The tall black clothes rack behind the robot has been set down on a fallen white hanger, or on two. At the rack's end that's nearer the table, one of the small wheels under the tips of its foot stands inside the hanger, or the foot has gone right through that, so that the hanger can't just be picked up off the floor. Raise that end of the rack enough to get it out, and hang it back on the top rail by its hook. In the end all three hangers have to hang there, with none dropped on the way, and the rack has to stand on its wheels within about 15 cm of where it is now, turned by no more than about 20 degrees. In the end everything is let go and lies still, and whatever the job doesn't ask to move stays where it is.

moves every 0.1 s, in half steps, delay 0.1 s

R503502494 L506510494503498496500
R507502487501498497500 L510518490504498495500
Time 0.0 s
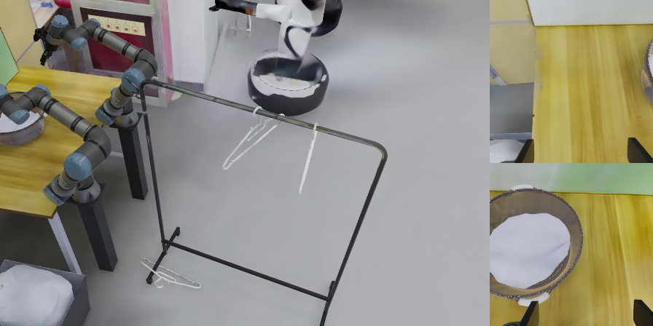C546 R228893818450586511517497599088 L200895675453587511522499598087

R512504473500494496500 L524542478509494488500
R518506458502490495500 L535562467514490483500
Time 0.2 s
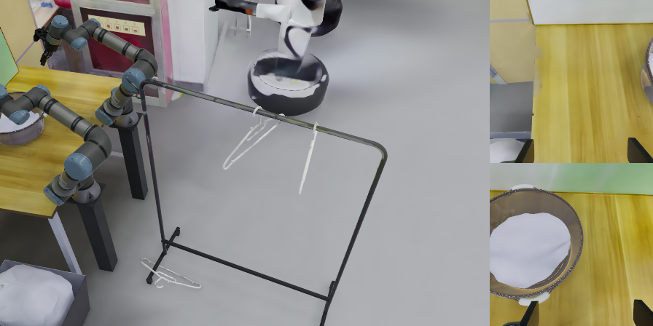C546 R229893818450586511517497599088 L200895675453588511521499598087

R526508440502486492500 L553592450523484476500
R532508425504482491500 L567616438529480470500
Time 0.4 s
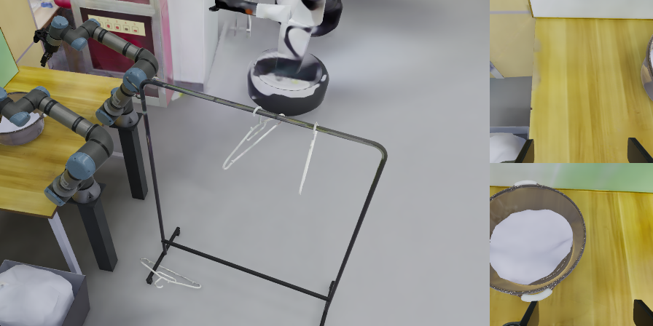C546 R230894815451587510515497599088 L202899673456589513519495598087

R543510403503476489500 L582642425535474465500
R553512389505472488500 L594660418540472460500
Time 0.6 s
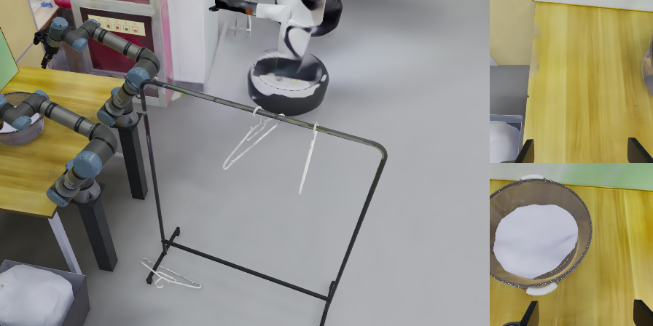C546 R231894811453588509511496599088 L206906669461591516515489598087

R562514372505468488500 L606670414541468459500
R572514362505466488500 L612676413544466460500
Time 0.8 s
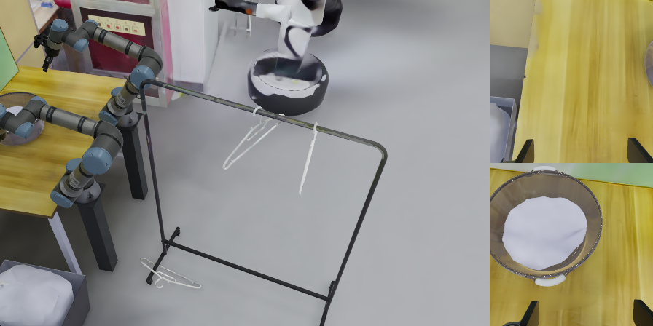C546 R233895806454589507507495600088 L210913666466592520510482598087

R580514355505462488500 L618678415543464463500
R588516353503460489500 L623678416544464464500
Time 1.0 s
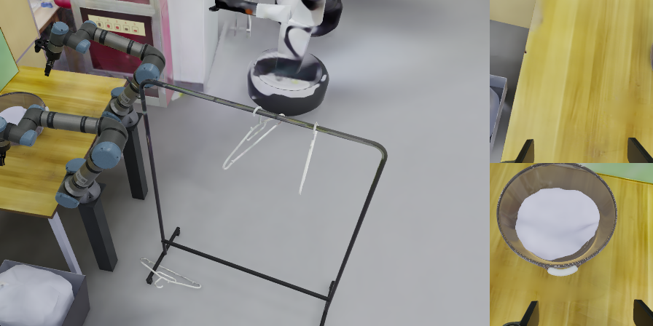C546 R238896796457590505498494600088 L218926659474593527499471596087

R594516355502460492500 L630676421543462467500
R599516356502458492500 L635674426543460470500
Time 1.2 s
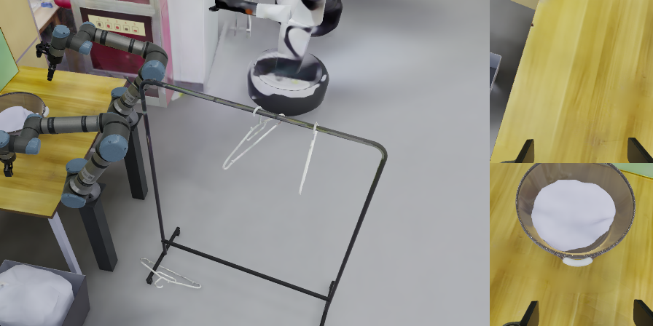C546 R243897787459591502490493599088 L225937654479592534489463592087

R603516359502458495500 L642672431539458472500
R609518362500458496500 L647670435538456474500
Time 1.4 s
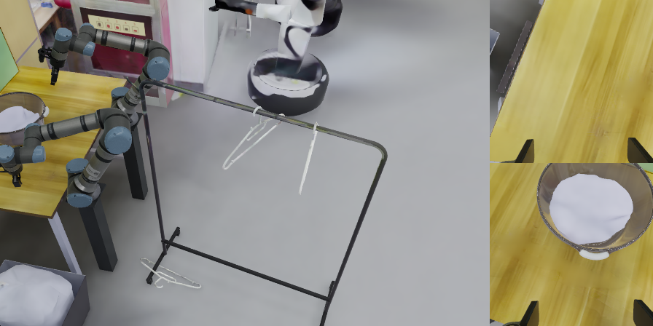C546 R249898778460592499481493598088 L233948649482590540479457588087

R613516365496458497500 L653668441535456476500
R618516369495456498500 L657666446532454480500
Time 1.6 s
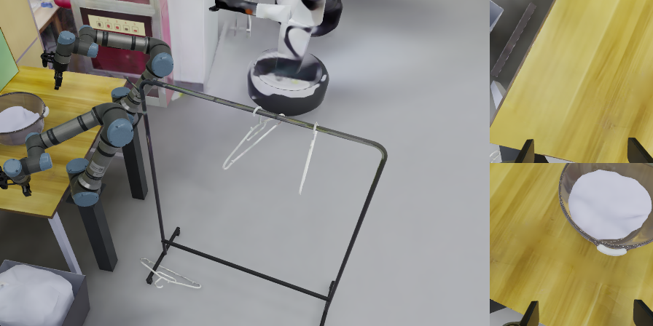C546 R254899772461592496474493596088 L239956645484588544471453583087

R621516372494456501500 L662664454529452482500
R625514374492456502500 L665662460526450481500
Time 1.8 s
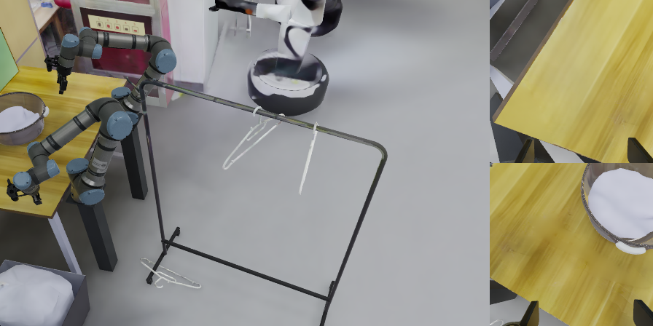C546 R262900762462592491464494593088 L251969640483585550459448575087

R630514379490454503500 L668660469524448482500
R631514382489454504500 L669660475522446481500
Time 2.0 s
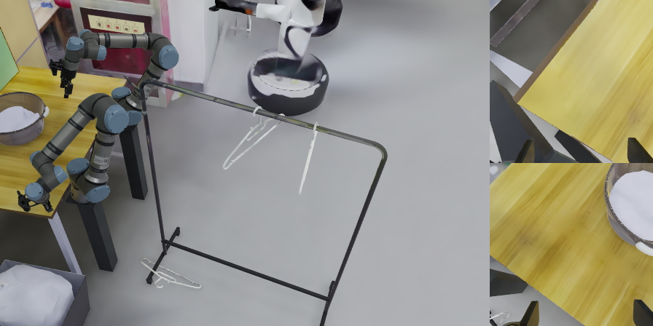C546 R270901754463592486455496589088 L261978638481583553449446567087

R636512386487452505500 L671662483517444481500
R638512390485452506500 L671662491514444481500
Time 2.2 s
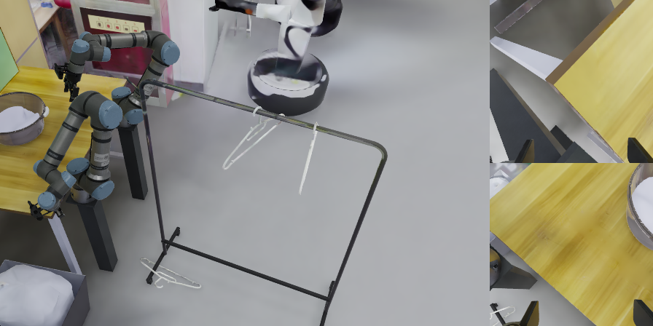C546 R277902747464591480447497585088 L271988635478581554440445558087

R643512394482452505500 L668664499512442480500
R646510399481452506500 L667664504509440479500
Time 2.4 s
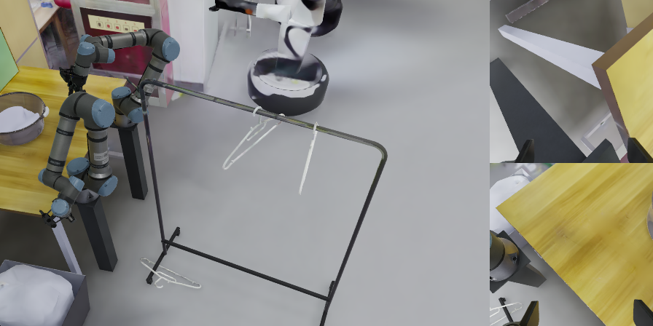C546 R285903740465590474438499579088 L281998634475580554431446549087

R650510404479450507500 L661662510507440480500
R653508409479450507500 L656660514505440479500
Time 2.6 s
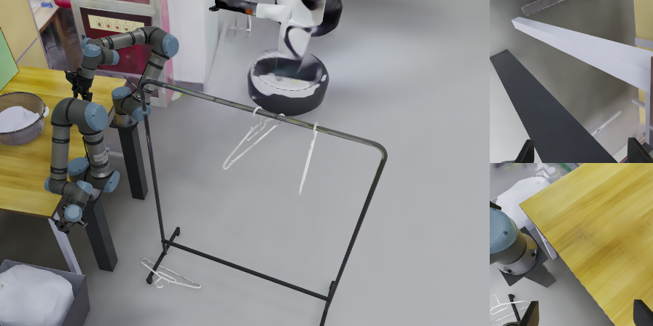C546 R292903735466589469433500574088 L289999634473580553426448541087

R656508414474450507500 L652660519504440477500
R658508418474448507500 L649662523501440477500
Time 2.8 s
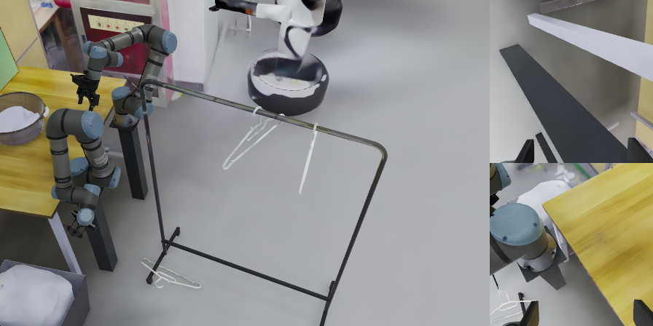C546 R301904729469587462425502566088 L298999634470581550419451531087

R659508424473448508500 L647666526499440478500
R659506428470448507500 L646670529498438476500
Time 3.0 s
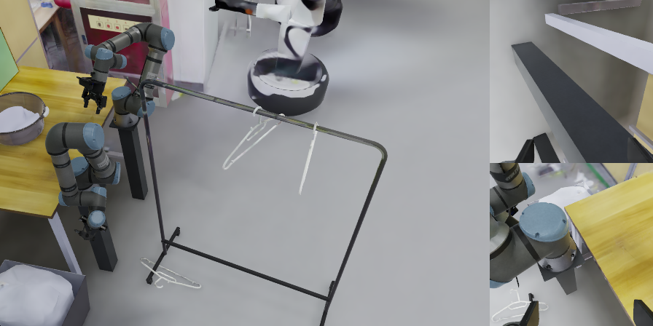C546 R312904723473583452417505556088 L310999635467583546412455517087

R659506436470450507500 L646676534495436475500
R659504440468450508500 L644682537493436474500
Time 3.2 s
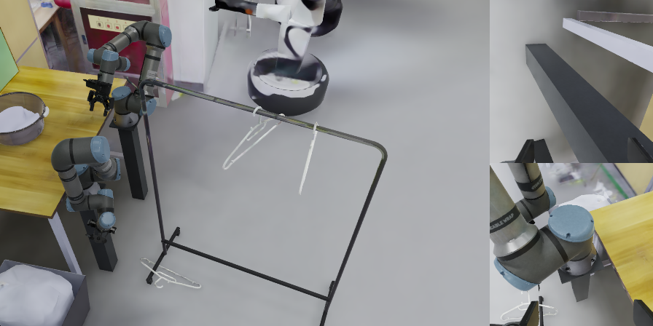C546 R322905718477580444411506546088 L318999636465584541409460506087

R658504447468450508500 L641686541492436473500
R657504453467450507500 L639690545489436472500
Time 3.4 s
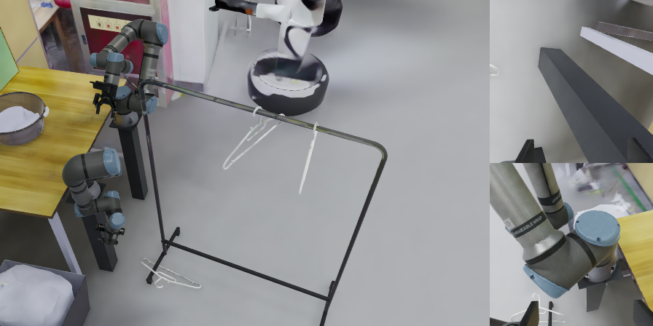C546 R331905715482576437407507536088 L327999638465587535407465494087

R655504458467450507500 L634692549486436471500
R654502461465450508500 L632694553485436469500
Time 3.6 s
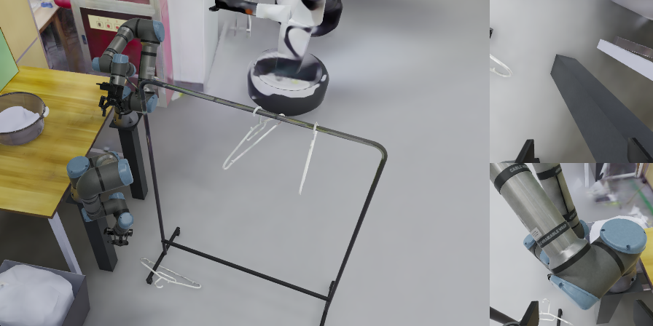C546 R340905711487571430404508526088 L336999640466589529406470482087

R654502465465450508500 L626696559482434467500
R655502470465450508500 L623698562481434465500
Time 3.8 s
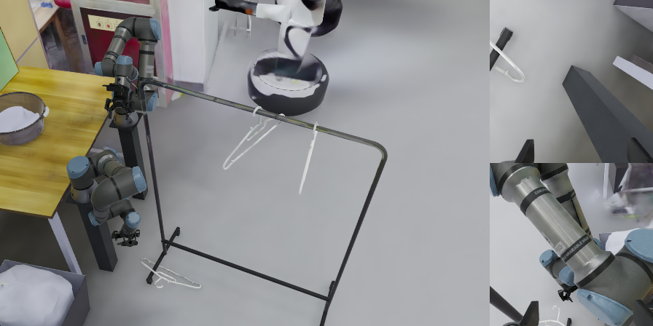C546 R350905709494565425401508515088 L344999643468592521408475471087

R649502475467452507500 L619698567479434461500
R643502478467454507500 L615698569478434460500
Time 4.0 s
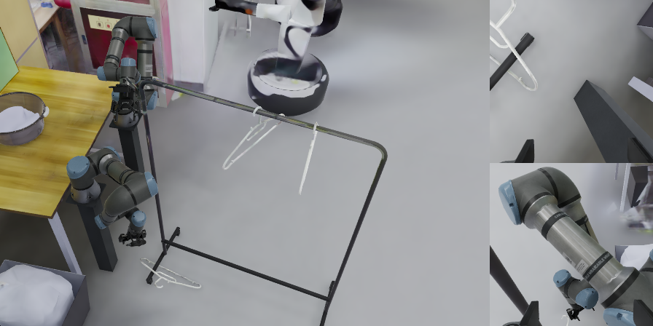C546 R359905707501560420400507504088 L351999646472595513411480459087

R630502483470458507500 L607690569478438460500
R618500486473462506500 L599680569479440461500
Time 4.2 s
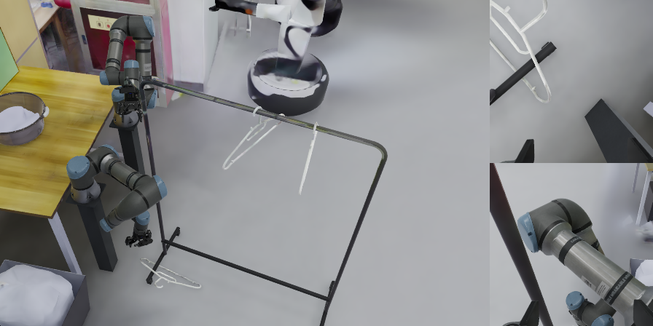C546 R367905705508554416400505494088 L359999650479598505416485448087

R600500491478468505500 L584656561481448465500
R585500492480474504500 L573636554481454469500
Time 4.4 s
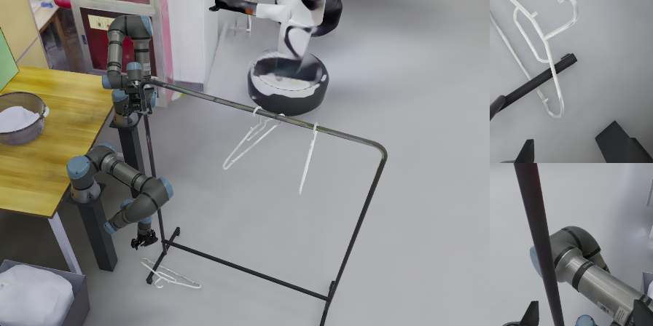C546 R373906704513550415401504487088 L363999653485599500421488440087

R564500497486480503500 L555602543487466475500
R548500496488484502500 L541578532489474481500
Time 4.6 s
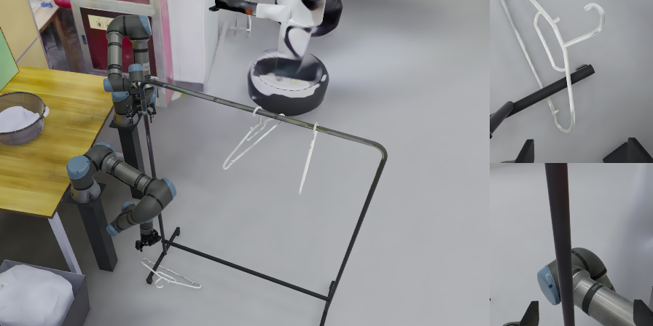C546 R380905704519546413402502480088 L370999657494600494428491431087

R531500499492490502500 L526550522493484488500
R520500498496494500500 L515530515496490493500
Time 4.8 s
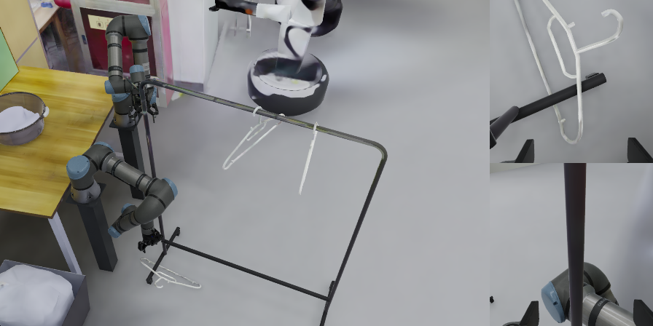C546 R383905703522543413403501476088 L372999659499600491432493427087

R512502500 L507516508498494496500
R507502501 L505508504
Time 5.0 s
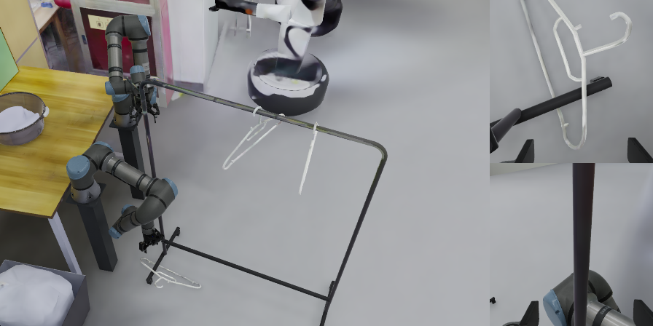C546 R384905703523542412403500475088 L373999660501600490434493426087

R504502500 L501504502
hold
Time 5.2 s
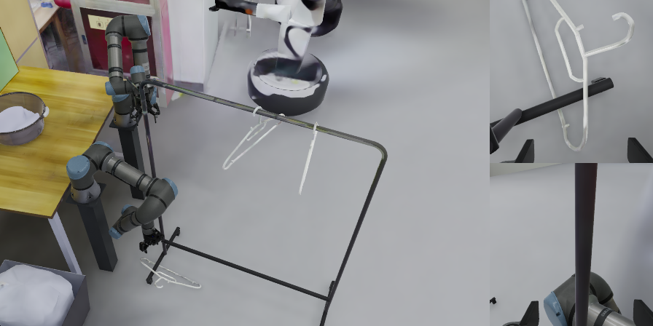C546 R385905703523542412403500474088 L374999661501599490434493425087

hold
hold
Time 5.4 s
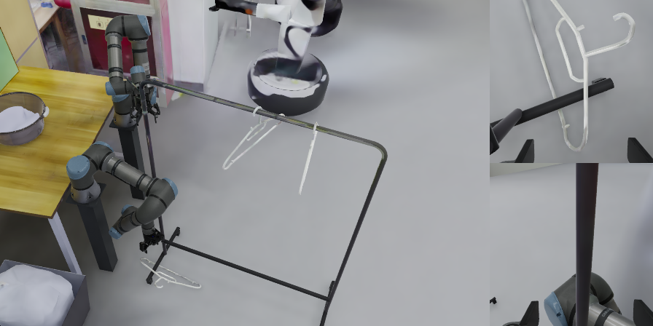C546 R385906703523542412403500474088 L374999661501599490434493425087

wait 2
R499504494 L497508499500500500460
R499506487 L496516500498502501460
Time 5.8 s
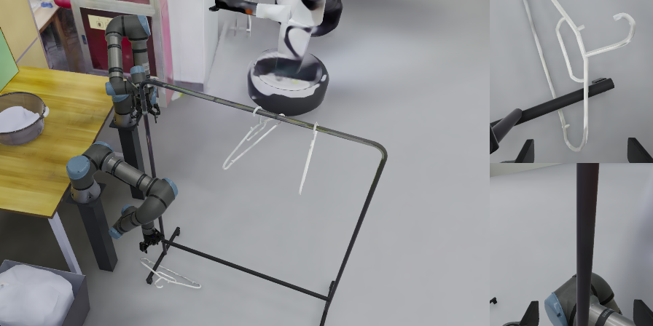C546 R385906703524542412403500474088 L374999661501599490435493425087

R503516464 L488538500498502501460
R506524444 L481558499
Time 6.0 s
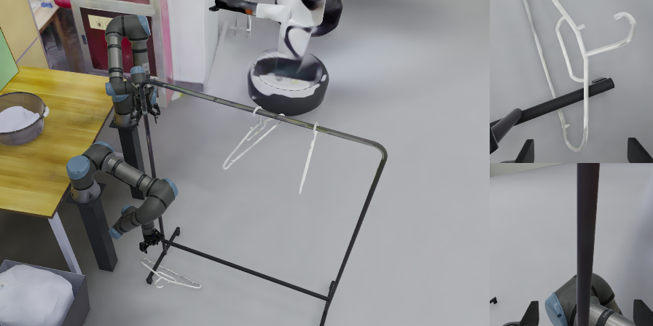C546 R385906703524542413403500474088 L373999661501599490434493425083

R510530424 L471588498496502502460
R515536412 L463612495496502502464
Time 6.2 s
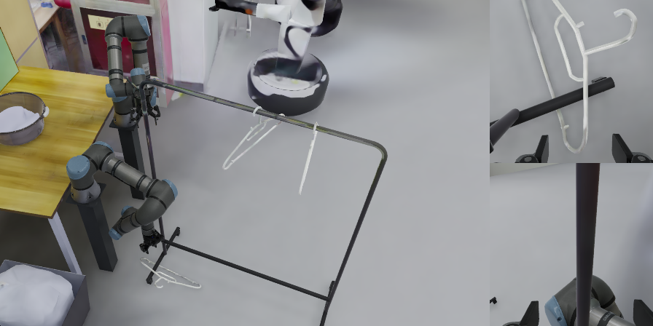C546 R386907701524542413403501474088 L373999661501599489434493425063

R517538406 L459636493496502502479
R519540405 L457652492496502502481
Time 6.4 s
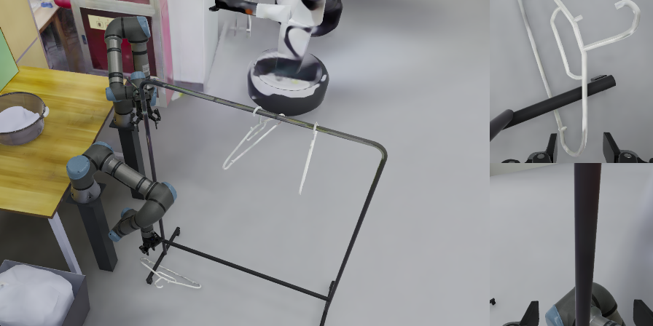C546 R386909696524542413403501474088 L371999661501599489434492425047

R517534422498500501477 L461658492496502502485
R513526436498500501477 L463658491496500502495
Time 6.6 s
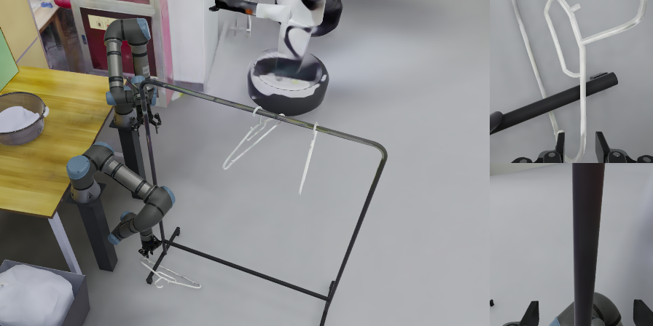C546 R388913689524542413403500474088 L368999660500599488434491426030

R509516458500500500477 L472642490
R506508474 L478626489
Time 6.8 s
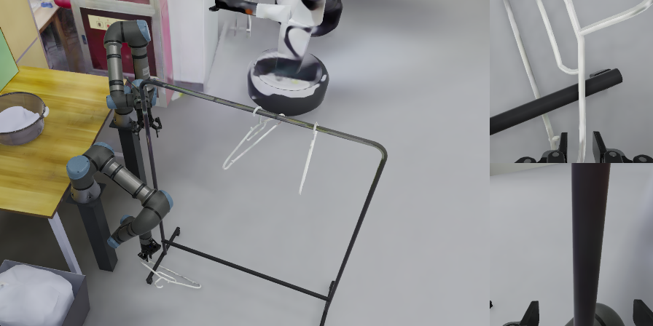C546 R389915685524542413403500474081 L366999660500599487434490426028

R503504485500500500491 L485598490
R501500493 L491574491
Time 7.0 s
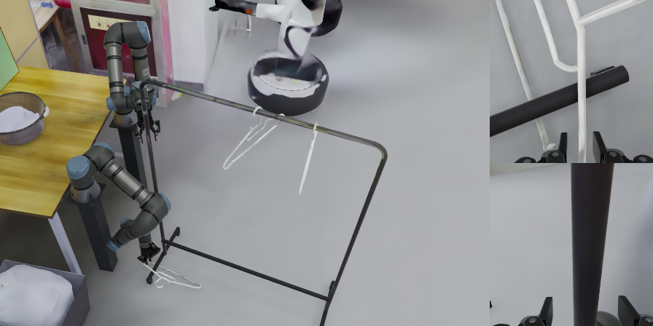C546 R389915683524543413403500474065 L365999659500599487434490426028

R500498496 L494548494
R499496498 L496528497
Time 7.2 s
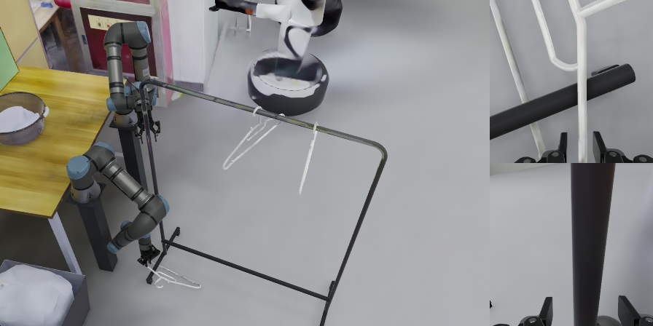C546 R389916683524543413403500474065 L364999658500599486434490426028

R499496498 L496516497
L497508499
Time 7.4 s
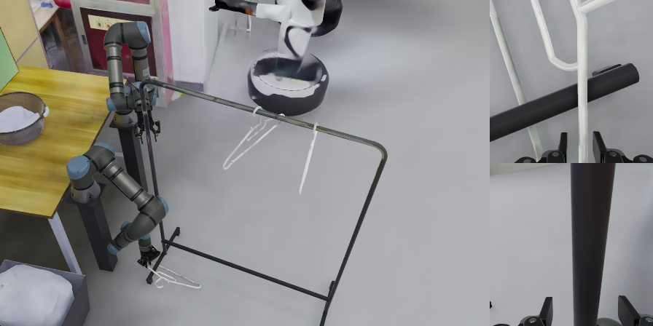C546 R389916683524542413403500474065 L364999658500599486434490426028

L499504498
hold
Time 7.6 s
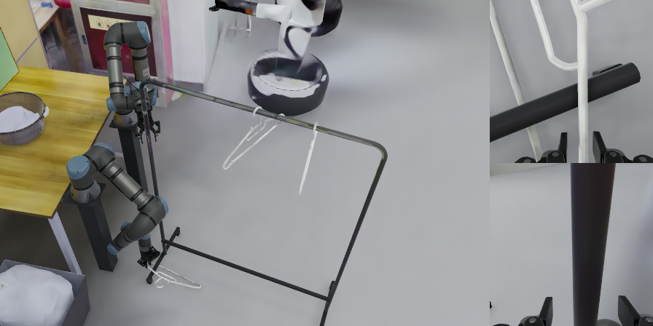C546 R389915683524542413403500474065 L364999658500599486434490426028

hold
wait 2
R501502502500500500460 L498506496
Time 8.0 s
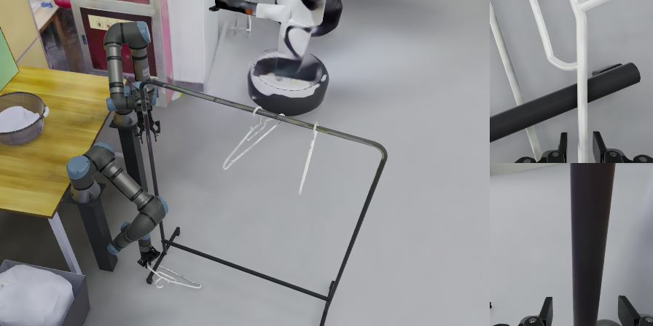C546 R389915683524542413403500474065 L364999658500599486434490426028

R501502502500500500460 L497514495
R502502504500500500460 L494518494
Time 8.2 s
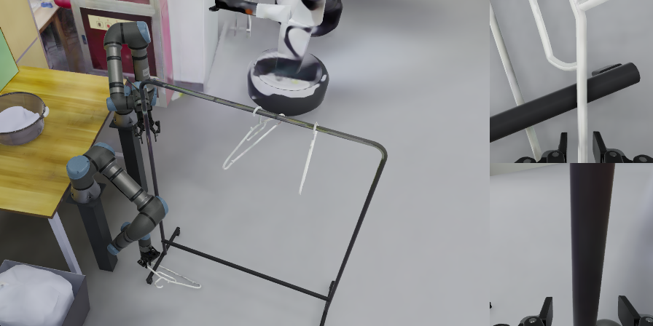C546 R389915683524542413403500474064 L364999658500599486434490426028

L495518496
R501502502500500500460 L495516496
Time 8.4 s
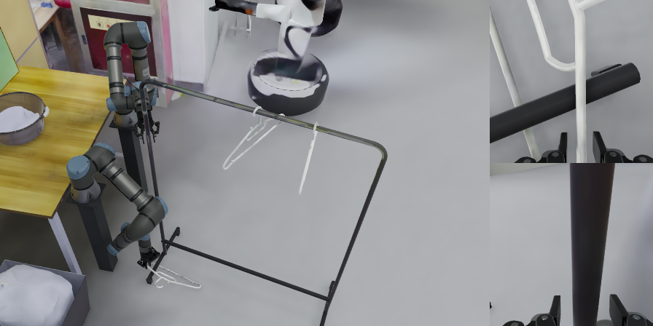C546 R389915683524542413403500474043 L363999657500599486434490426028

R501502502500500500465 L498514496
R501502502500500500476 L499510498
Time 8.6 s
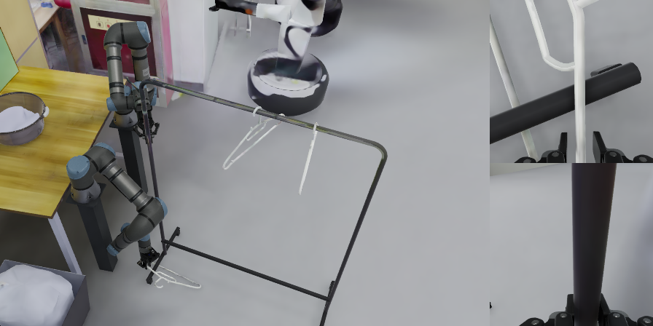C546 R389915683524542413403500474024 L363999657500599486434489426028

R501502502500500500476 L500506500
R501502502500500500476
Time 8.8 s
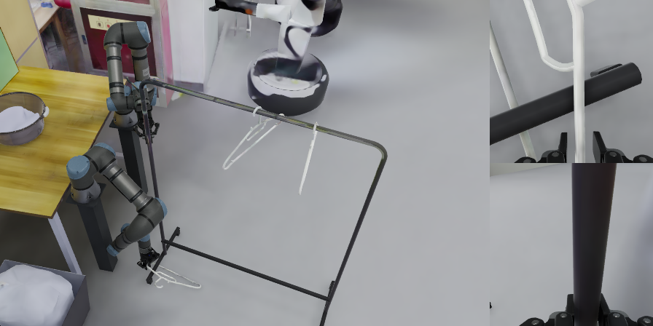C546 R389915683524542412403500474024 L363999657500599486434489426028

hold
L501498502500502500472
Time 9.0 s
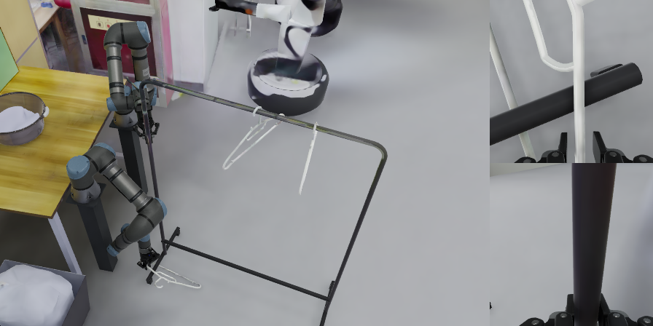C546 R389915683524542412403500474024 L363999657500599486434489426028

L501498502500502500472
L501496502500502500472
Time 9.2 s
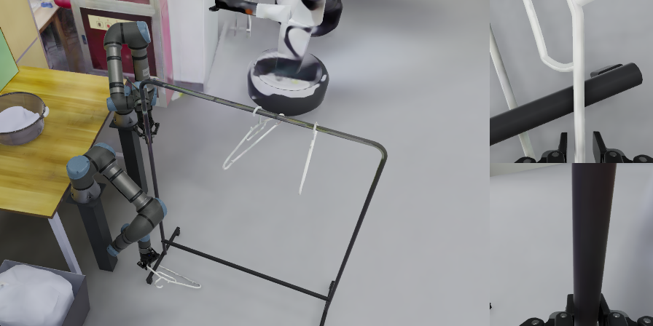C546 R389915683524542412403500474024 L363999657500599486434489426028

L501494502
L502494499500500500481
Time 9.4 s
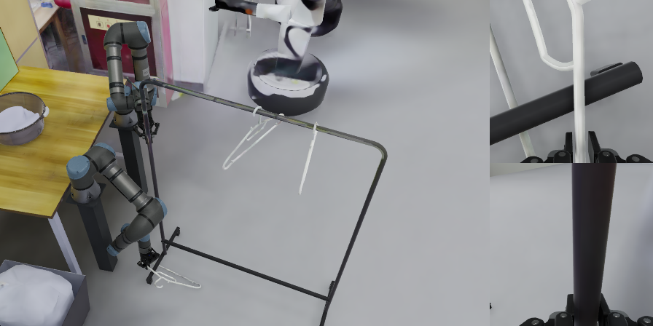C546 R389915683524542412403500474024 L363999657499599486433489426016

L502496499500500500487
L504496498500500500487
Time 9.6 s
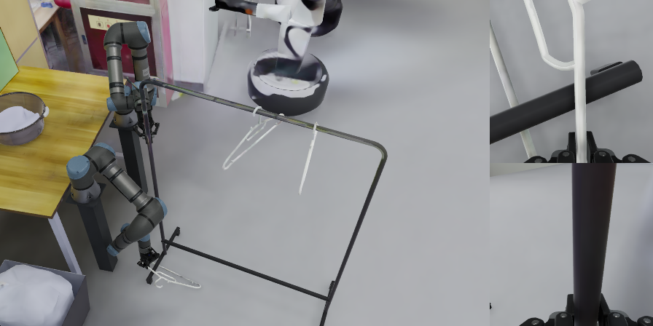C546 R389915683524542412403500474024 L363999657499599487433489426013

L504496498500500500487
L504498498
L503498496
L503498496
L503498496
R505496497 L502494495498498501490
R510492497501500502490 L501488493
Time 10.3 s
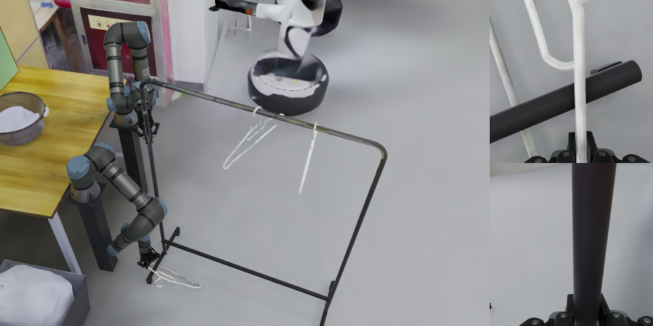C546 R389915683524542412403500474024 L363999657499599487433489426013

R517484493 L494478485494494506490
R525476491502500504490 L488470479491490509490
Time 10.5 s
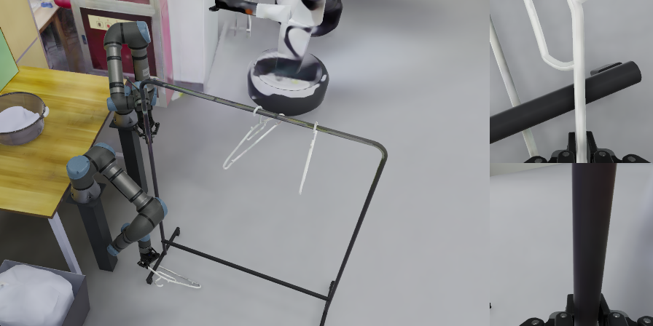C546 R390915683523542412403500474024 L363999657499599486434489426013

R532468487 L481462469487484514490
R535464485 L474458462484478516490
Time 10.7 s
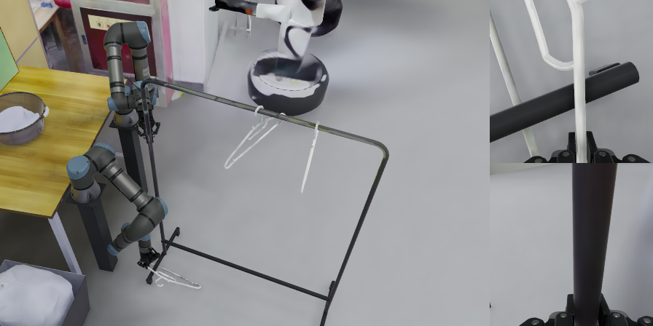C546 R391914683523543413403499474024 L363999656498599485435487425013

R540458485502500504490 L472454454480474518490
R541456484 L470452450479472521490
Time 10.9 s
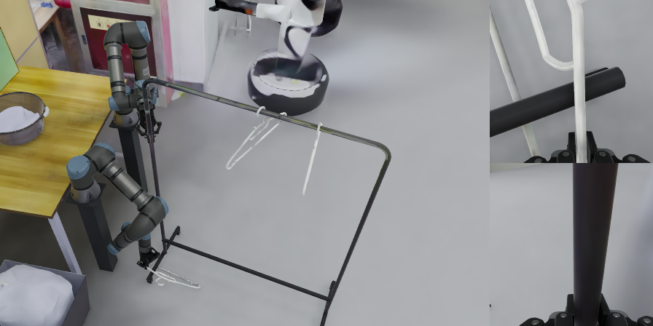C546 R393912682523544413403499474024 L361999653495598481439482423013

R541454484500500504490 L471450447479472521490
R540454482 L473448446479472521490
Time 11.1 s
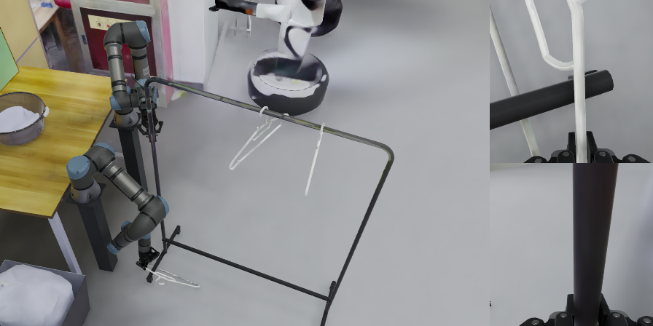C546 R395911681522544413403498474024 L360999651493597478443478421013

R540454482500500504490 L476448447478472519490
R540454482 L477448446478470519490
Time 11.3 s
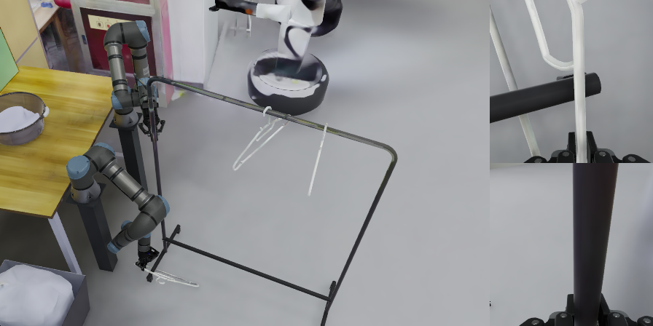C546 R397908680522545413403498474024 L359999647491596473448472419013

R539456483 L479450450480472518490
R537458484500500504490 L483454452482474517490
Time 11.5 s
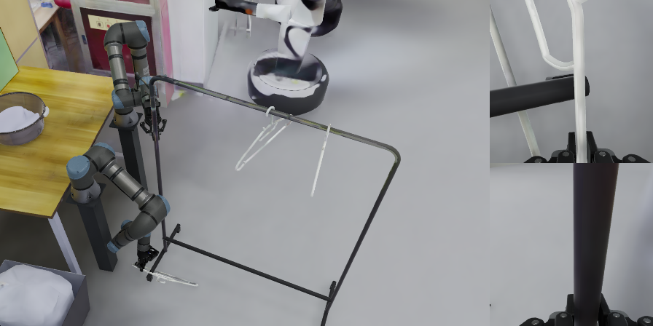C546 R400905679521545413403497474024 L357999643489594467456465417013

R533462486 L487460464493486513490
R530466488 L488468475503500510490
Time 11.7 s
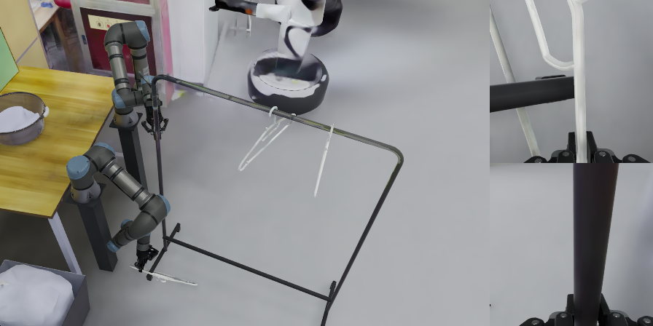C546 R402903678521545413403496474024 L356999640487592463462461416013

R525472491 L490478482516508505490
R518476492 L491488487525514500490
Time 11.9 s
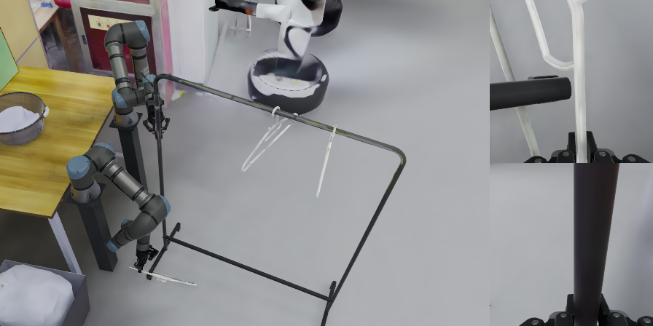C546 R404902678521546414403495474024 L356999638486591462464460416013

R515482494 L490498490530516497490
R511486494 L490506490535516492490
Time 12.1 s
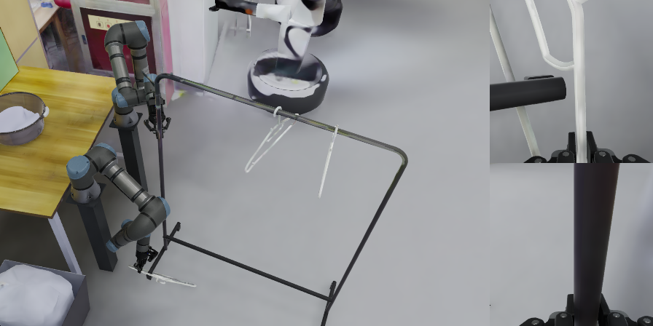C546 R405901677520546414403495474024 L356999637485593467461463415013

R507488496 L491512491535514490490
R505490497 L492516493537514489490
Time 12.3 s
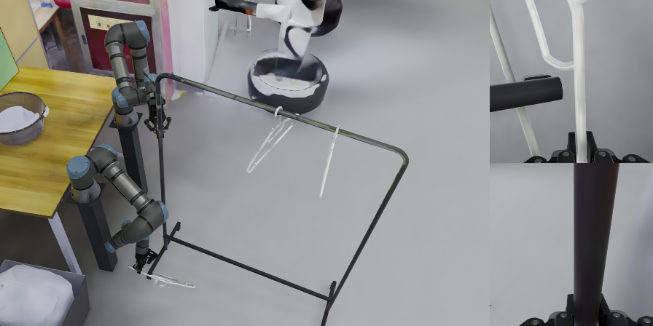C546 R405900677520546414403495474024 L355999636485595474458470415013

R504492498 L493520495536514487490
R504492498 L494522497536514487490
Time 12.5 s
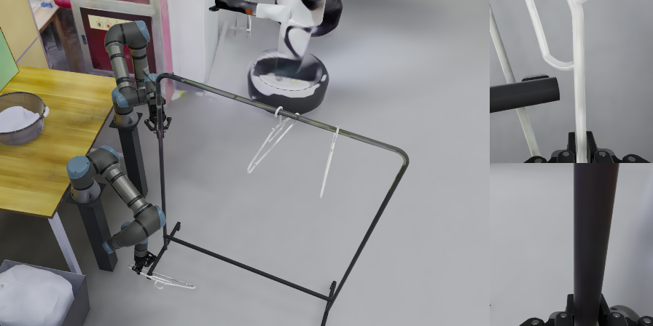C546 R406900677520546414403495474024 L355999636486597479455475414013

R502492499 L495526498535514485490
R502494499 L496528502534512483490
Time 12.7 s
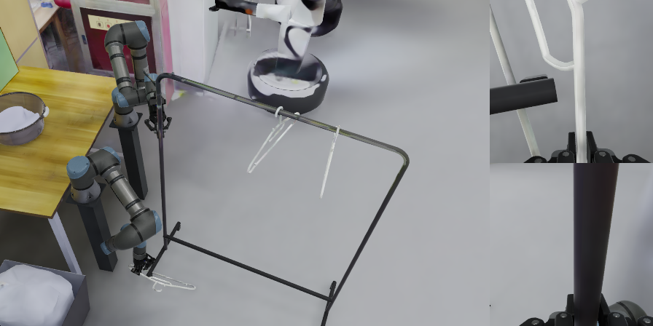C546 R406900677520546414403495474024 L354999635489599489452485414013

R500494500 L497532504536512482490
R500496500 L498538505535512481490
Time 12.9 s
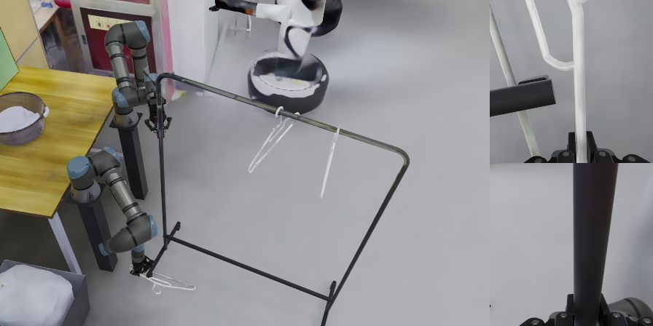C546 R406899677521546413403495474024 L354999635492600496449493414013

L499546510535512481490
L498554513534512479490
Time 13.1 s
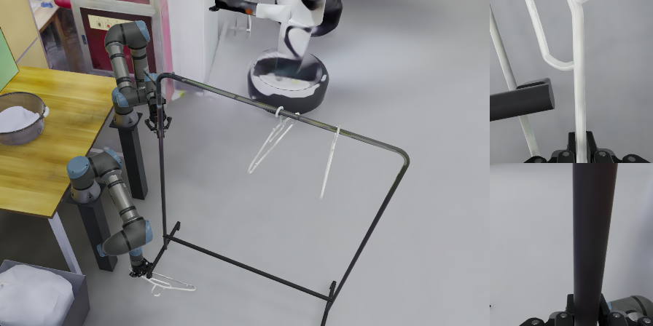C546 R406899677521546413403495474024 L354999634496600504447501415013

L491562505525502484490
L482566496516494487490
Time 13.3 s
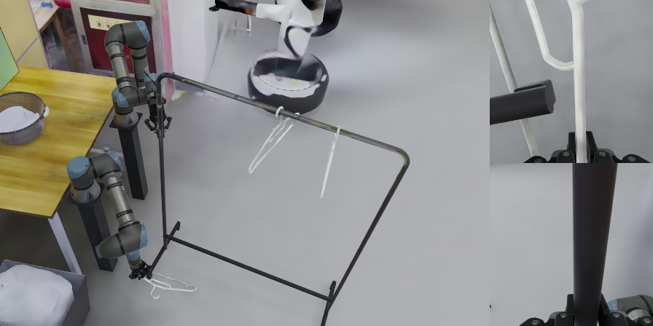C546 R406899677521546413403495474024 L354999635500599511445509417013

L473558480503484494490
L468546467492476498490
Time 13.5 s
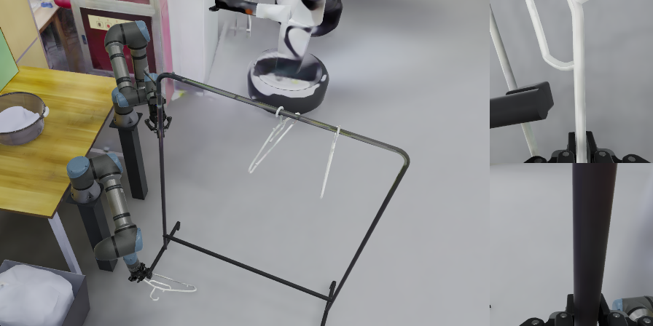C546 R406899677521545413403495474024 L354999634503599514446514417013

L470530453484472500490
L472516440479472503490
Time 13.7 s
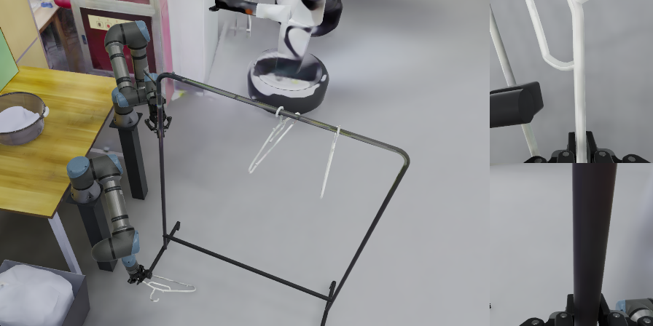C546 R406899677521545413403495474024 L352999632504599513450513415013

L476504431474472503490
L481496424472474504490
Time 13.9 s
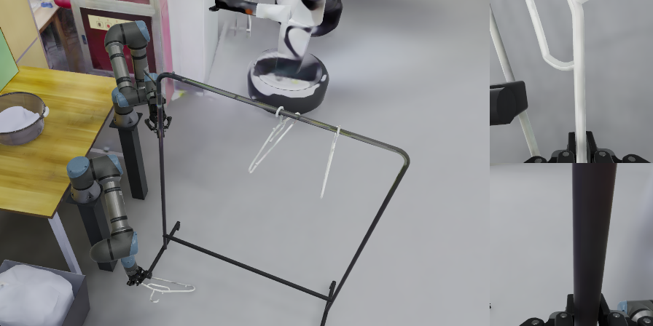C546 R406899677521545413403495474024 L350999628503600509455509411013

L484490422470474503490
L488486420468476504490
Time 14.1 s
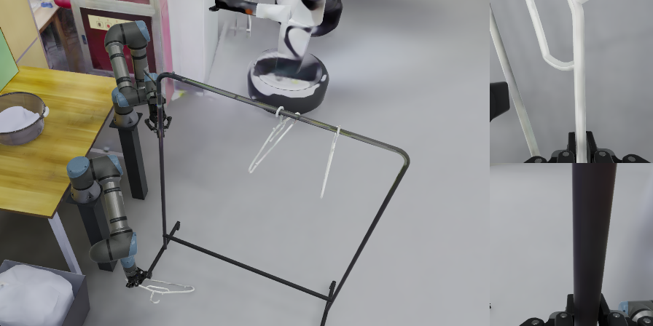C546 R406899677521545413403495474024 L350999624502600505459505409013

L493484424470478503490
L495484429470480503490
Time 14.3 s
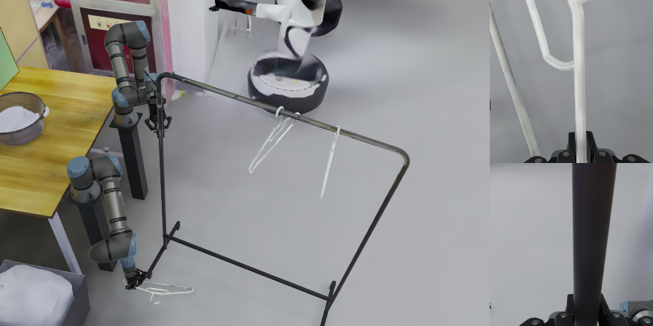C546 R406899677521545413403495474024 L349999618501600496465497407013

L497486445476484502490
L497490458480486502490
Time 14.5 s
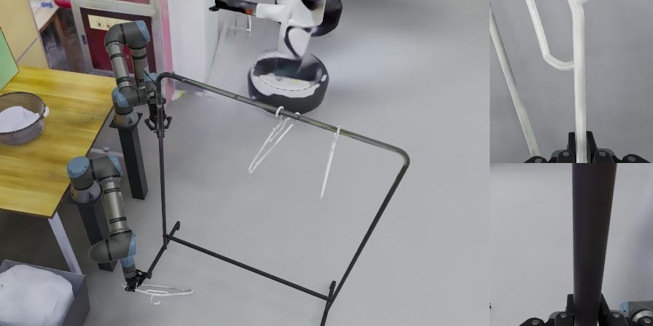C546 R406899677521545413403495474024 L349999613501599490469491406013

L497494474487490501490
L496498489494494501490
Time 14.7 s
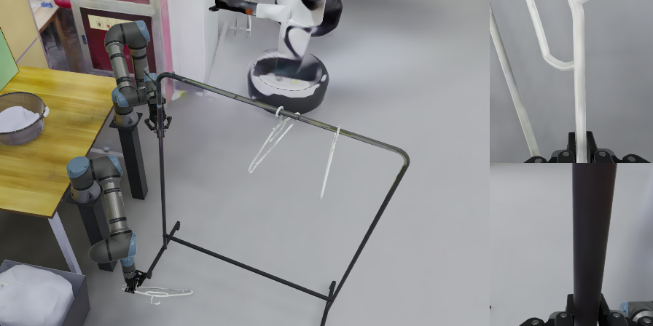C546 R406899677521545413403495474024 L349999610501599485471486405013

L496502497
L497502504
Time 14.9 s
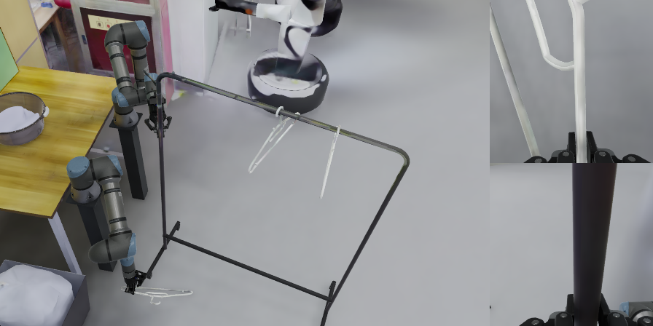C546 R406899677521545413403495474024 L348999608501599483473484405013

L498504505
L498504505
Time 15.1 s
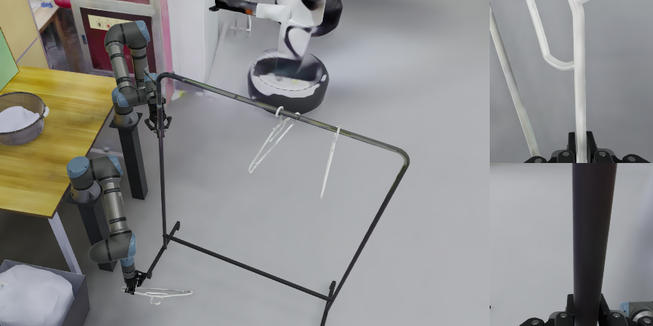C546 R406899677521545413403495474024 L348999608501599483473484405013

L498504505
L498504505
L498502505
hold
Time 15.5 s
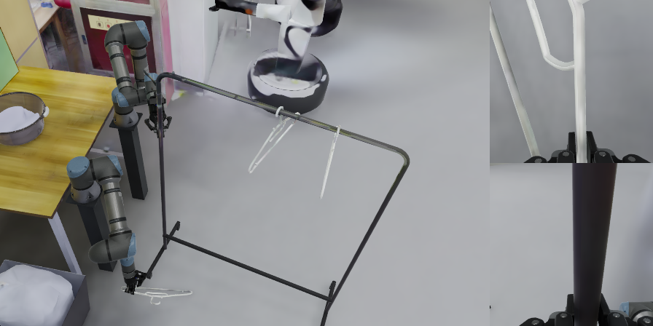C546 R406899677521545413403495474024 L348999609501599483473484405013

hold
hold
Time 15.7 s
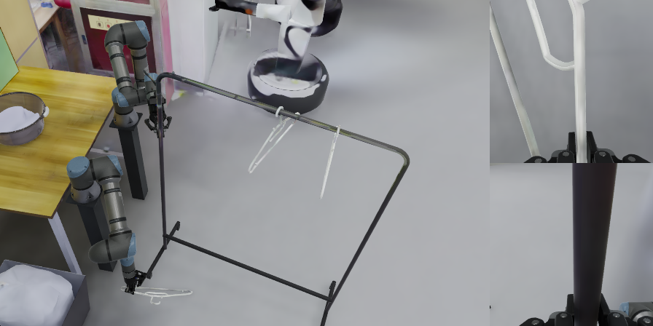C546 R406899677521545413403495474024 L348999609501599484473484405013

hold
R496504500 L504488498
R492508502 L507478496499498498490
R482516505 L518450490499494498490
R474524510499498498490 L527426483498492496490
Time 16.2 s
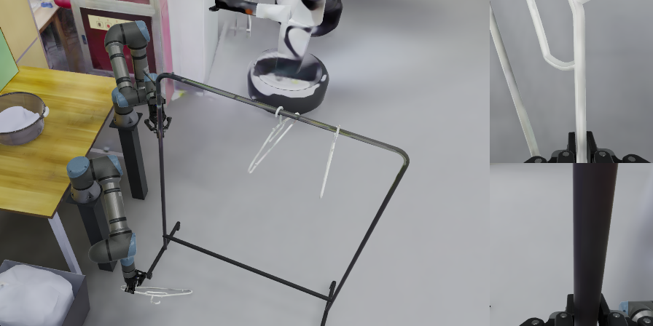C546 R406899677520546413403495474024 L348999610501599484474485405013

R465530515498498496490 L540388478500488496490
R460536518 L549360473502484495490
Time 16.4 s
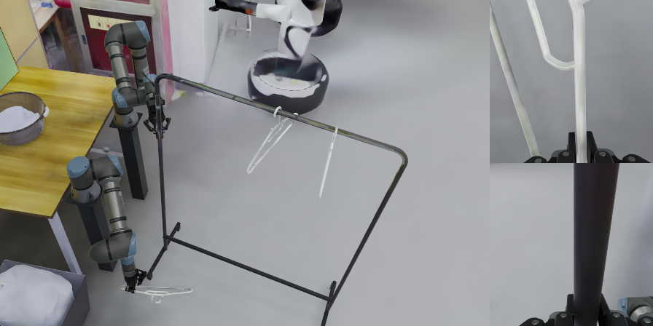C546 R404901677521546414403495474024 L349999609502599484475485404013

R454540521497500495490 L559328470503480494490
R453542522497500495490 L567304468502478492490
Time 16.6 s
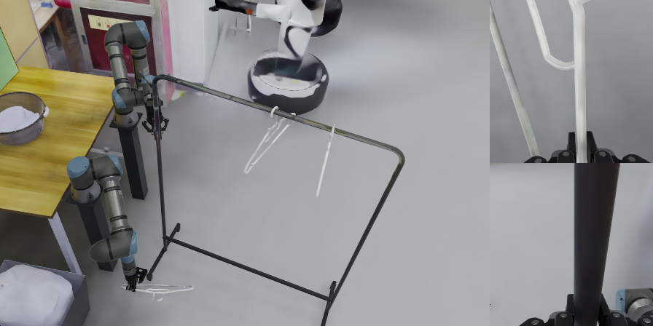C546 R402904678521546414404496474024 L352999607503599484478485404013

R453542522497500495490 L571288468502476492490
R453542519497500495490 L574280468502476492490
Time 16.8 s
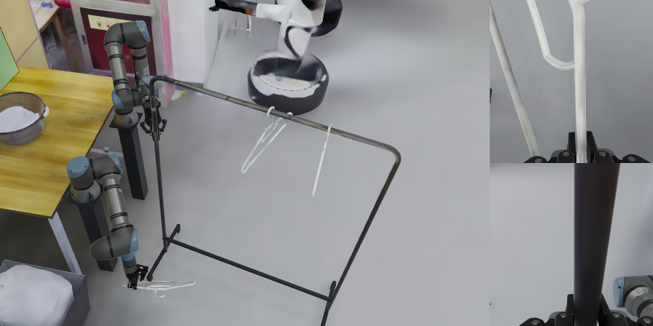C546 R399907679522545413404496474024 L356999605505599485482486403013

R457538517497500495490 L573274471501474490490
R463534516497500495490 L573274476501474490490
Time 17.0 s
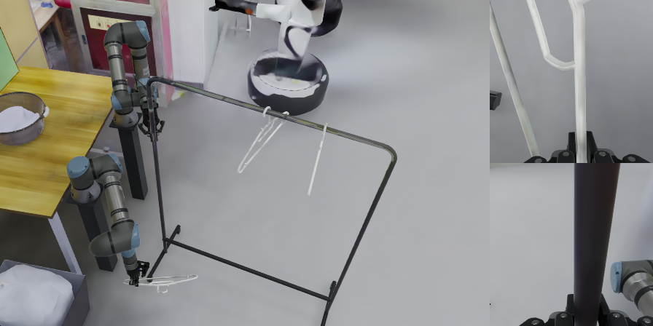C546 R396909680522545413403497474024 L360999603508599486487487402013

R467528514 L572272477499474489490
R473524513 L573272478499474489490
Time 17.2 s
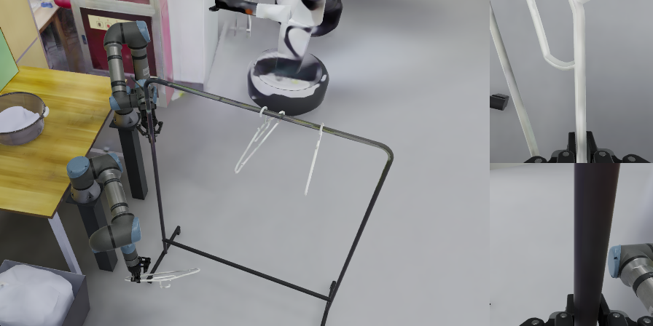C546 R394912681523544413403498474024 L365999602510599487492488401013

R478518510 L571270479496476489490
R482514508498500496490 L572270481496476489490
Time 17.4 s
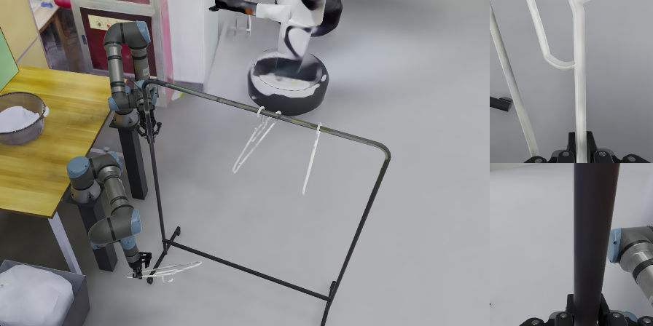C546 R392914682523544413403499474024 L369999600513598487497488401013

R488508507498500496540 L571270484495476487490
R491504505496500497540 L569270485494474485490
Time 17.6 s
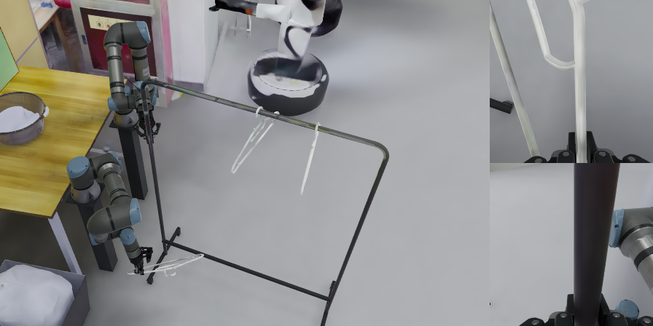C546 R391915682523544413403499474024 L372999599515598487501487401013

R495500503497500499540 L568270487492474486490
R496500502499500498540 L567270488491474484490
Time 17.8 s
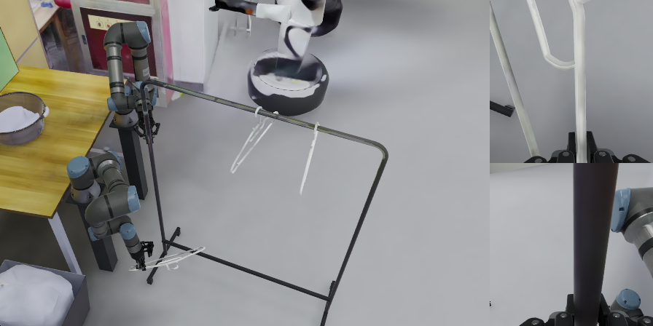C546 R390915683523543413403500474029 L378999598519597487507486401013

R495498512500500500540 L566268491489476483490
R492494523500500500540 L564268492488476482490
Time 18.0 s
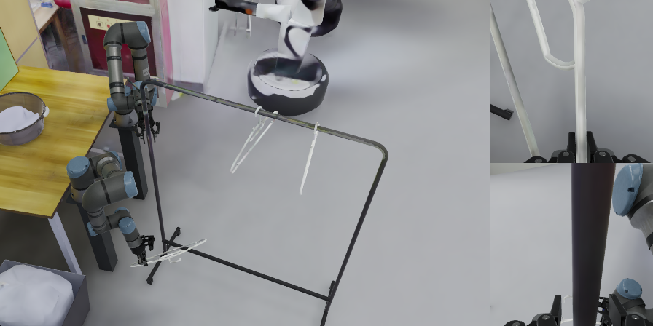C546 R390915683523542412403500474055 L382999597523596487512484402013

R486480549500500500525 L563268495488476482490
R479470571500500500524 L563268498487476480490
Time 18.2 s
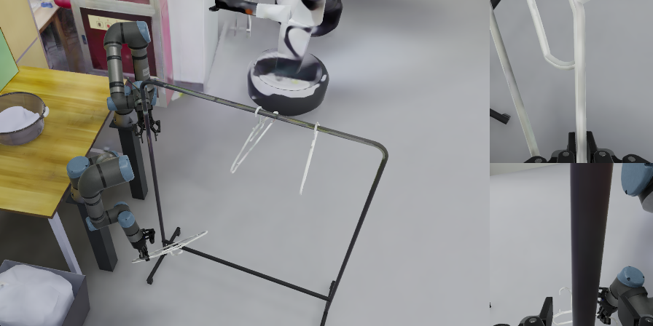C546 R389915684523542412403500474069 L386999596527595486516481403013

R475460591500500500515 L561268499485476481490
R472454602 L560266501484476479490
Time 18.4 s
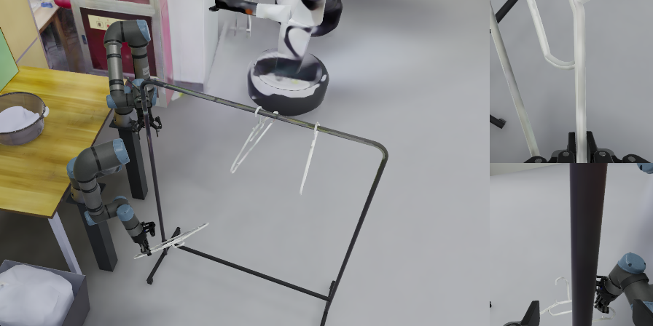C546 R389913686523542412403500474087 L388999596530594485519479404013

R475458591 L558266502484476479490
R481466577 L557264503481476478490
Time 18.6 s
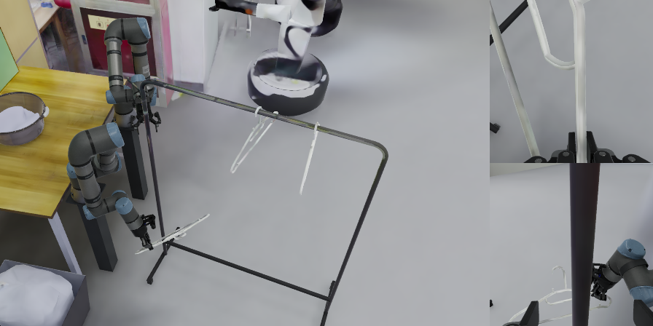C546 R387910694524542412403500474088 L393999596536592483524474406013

R487478551 L554264507481476478490
R492488532 L551262506481476478490
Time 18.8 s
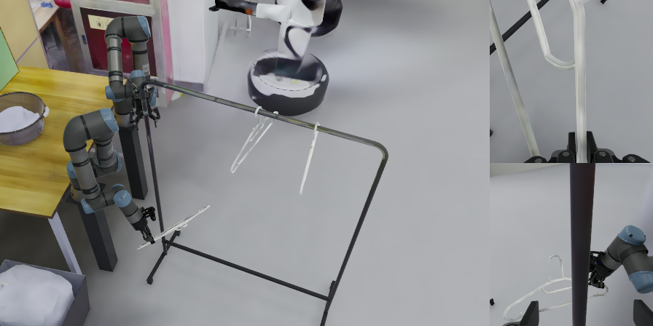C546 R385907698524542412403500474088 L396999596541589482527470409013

R495494516 L547262511481476478490
R498498508 L543260513481478478490
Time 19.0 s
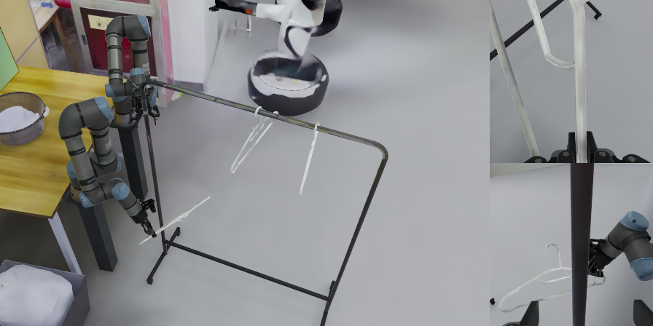C546 R385906701524542412403500474088 L400988596546587481530465411013

R498500505 L541260516481478478490
L537258518481478478490
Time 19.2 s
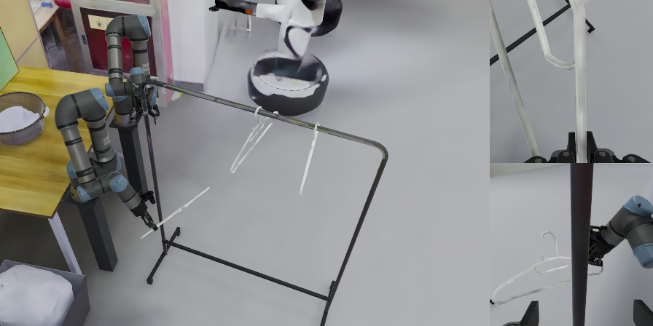C546 R385906701524542412403500474088 L402973597551584480533460414013

L533258523481478478490
L530258525481478478490
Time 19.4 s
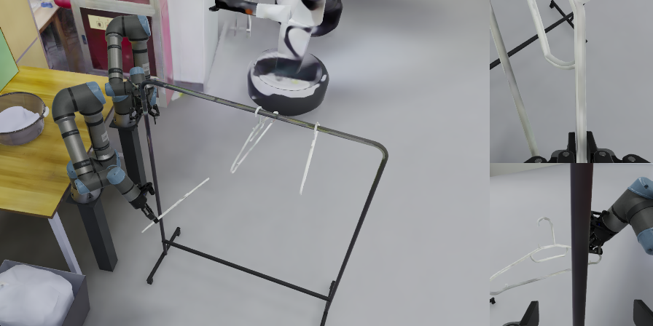C546 R385906702523542412403500474088 L405959598555581479535455417013

L526258527481480478490
L523258529479480479490
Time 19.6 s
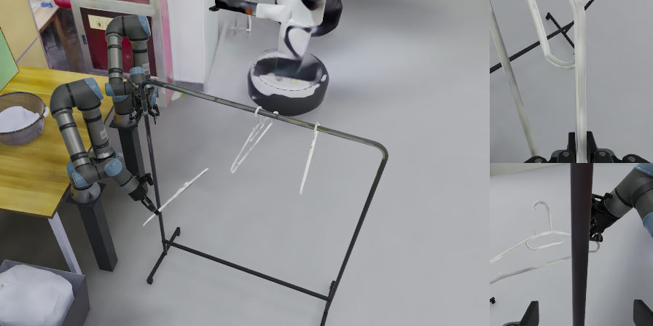C546 R385906702523542412403500474088 L406948599558578479536452420013

L520258532479480479490
L517258534479480478490
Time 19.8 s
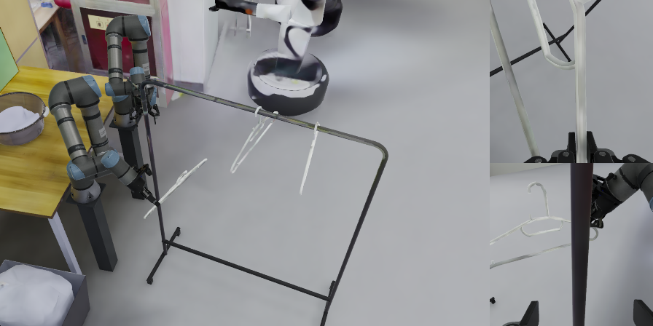C546 R385906702523542412403500474088 L408931600564574479537446425013

L514258538479480478490
L513258541479480478490
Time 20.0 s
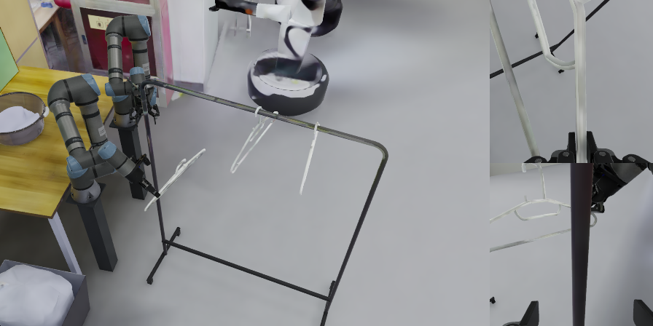C546 R385906702523542412403500474088 L410916602568570478538441429013

L511260544479480478490
L508260548479480478490
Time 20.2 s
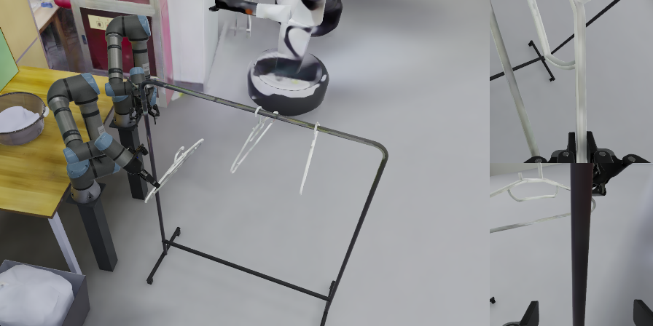C546 R385906702523542412403500474088 L410906604571567478538438432013

L506260552477482479490
L505262554477482479490
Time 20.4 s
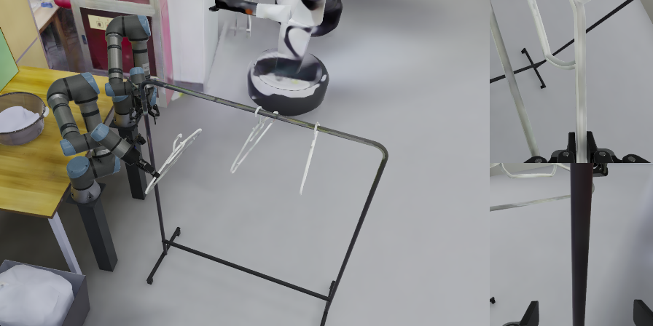C546 R385906702523542412403500474088 L411888607576562479538432437013

L503272555477482479490
L502282558478482480490
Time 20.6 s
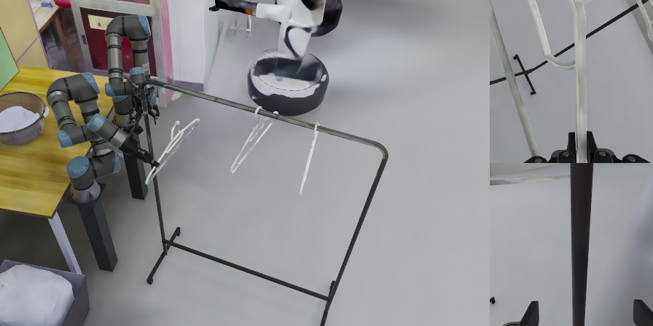C546 R385906702523542412403500474088 L412874610579557479537427442013

L502308554479484482490
L501332552481486486490
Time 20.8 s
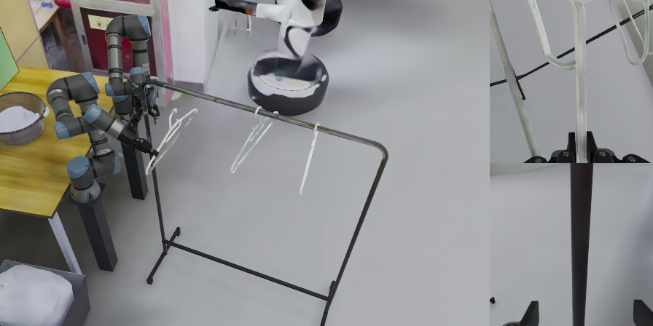C546 R385906702523542412403500474088 L412860613582553479536423447013

L500370541484488488490
L500402534488490491490
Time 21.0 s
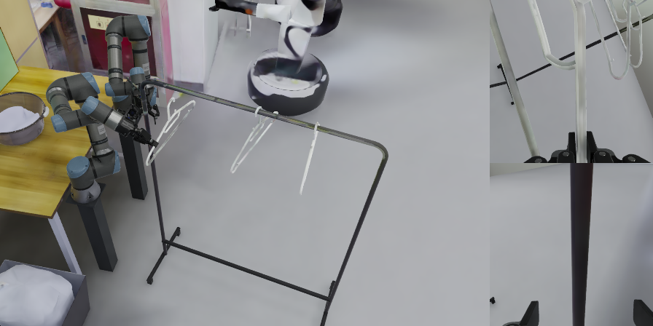C546 R385906702523542412403500474088 L412850616585549480535420451013

L499436523492494493490
L499460514495496496490
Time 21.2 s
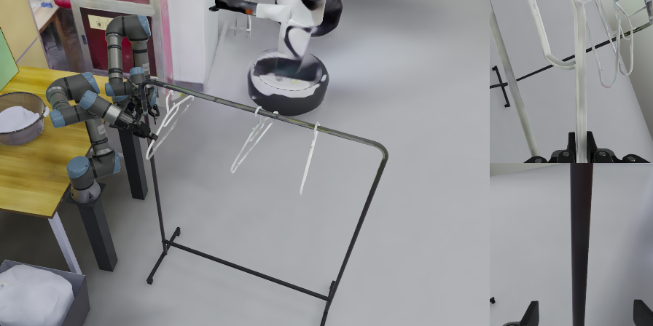C546 R385906702523542412403500474088 L412844618586547480534418454013

L498478508
L498486505
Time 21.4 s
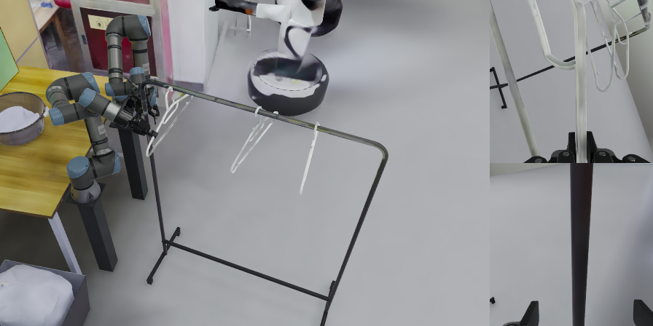C546 R385906702523542412403500474088 L412841619587546481534417455013

L499492503
L499494503
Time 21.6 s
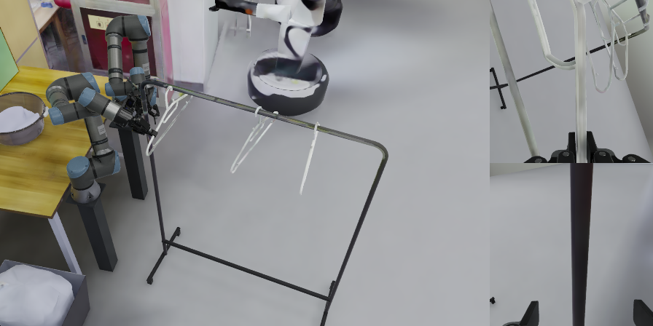C546 R385906702523542412403500474088 L412841619587546481534417455013

L499496503
hold
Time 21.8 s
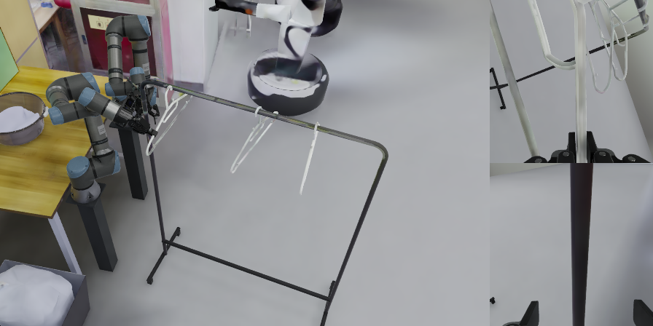C546 R385906702523542412403500474088 L412840620587546481534417456013

hold
hold
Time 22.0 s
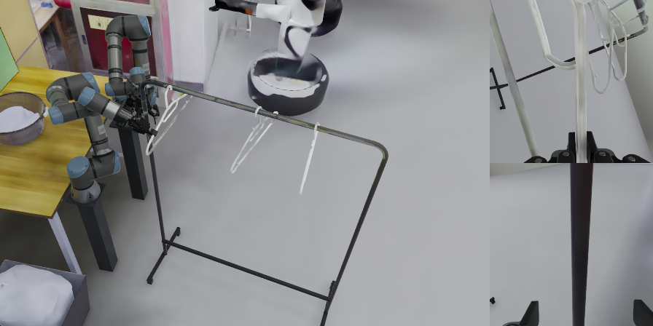C546 R385906702523542412403500474088 L412840620587546481534417456013

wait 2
L502502504
L503502510
L510500526
L517500543500498500490
L524500560
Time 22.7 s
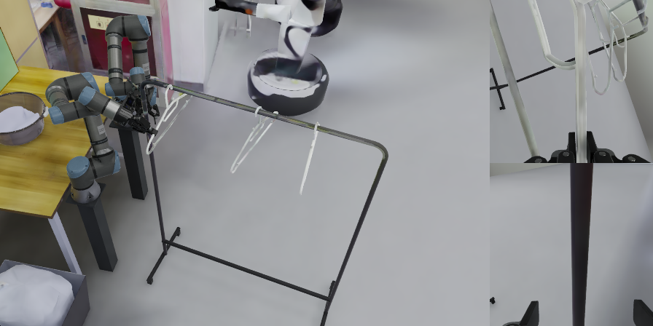C546 R385906702523542412403500474088 L412840621587546481534417456013

L529500573501496497490
L531508577
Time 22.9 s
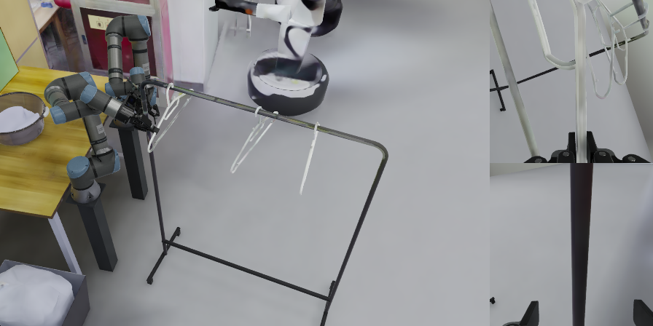C546 R385906702523542412403500474088 L414840625587545481534417456013

L532514578
L525528562
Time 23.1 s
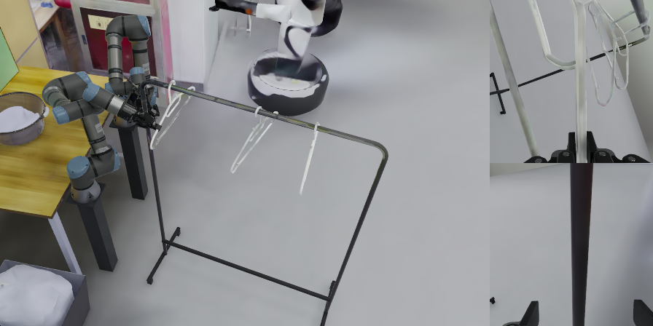C546 R385906702523542412403500474088 L416840629587545482534417456013

L519540547
L511546528
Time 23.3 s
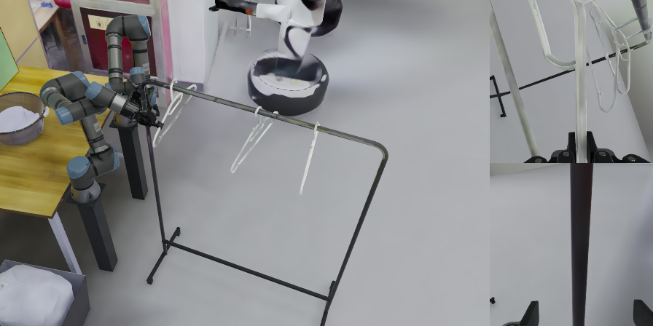C546 R385906702523542412403500474088 L417841633588545482534417456013

L507548517
L503544510
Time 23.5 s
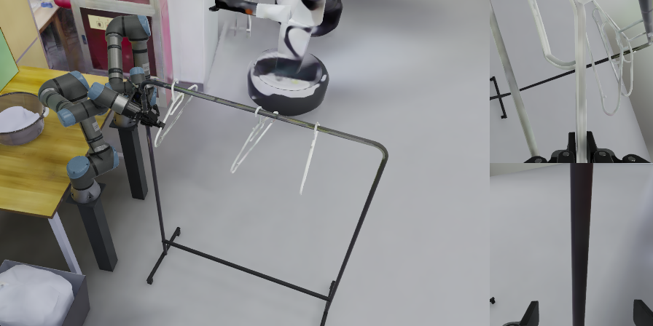C546 R385906702523542412403500474088 L418843635588545483534417456013

L502540504
L501528502
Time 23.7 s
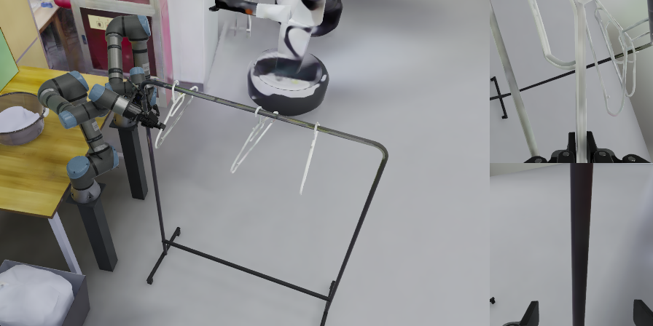C546 R385906702523542412403500474088 L418846636588544483534417456013

L500518500
L500510500
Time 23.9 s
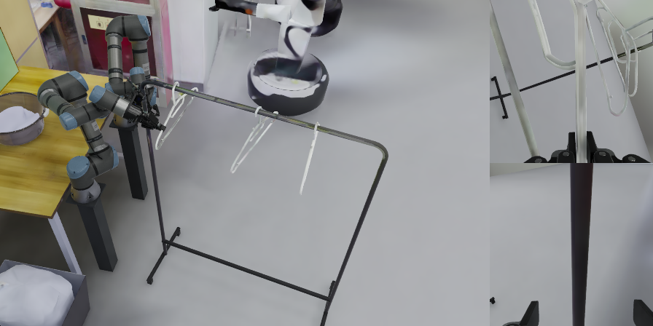C546 R385906702523542412403500474088 L418848636588544483534417456013

L500506500
hold
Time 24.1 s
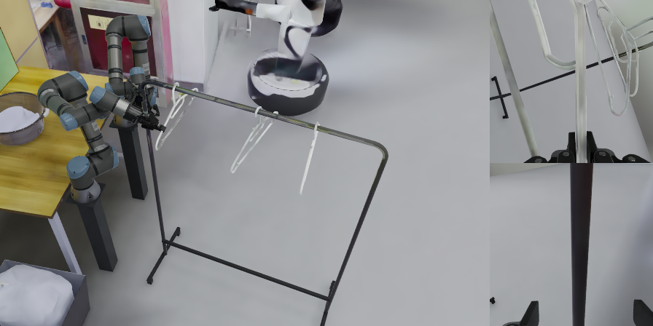C546 R385906702523542412403500474088 L418849636588544483534417456013

hold
hold
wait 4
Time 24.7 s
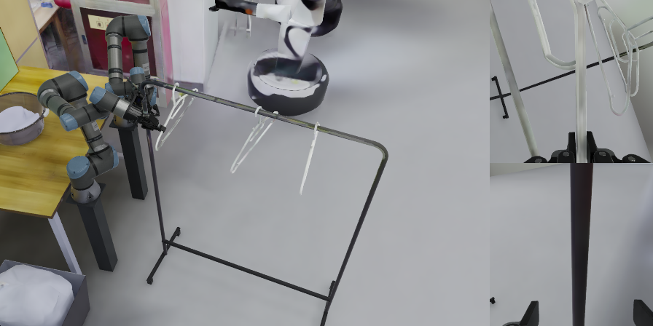C546 R385906702523542412403500474088 L418849636588545483534417456013

L500500500500500500532
L499498503500500500532
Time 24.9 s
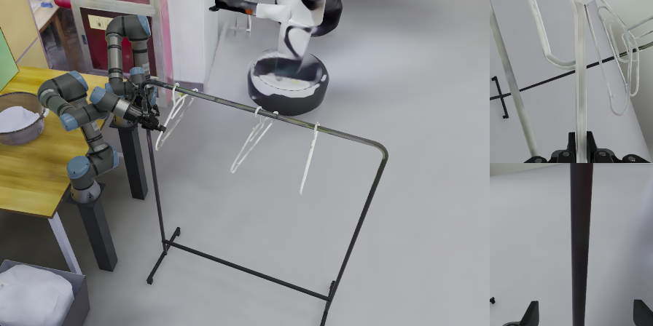C546 R385906702523542412403500474088 L418849636588545483534417456013

L499498503500500500532
L499498503500500500532
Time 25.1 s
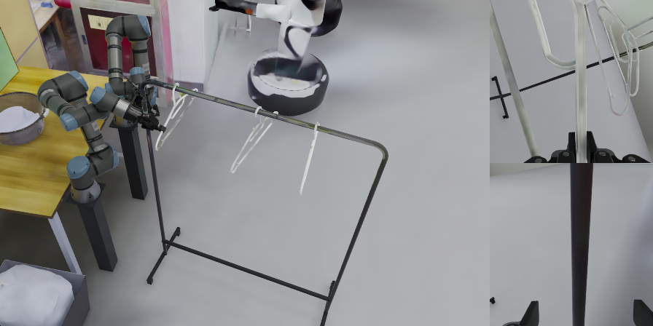C546 R385906702523542412403500474088 L418849636588545483534417456015

L492494502500500500528
L483492502500500500512
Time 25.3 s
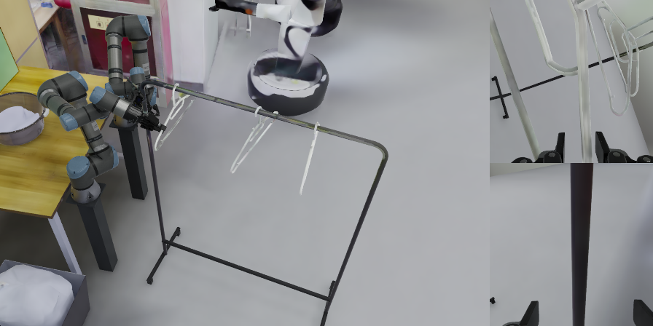C546 R385906702523542412403500474088 L418849636588545483534417456039

L461480508
L442470511
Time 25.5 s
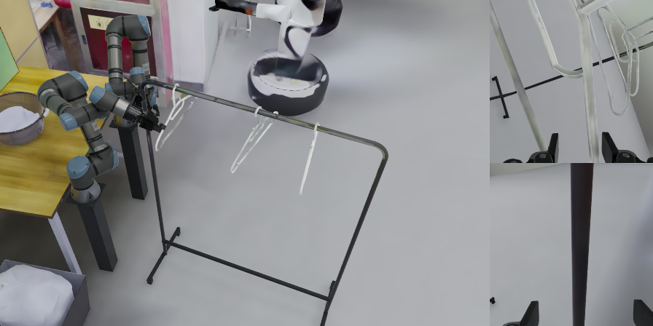C546 R385906702523542412403500474088 L417849637588545482534417456045

L426460515
L416456517
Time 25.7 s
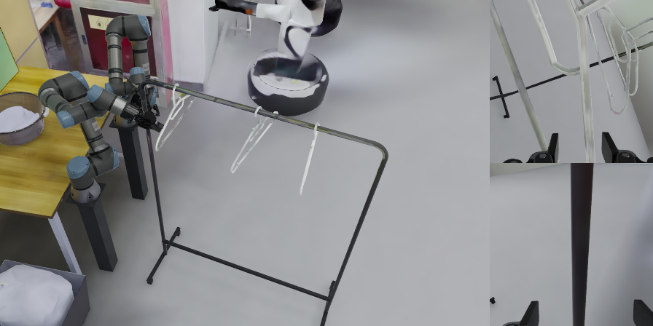C546 R385906702523542412403500474088 L414847637588545482534417456045

L426460515
L439466513
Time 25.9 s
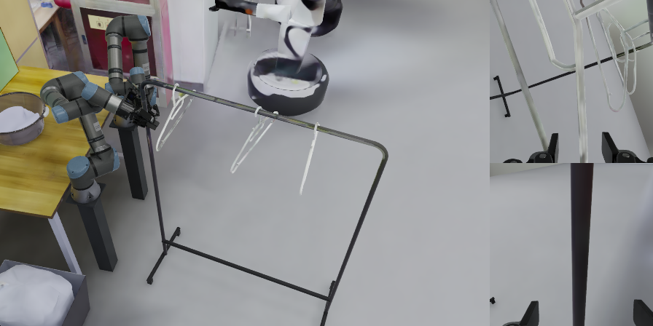C546 R385906702523542412403500474088 L409845638588545483534417456045

L460478511
L476486506
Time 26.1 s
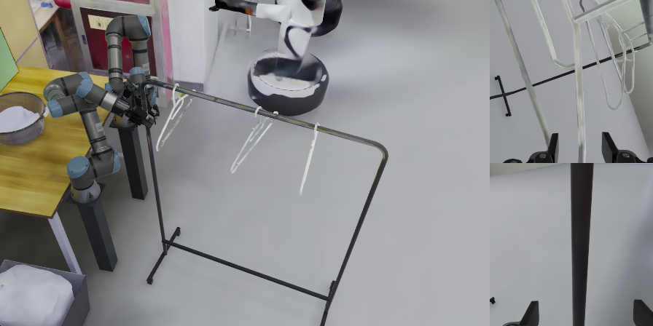C546 R385906702523542412403500474088 L405843639588545483534417456045

L486492503
L494496501
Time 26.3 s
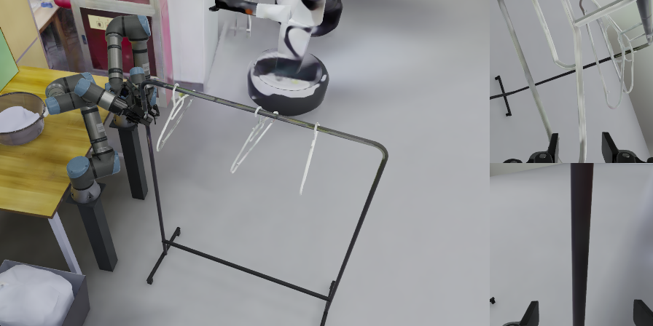C546 R385906702523542412403500474088 L404842639588545482534417456045

L496496502
hold
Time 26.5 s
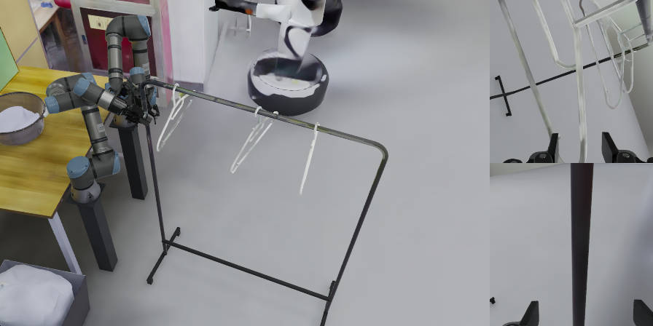C546 R385906702523542412403500474088 L403842639588545482534417456045

hold
hold
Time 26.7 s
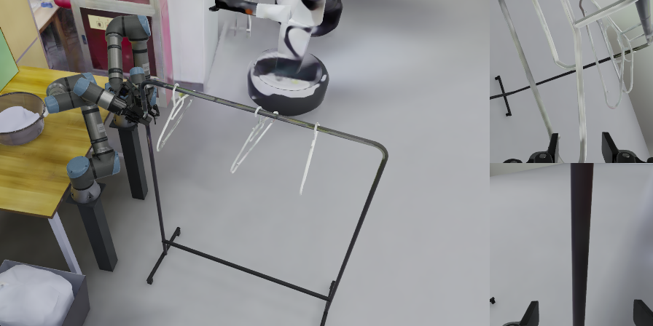C546 R385906702523542412403500474088 L403841640588545483534417456045

hold
hold
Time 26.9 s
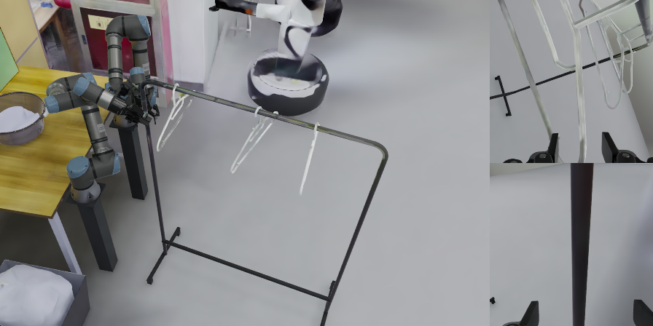C546 R385906702523542412403500474088 L403841640588545483534417456045

hold
hold
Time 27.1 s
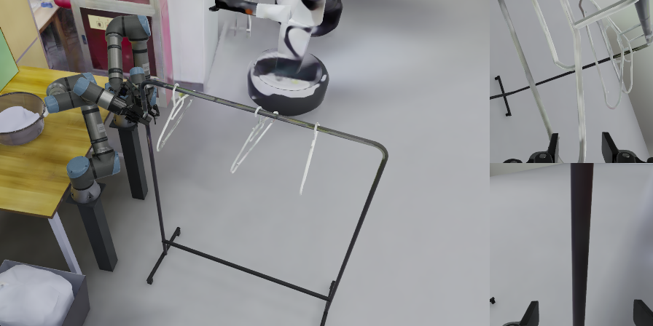C546 R385906702523542412403500474088 L403841640588545483534417456045

hold
hold
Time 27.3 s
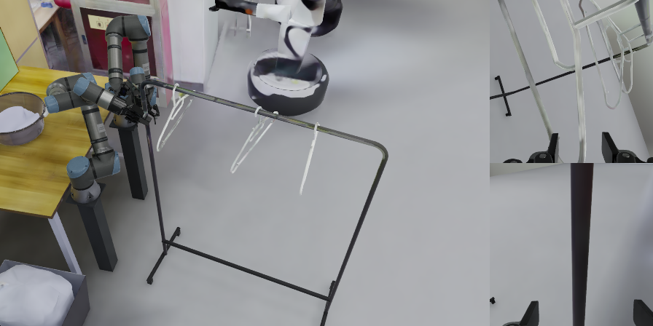C546 R385906702523542412403500474088 L403841640588545483534417456045

hold
hold
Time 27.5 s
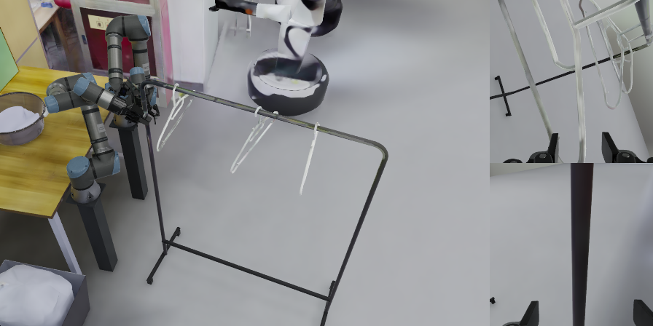C546 R385906702523542412403500474088 L403841640588544483534417456045

hold
hold
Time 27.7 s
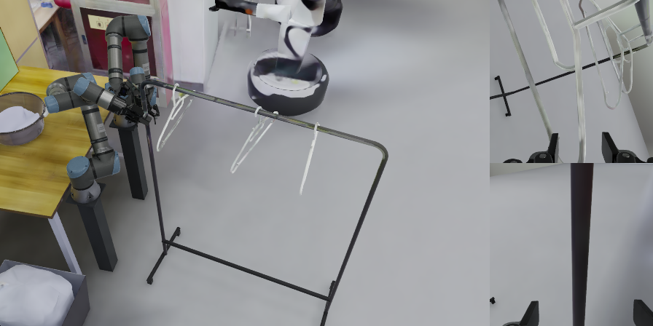C546 R385906702523542412403500474088 L403841640588544483534417456045

hold
hold
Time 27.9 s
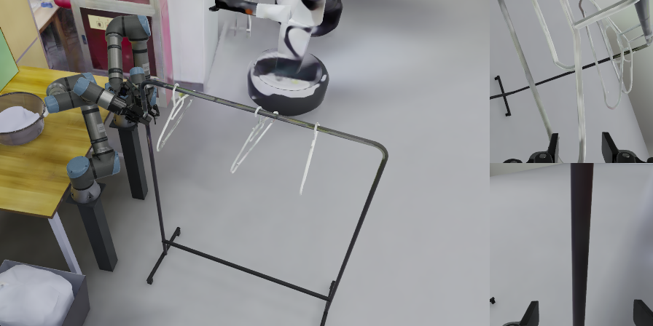C546 R385906702523542412403500474088 L403841640588544482534417456045

done
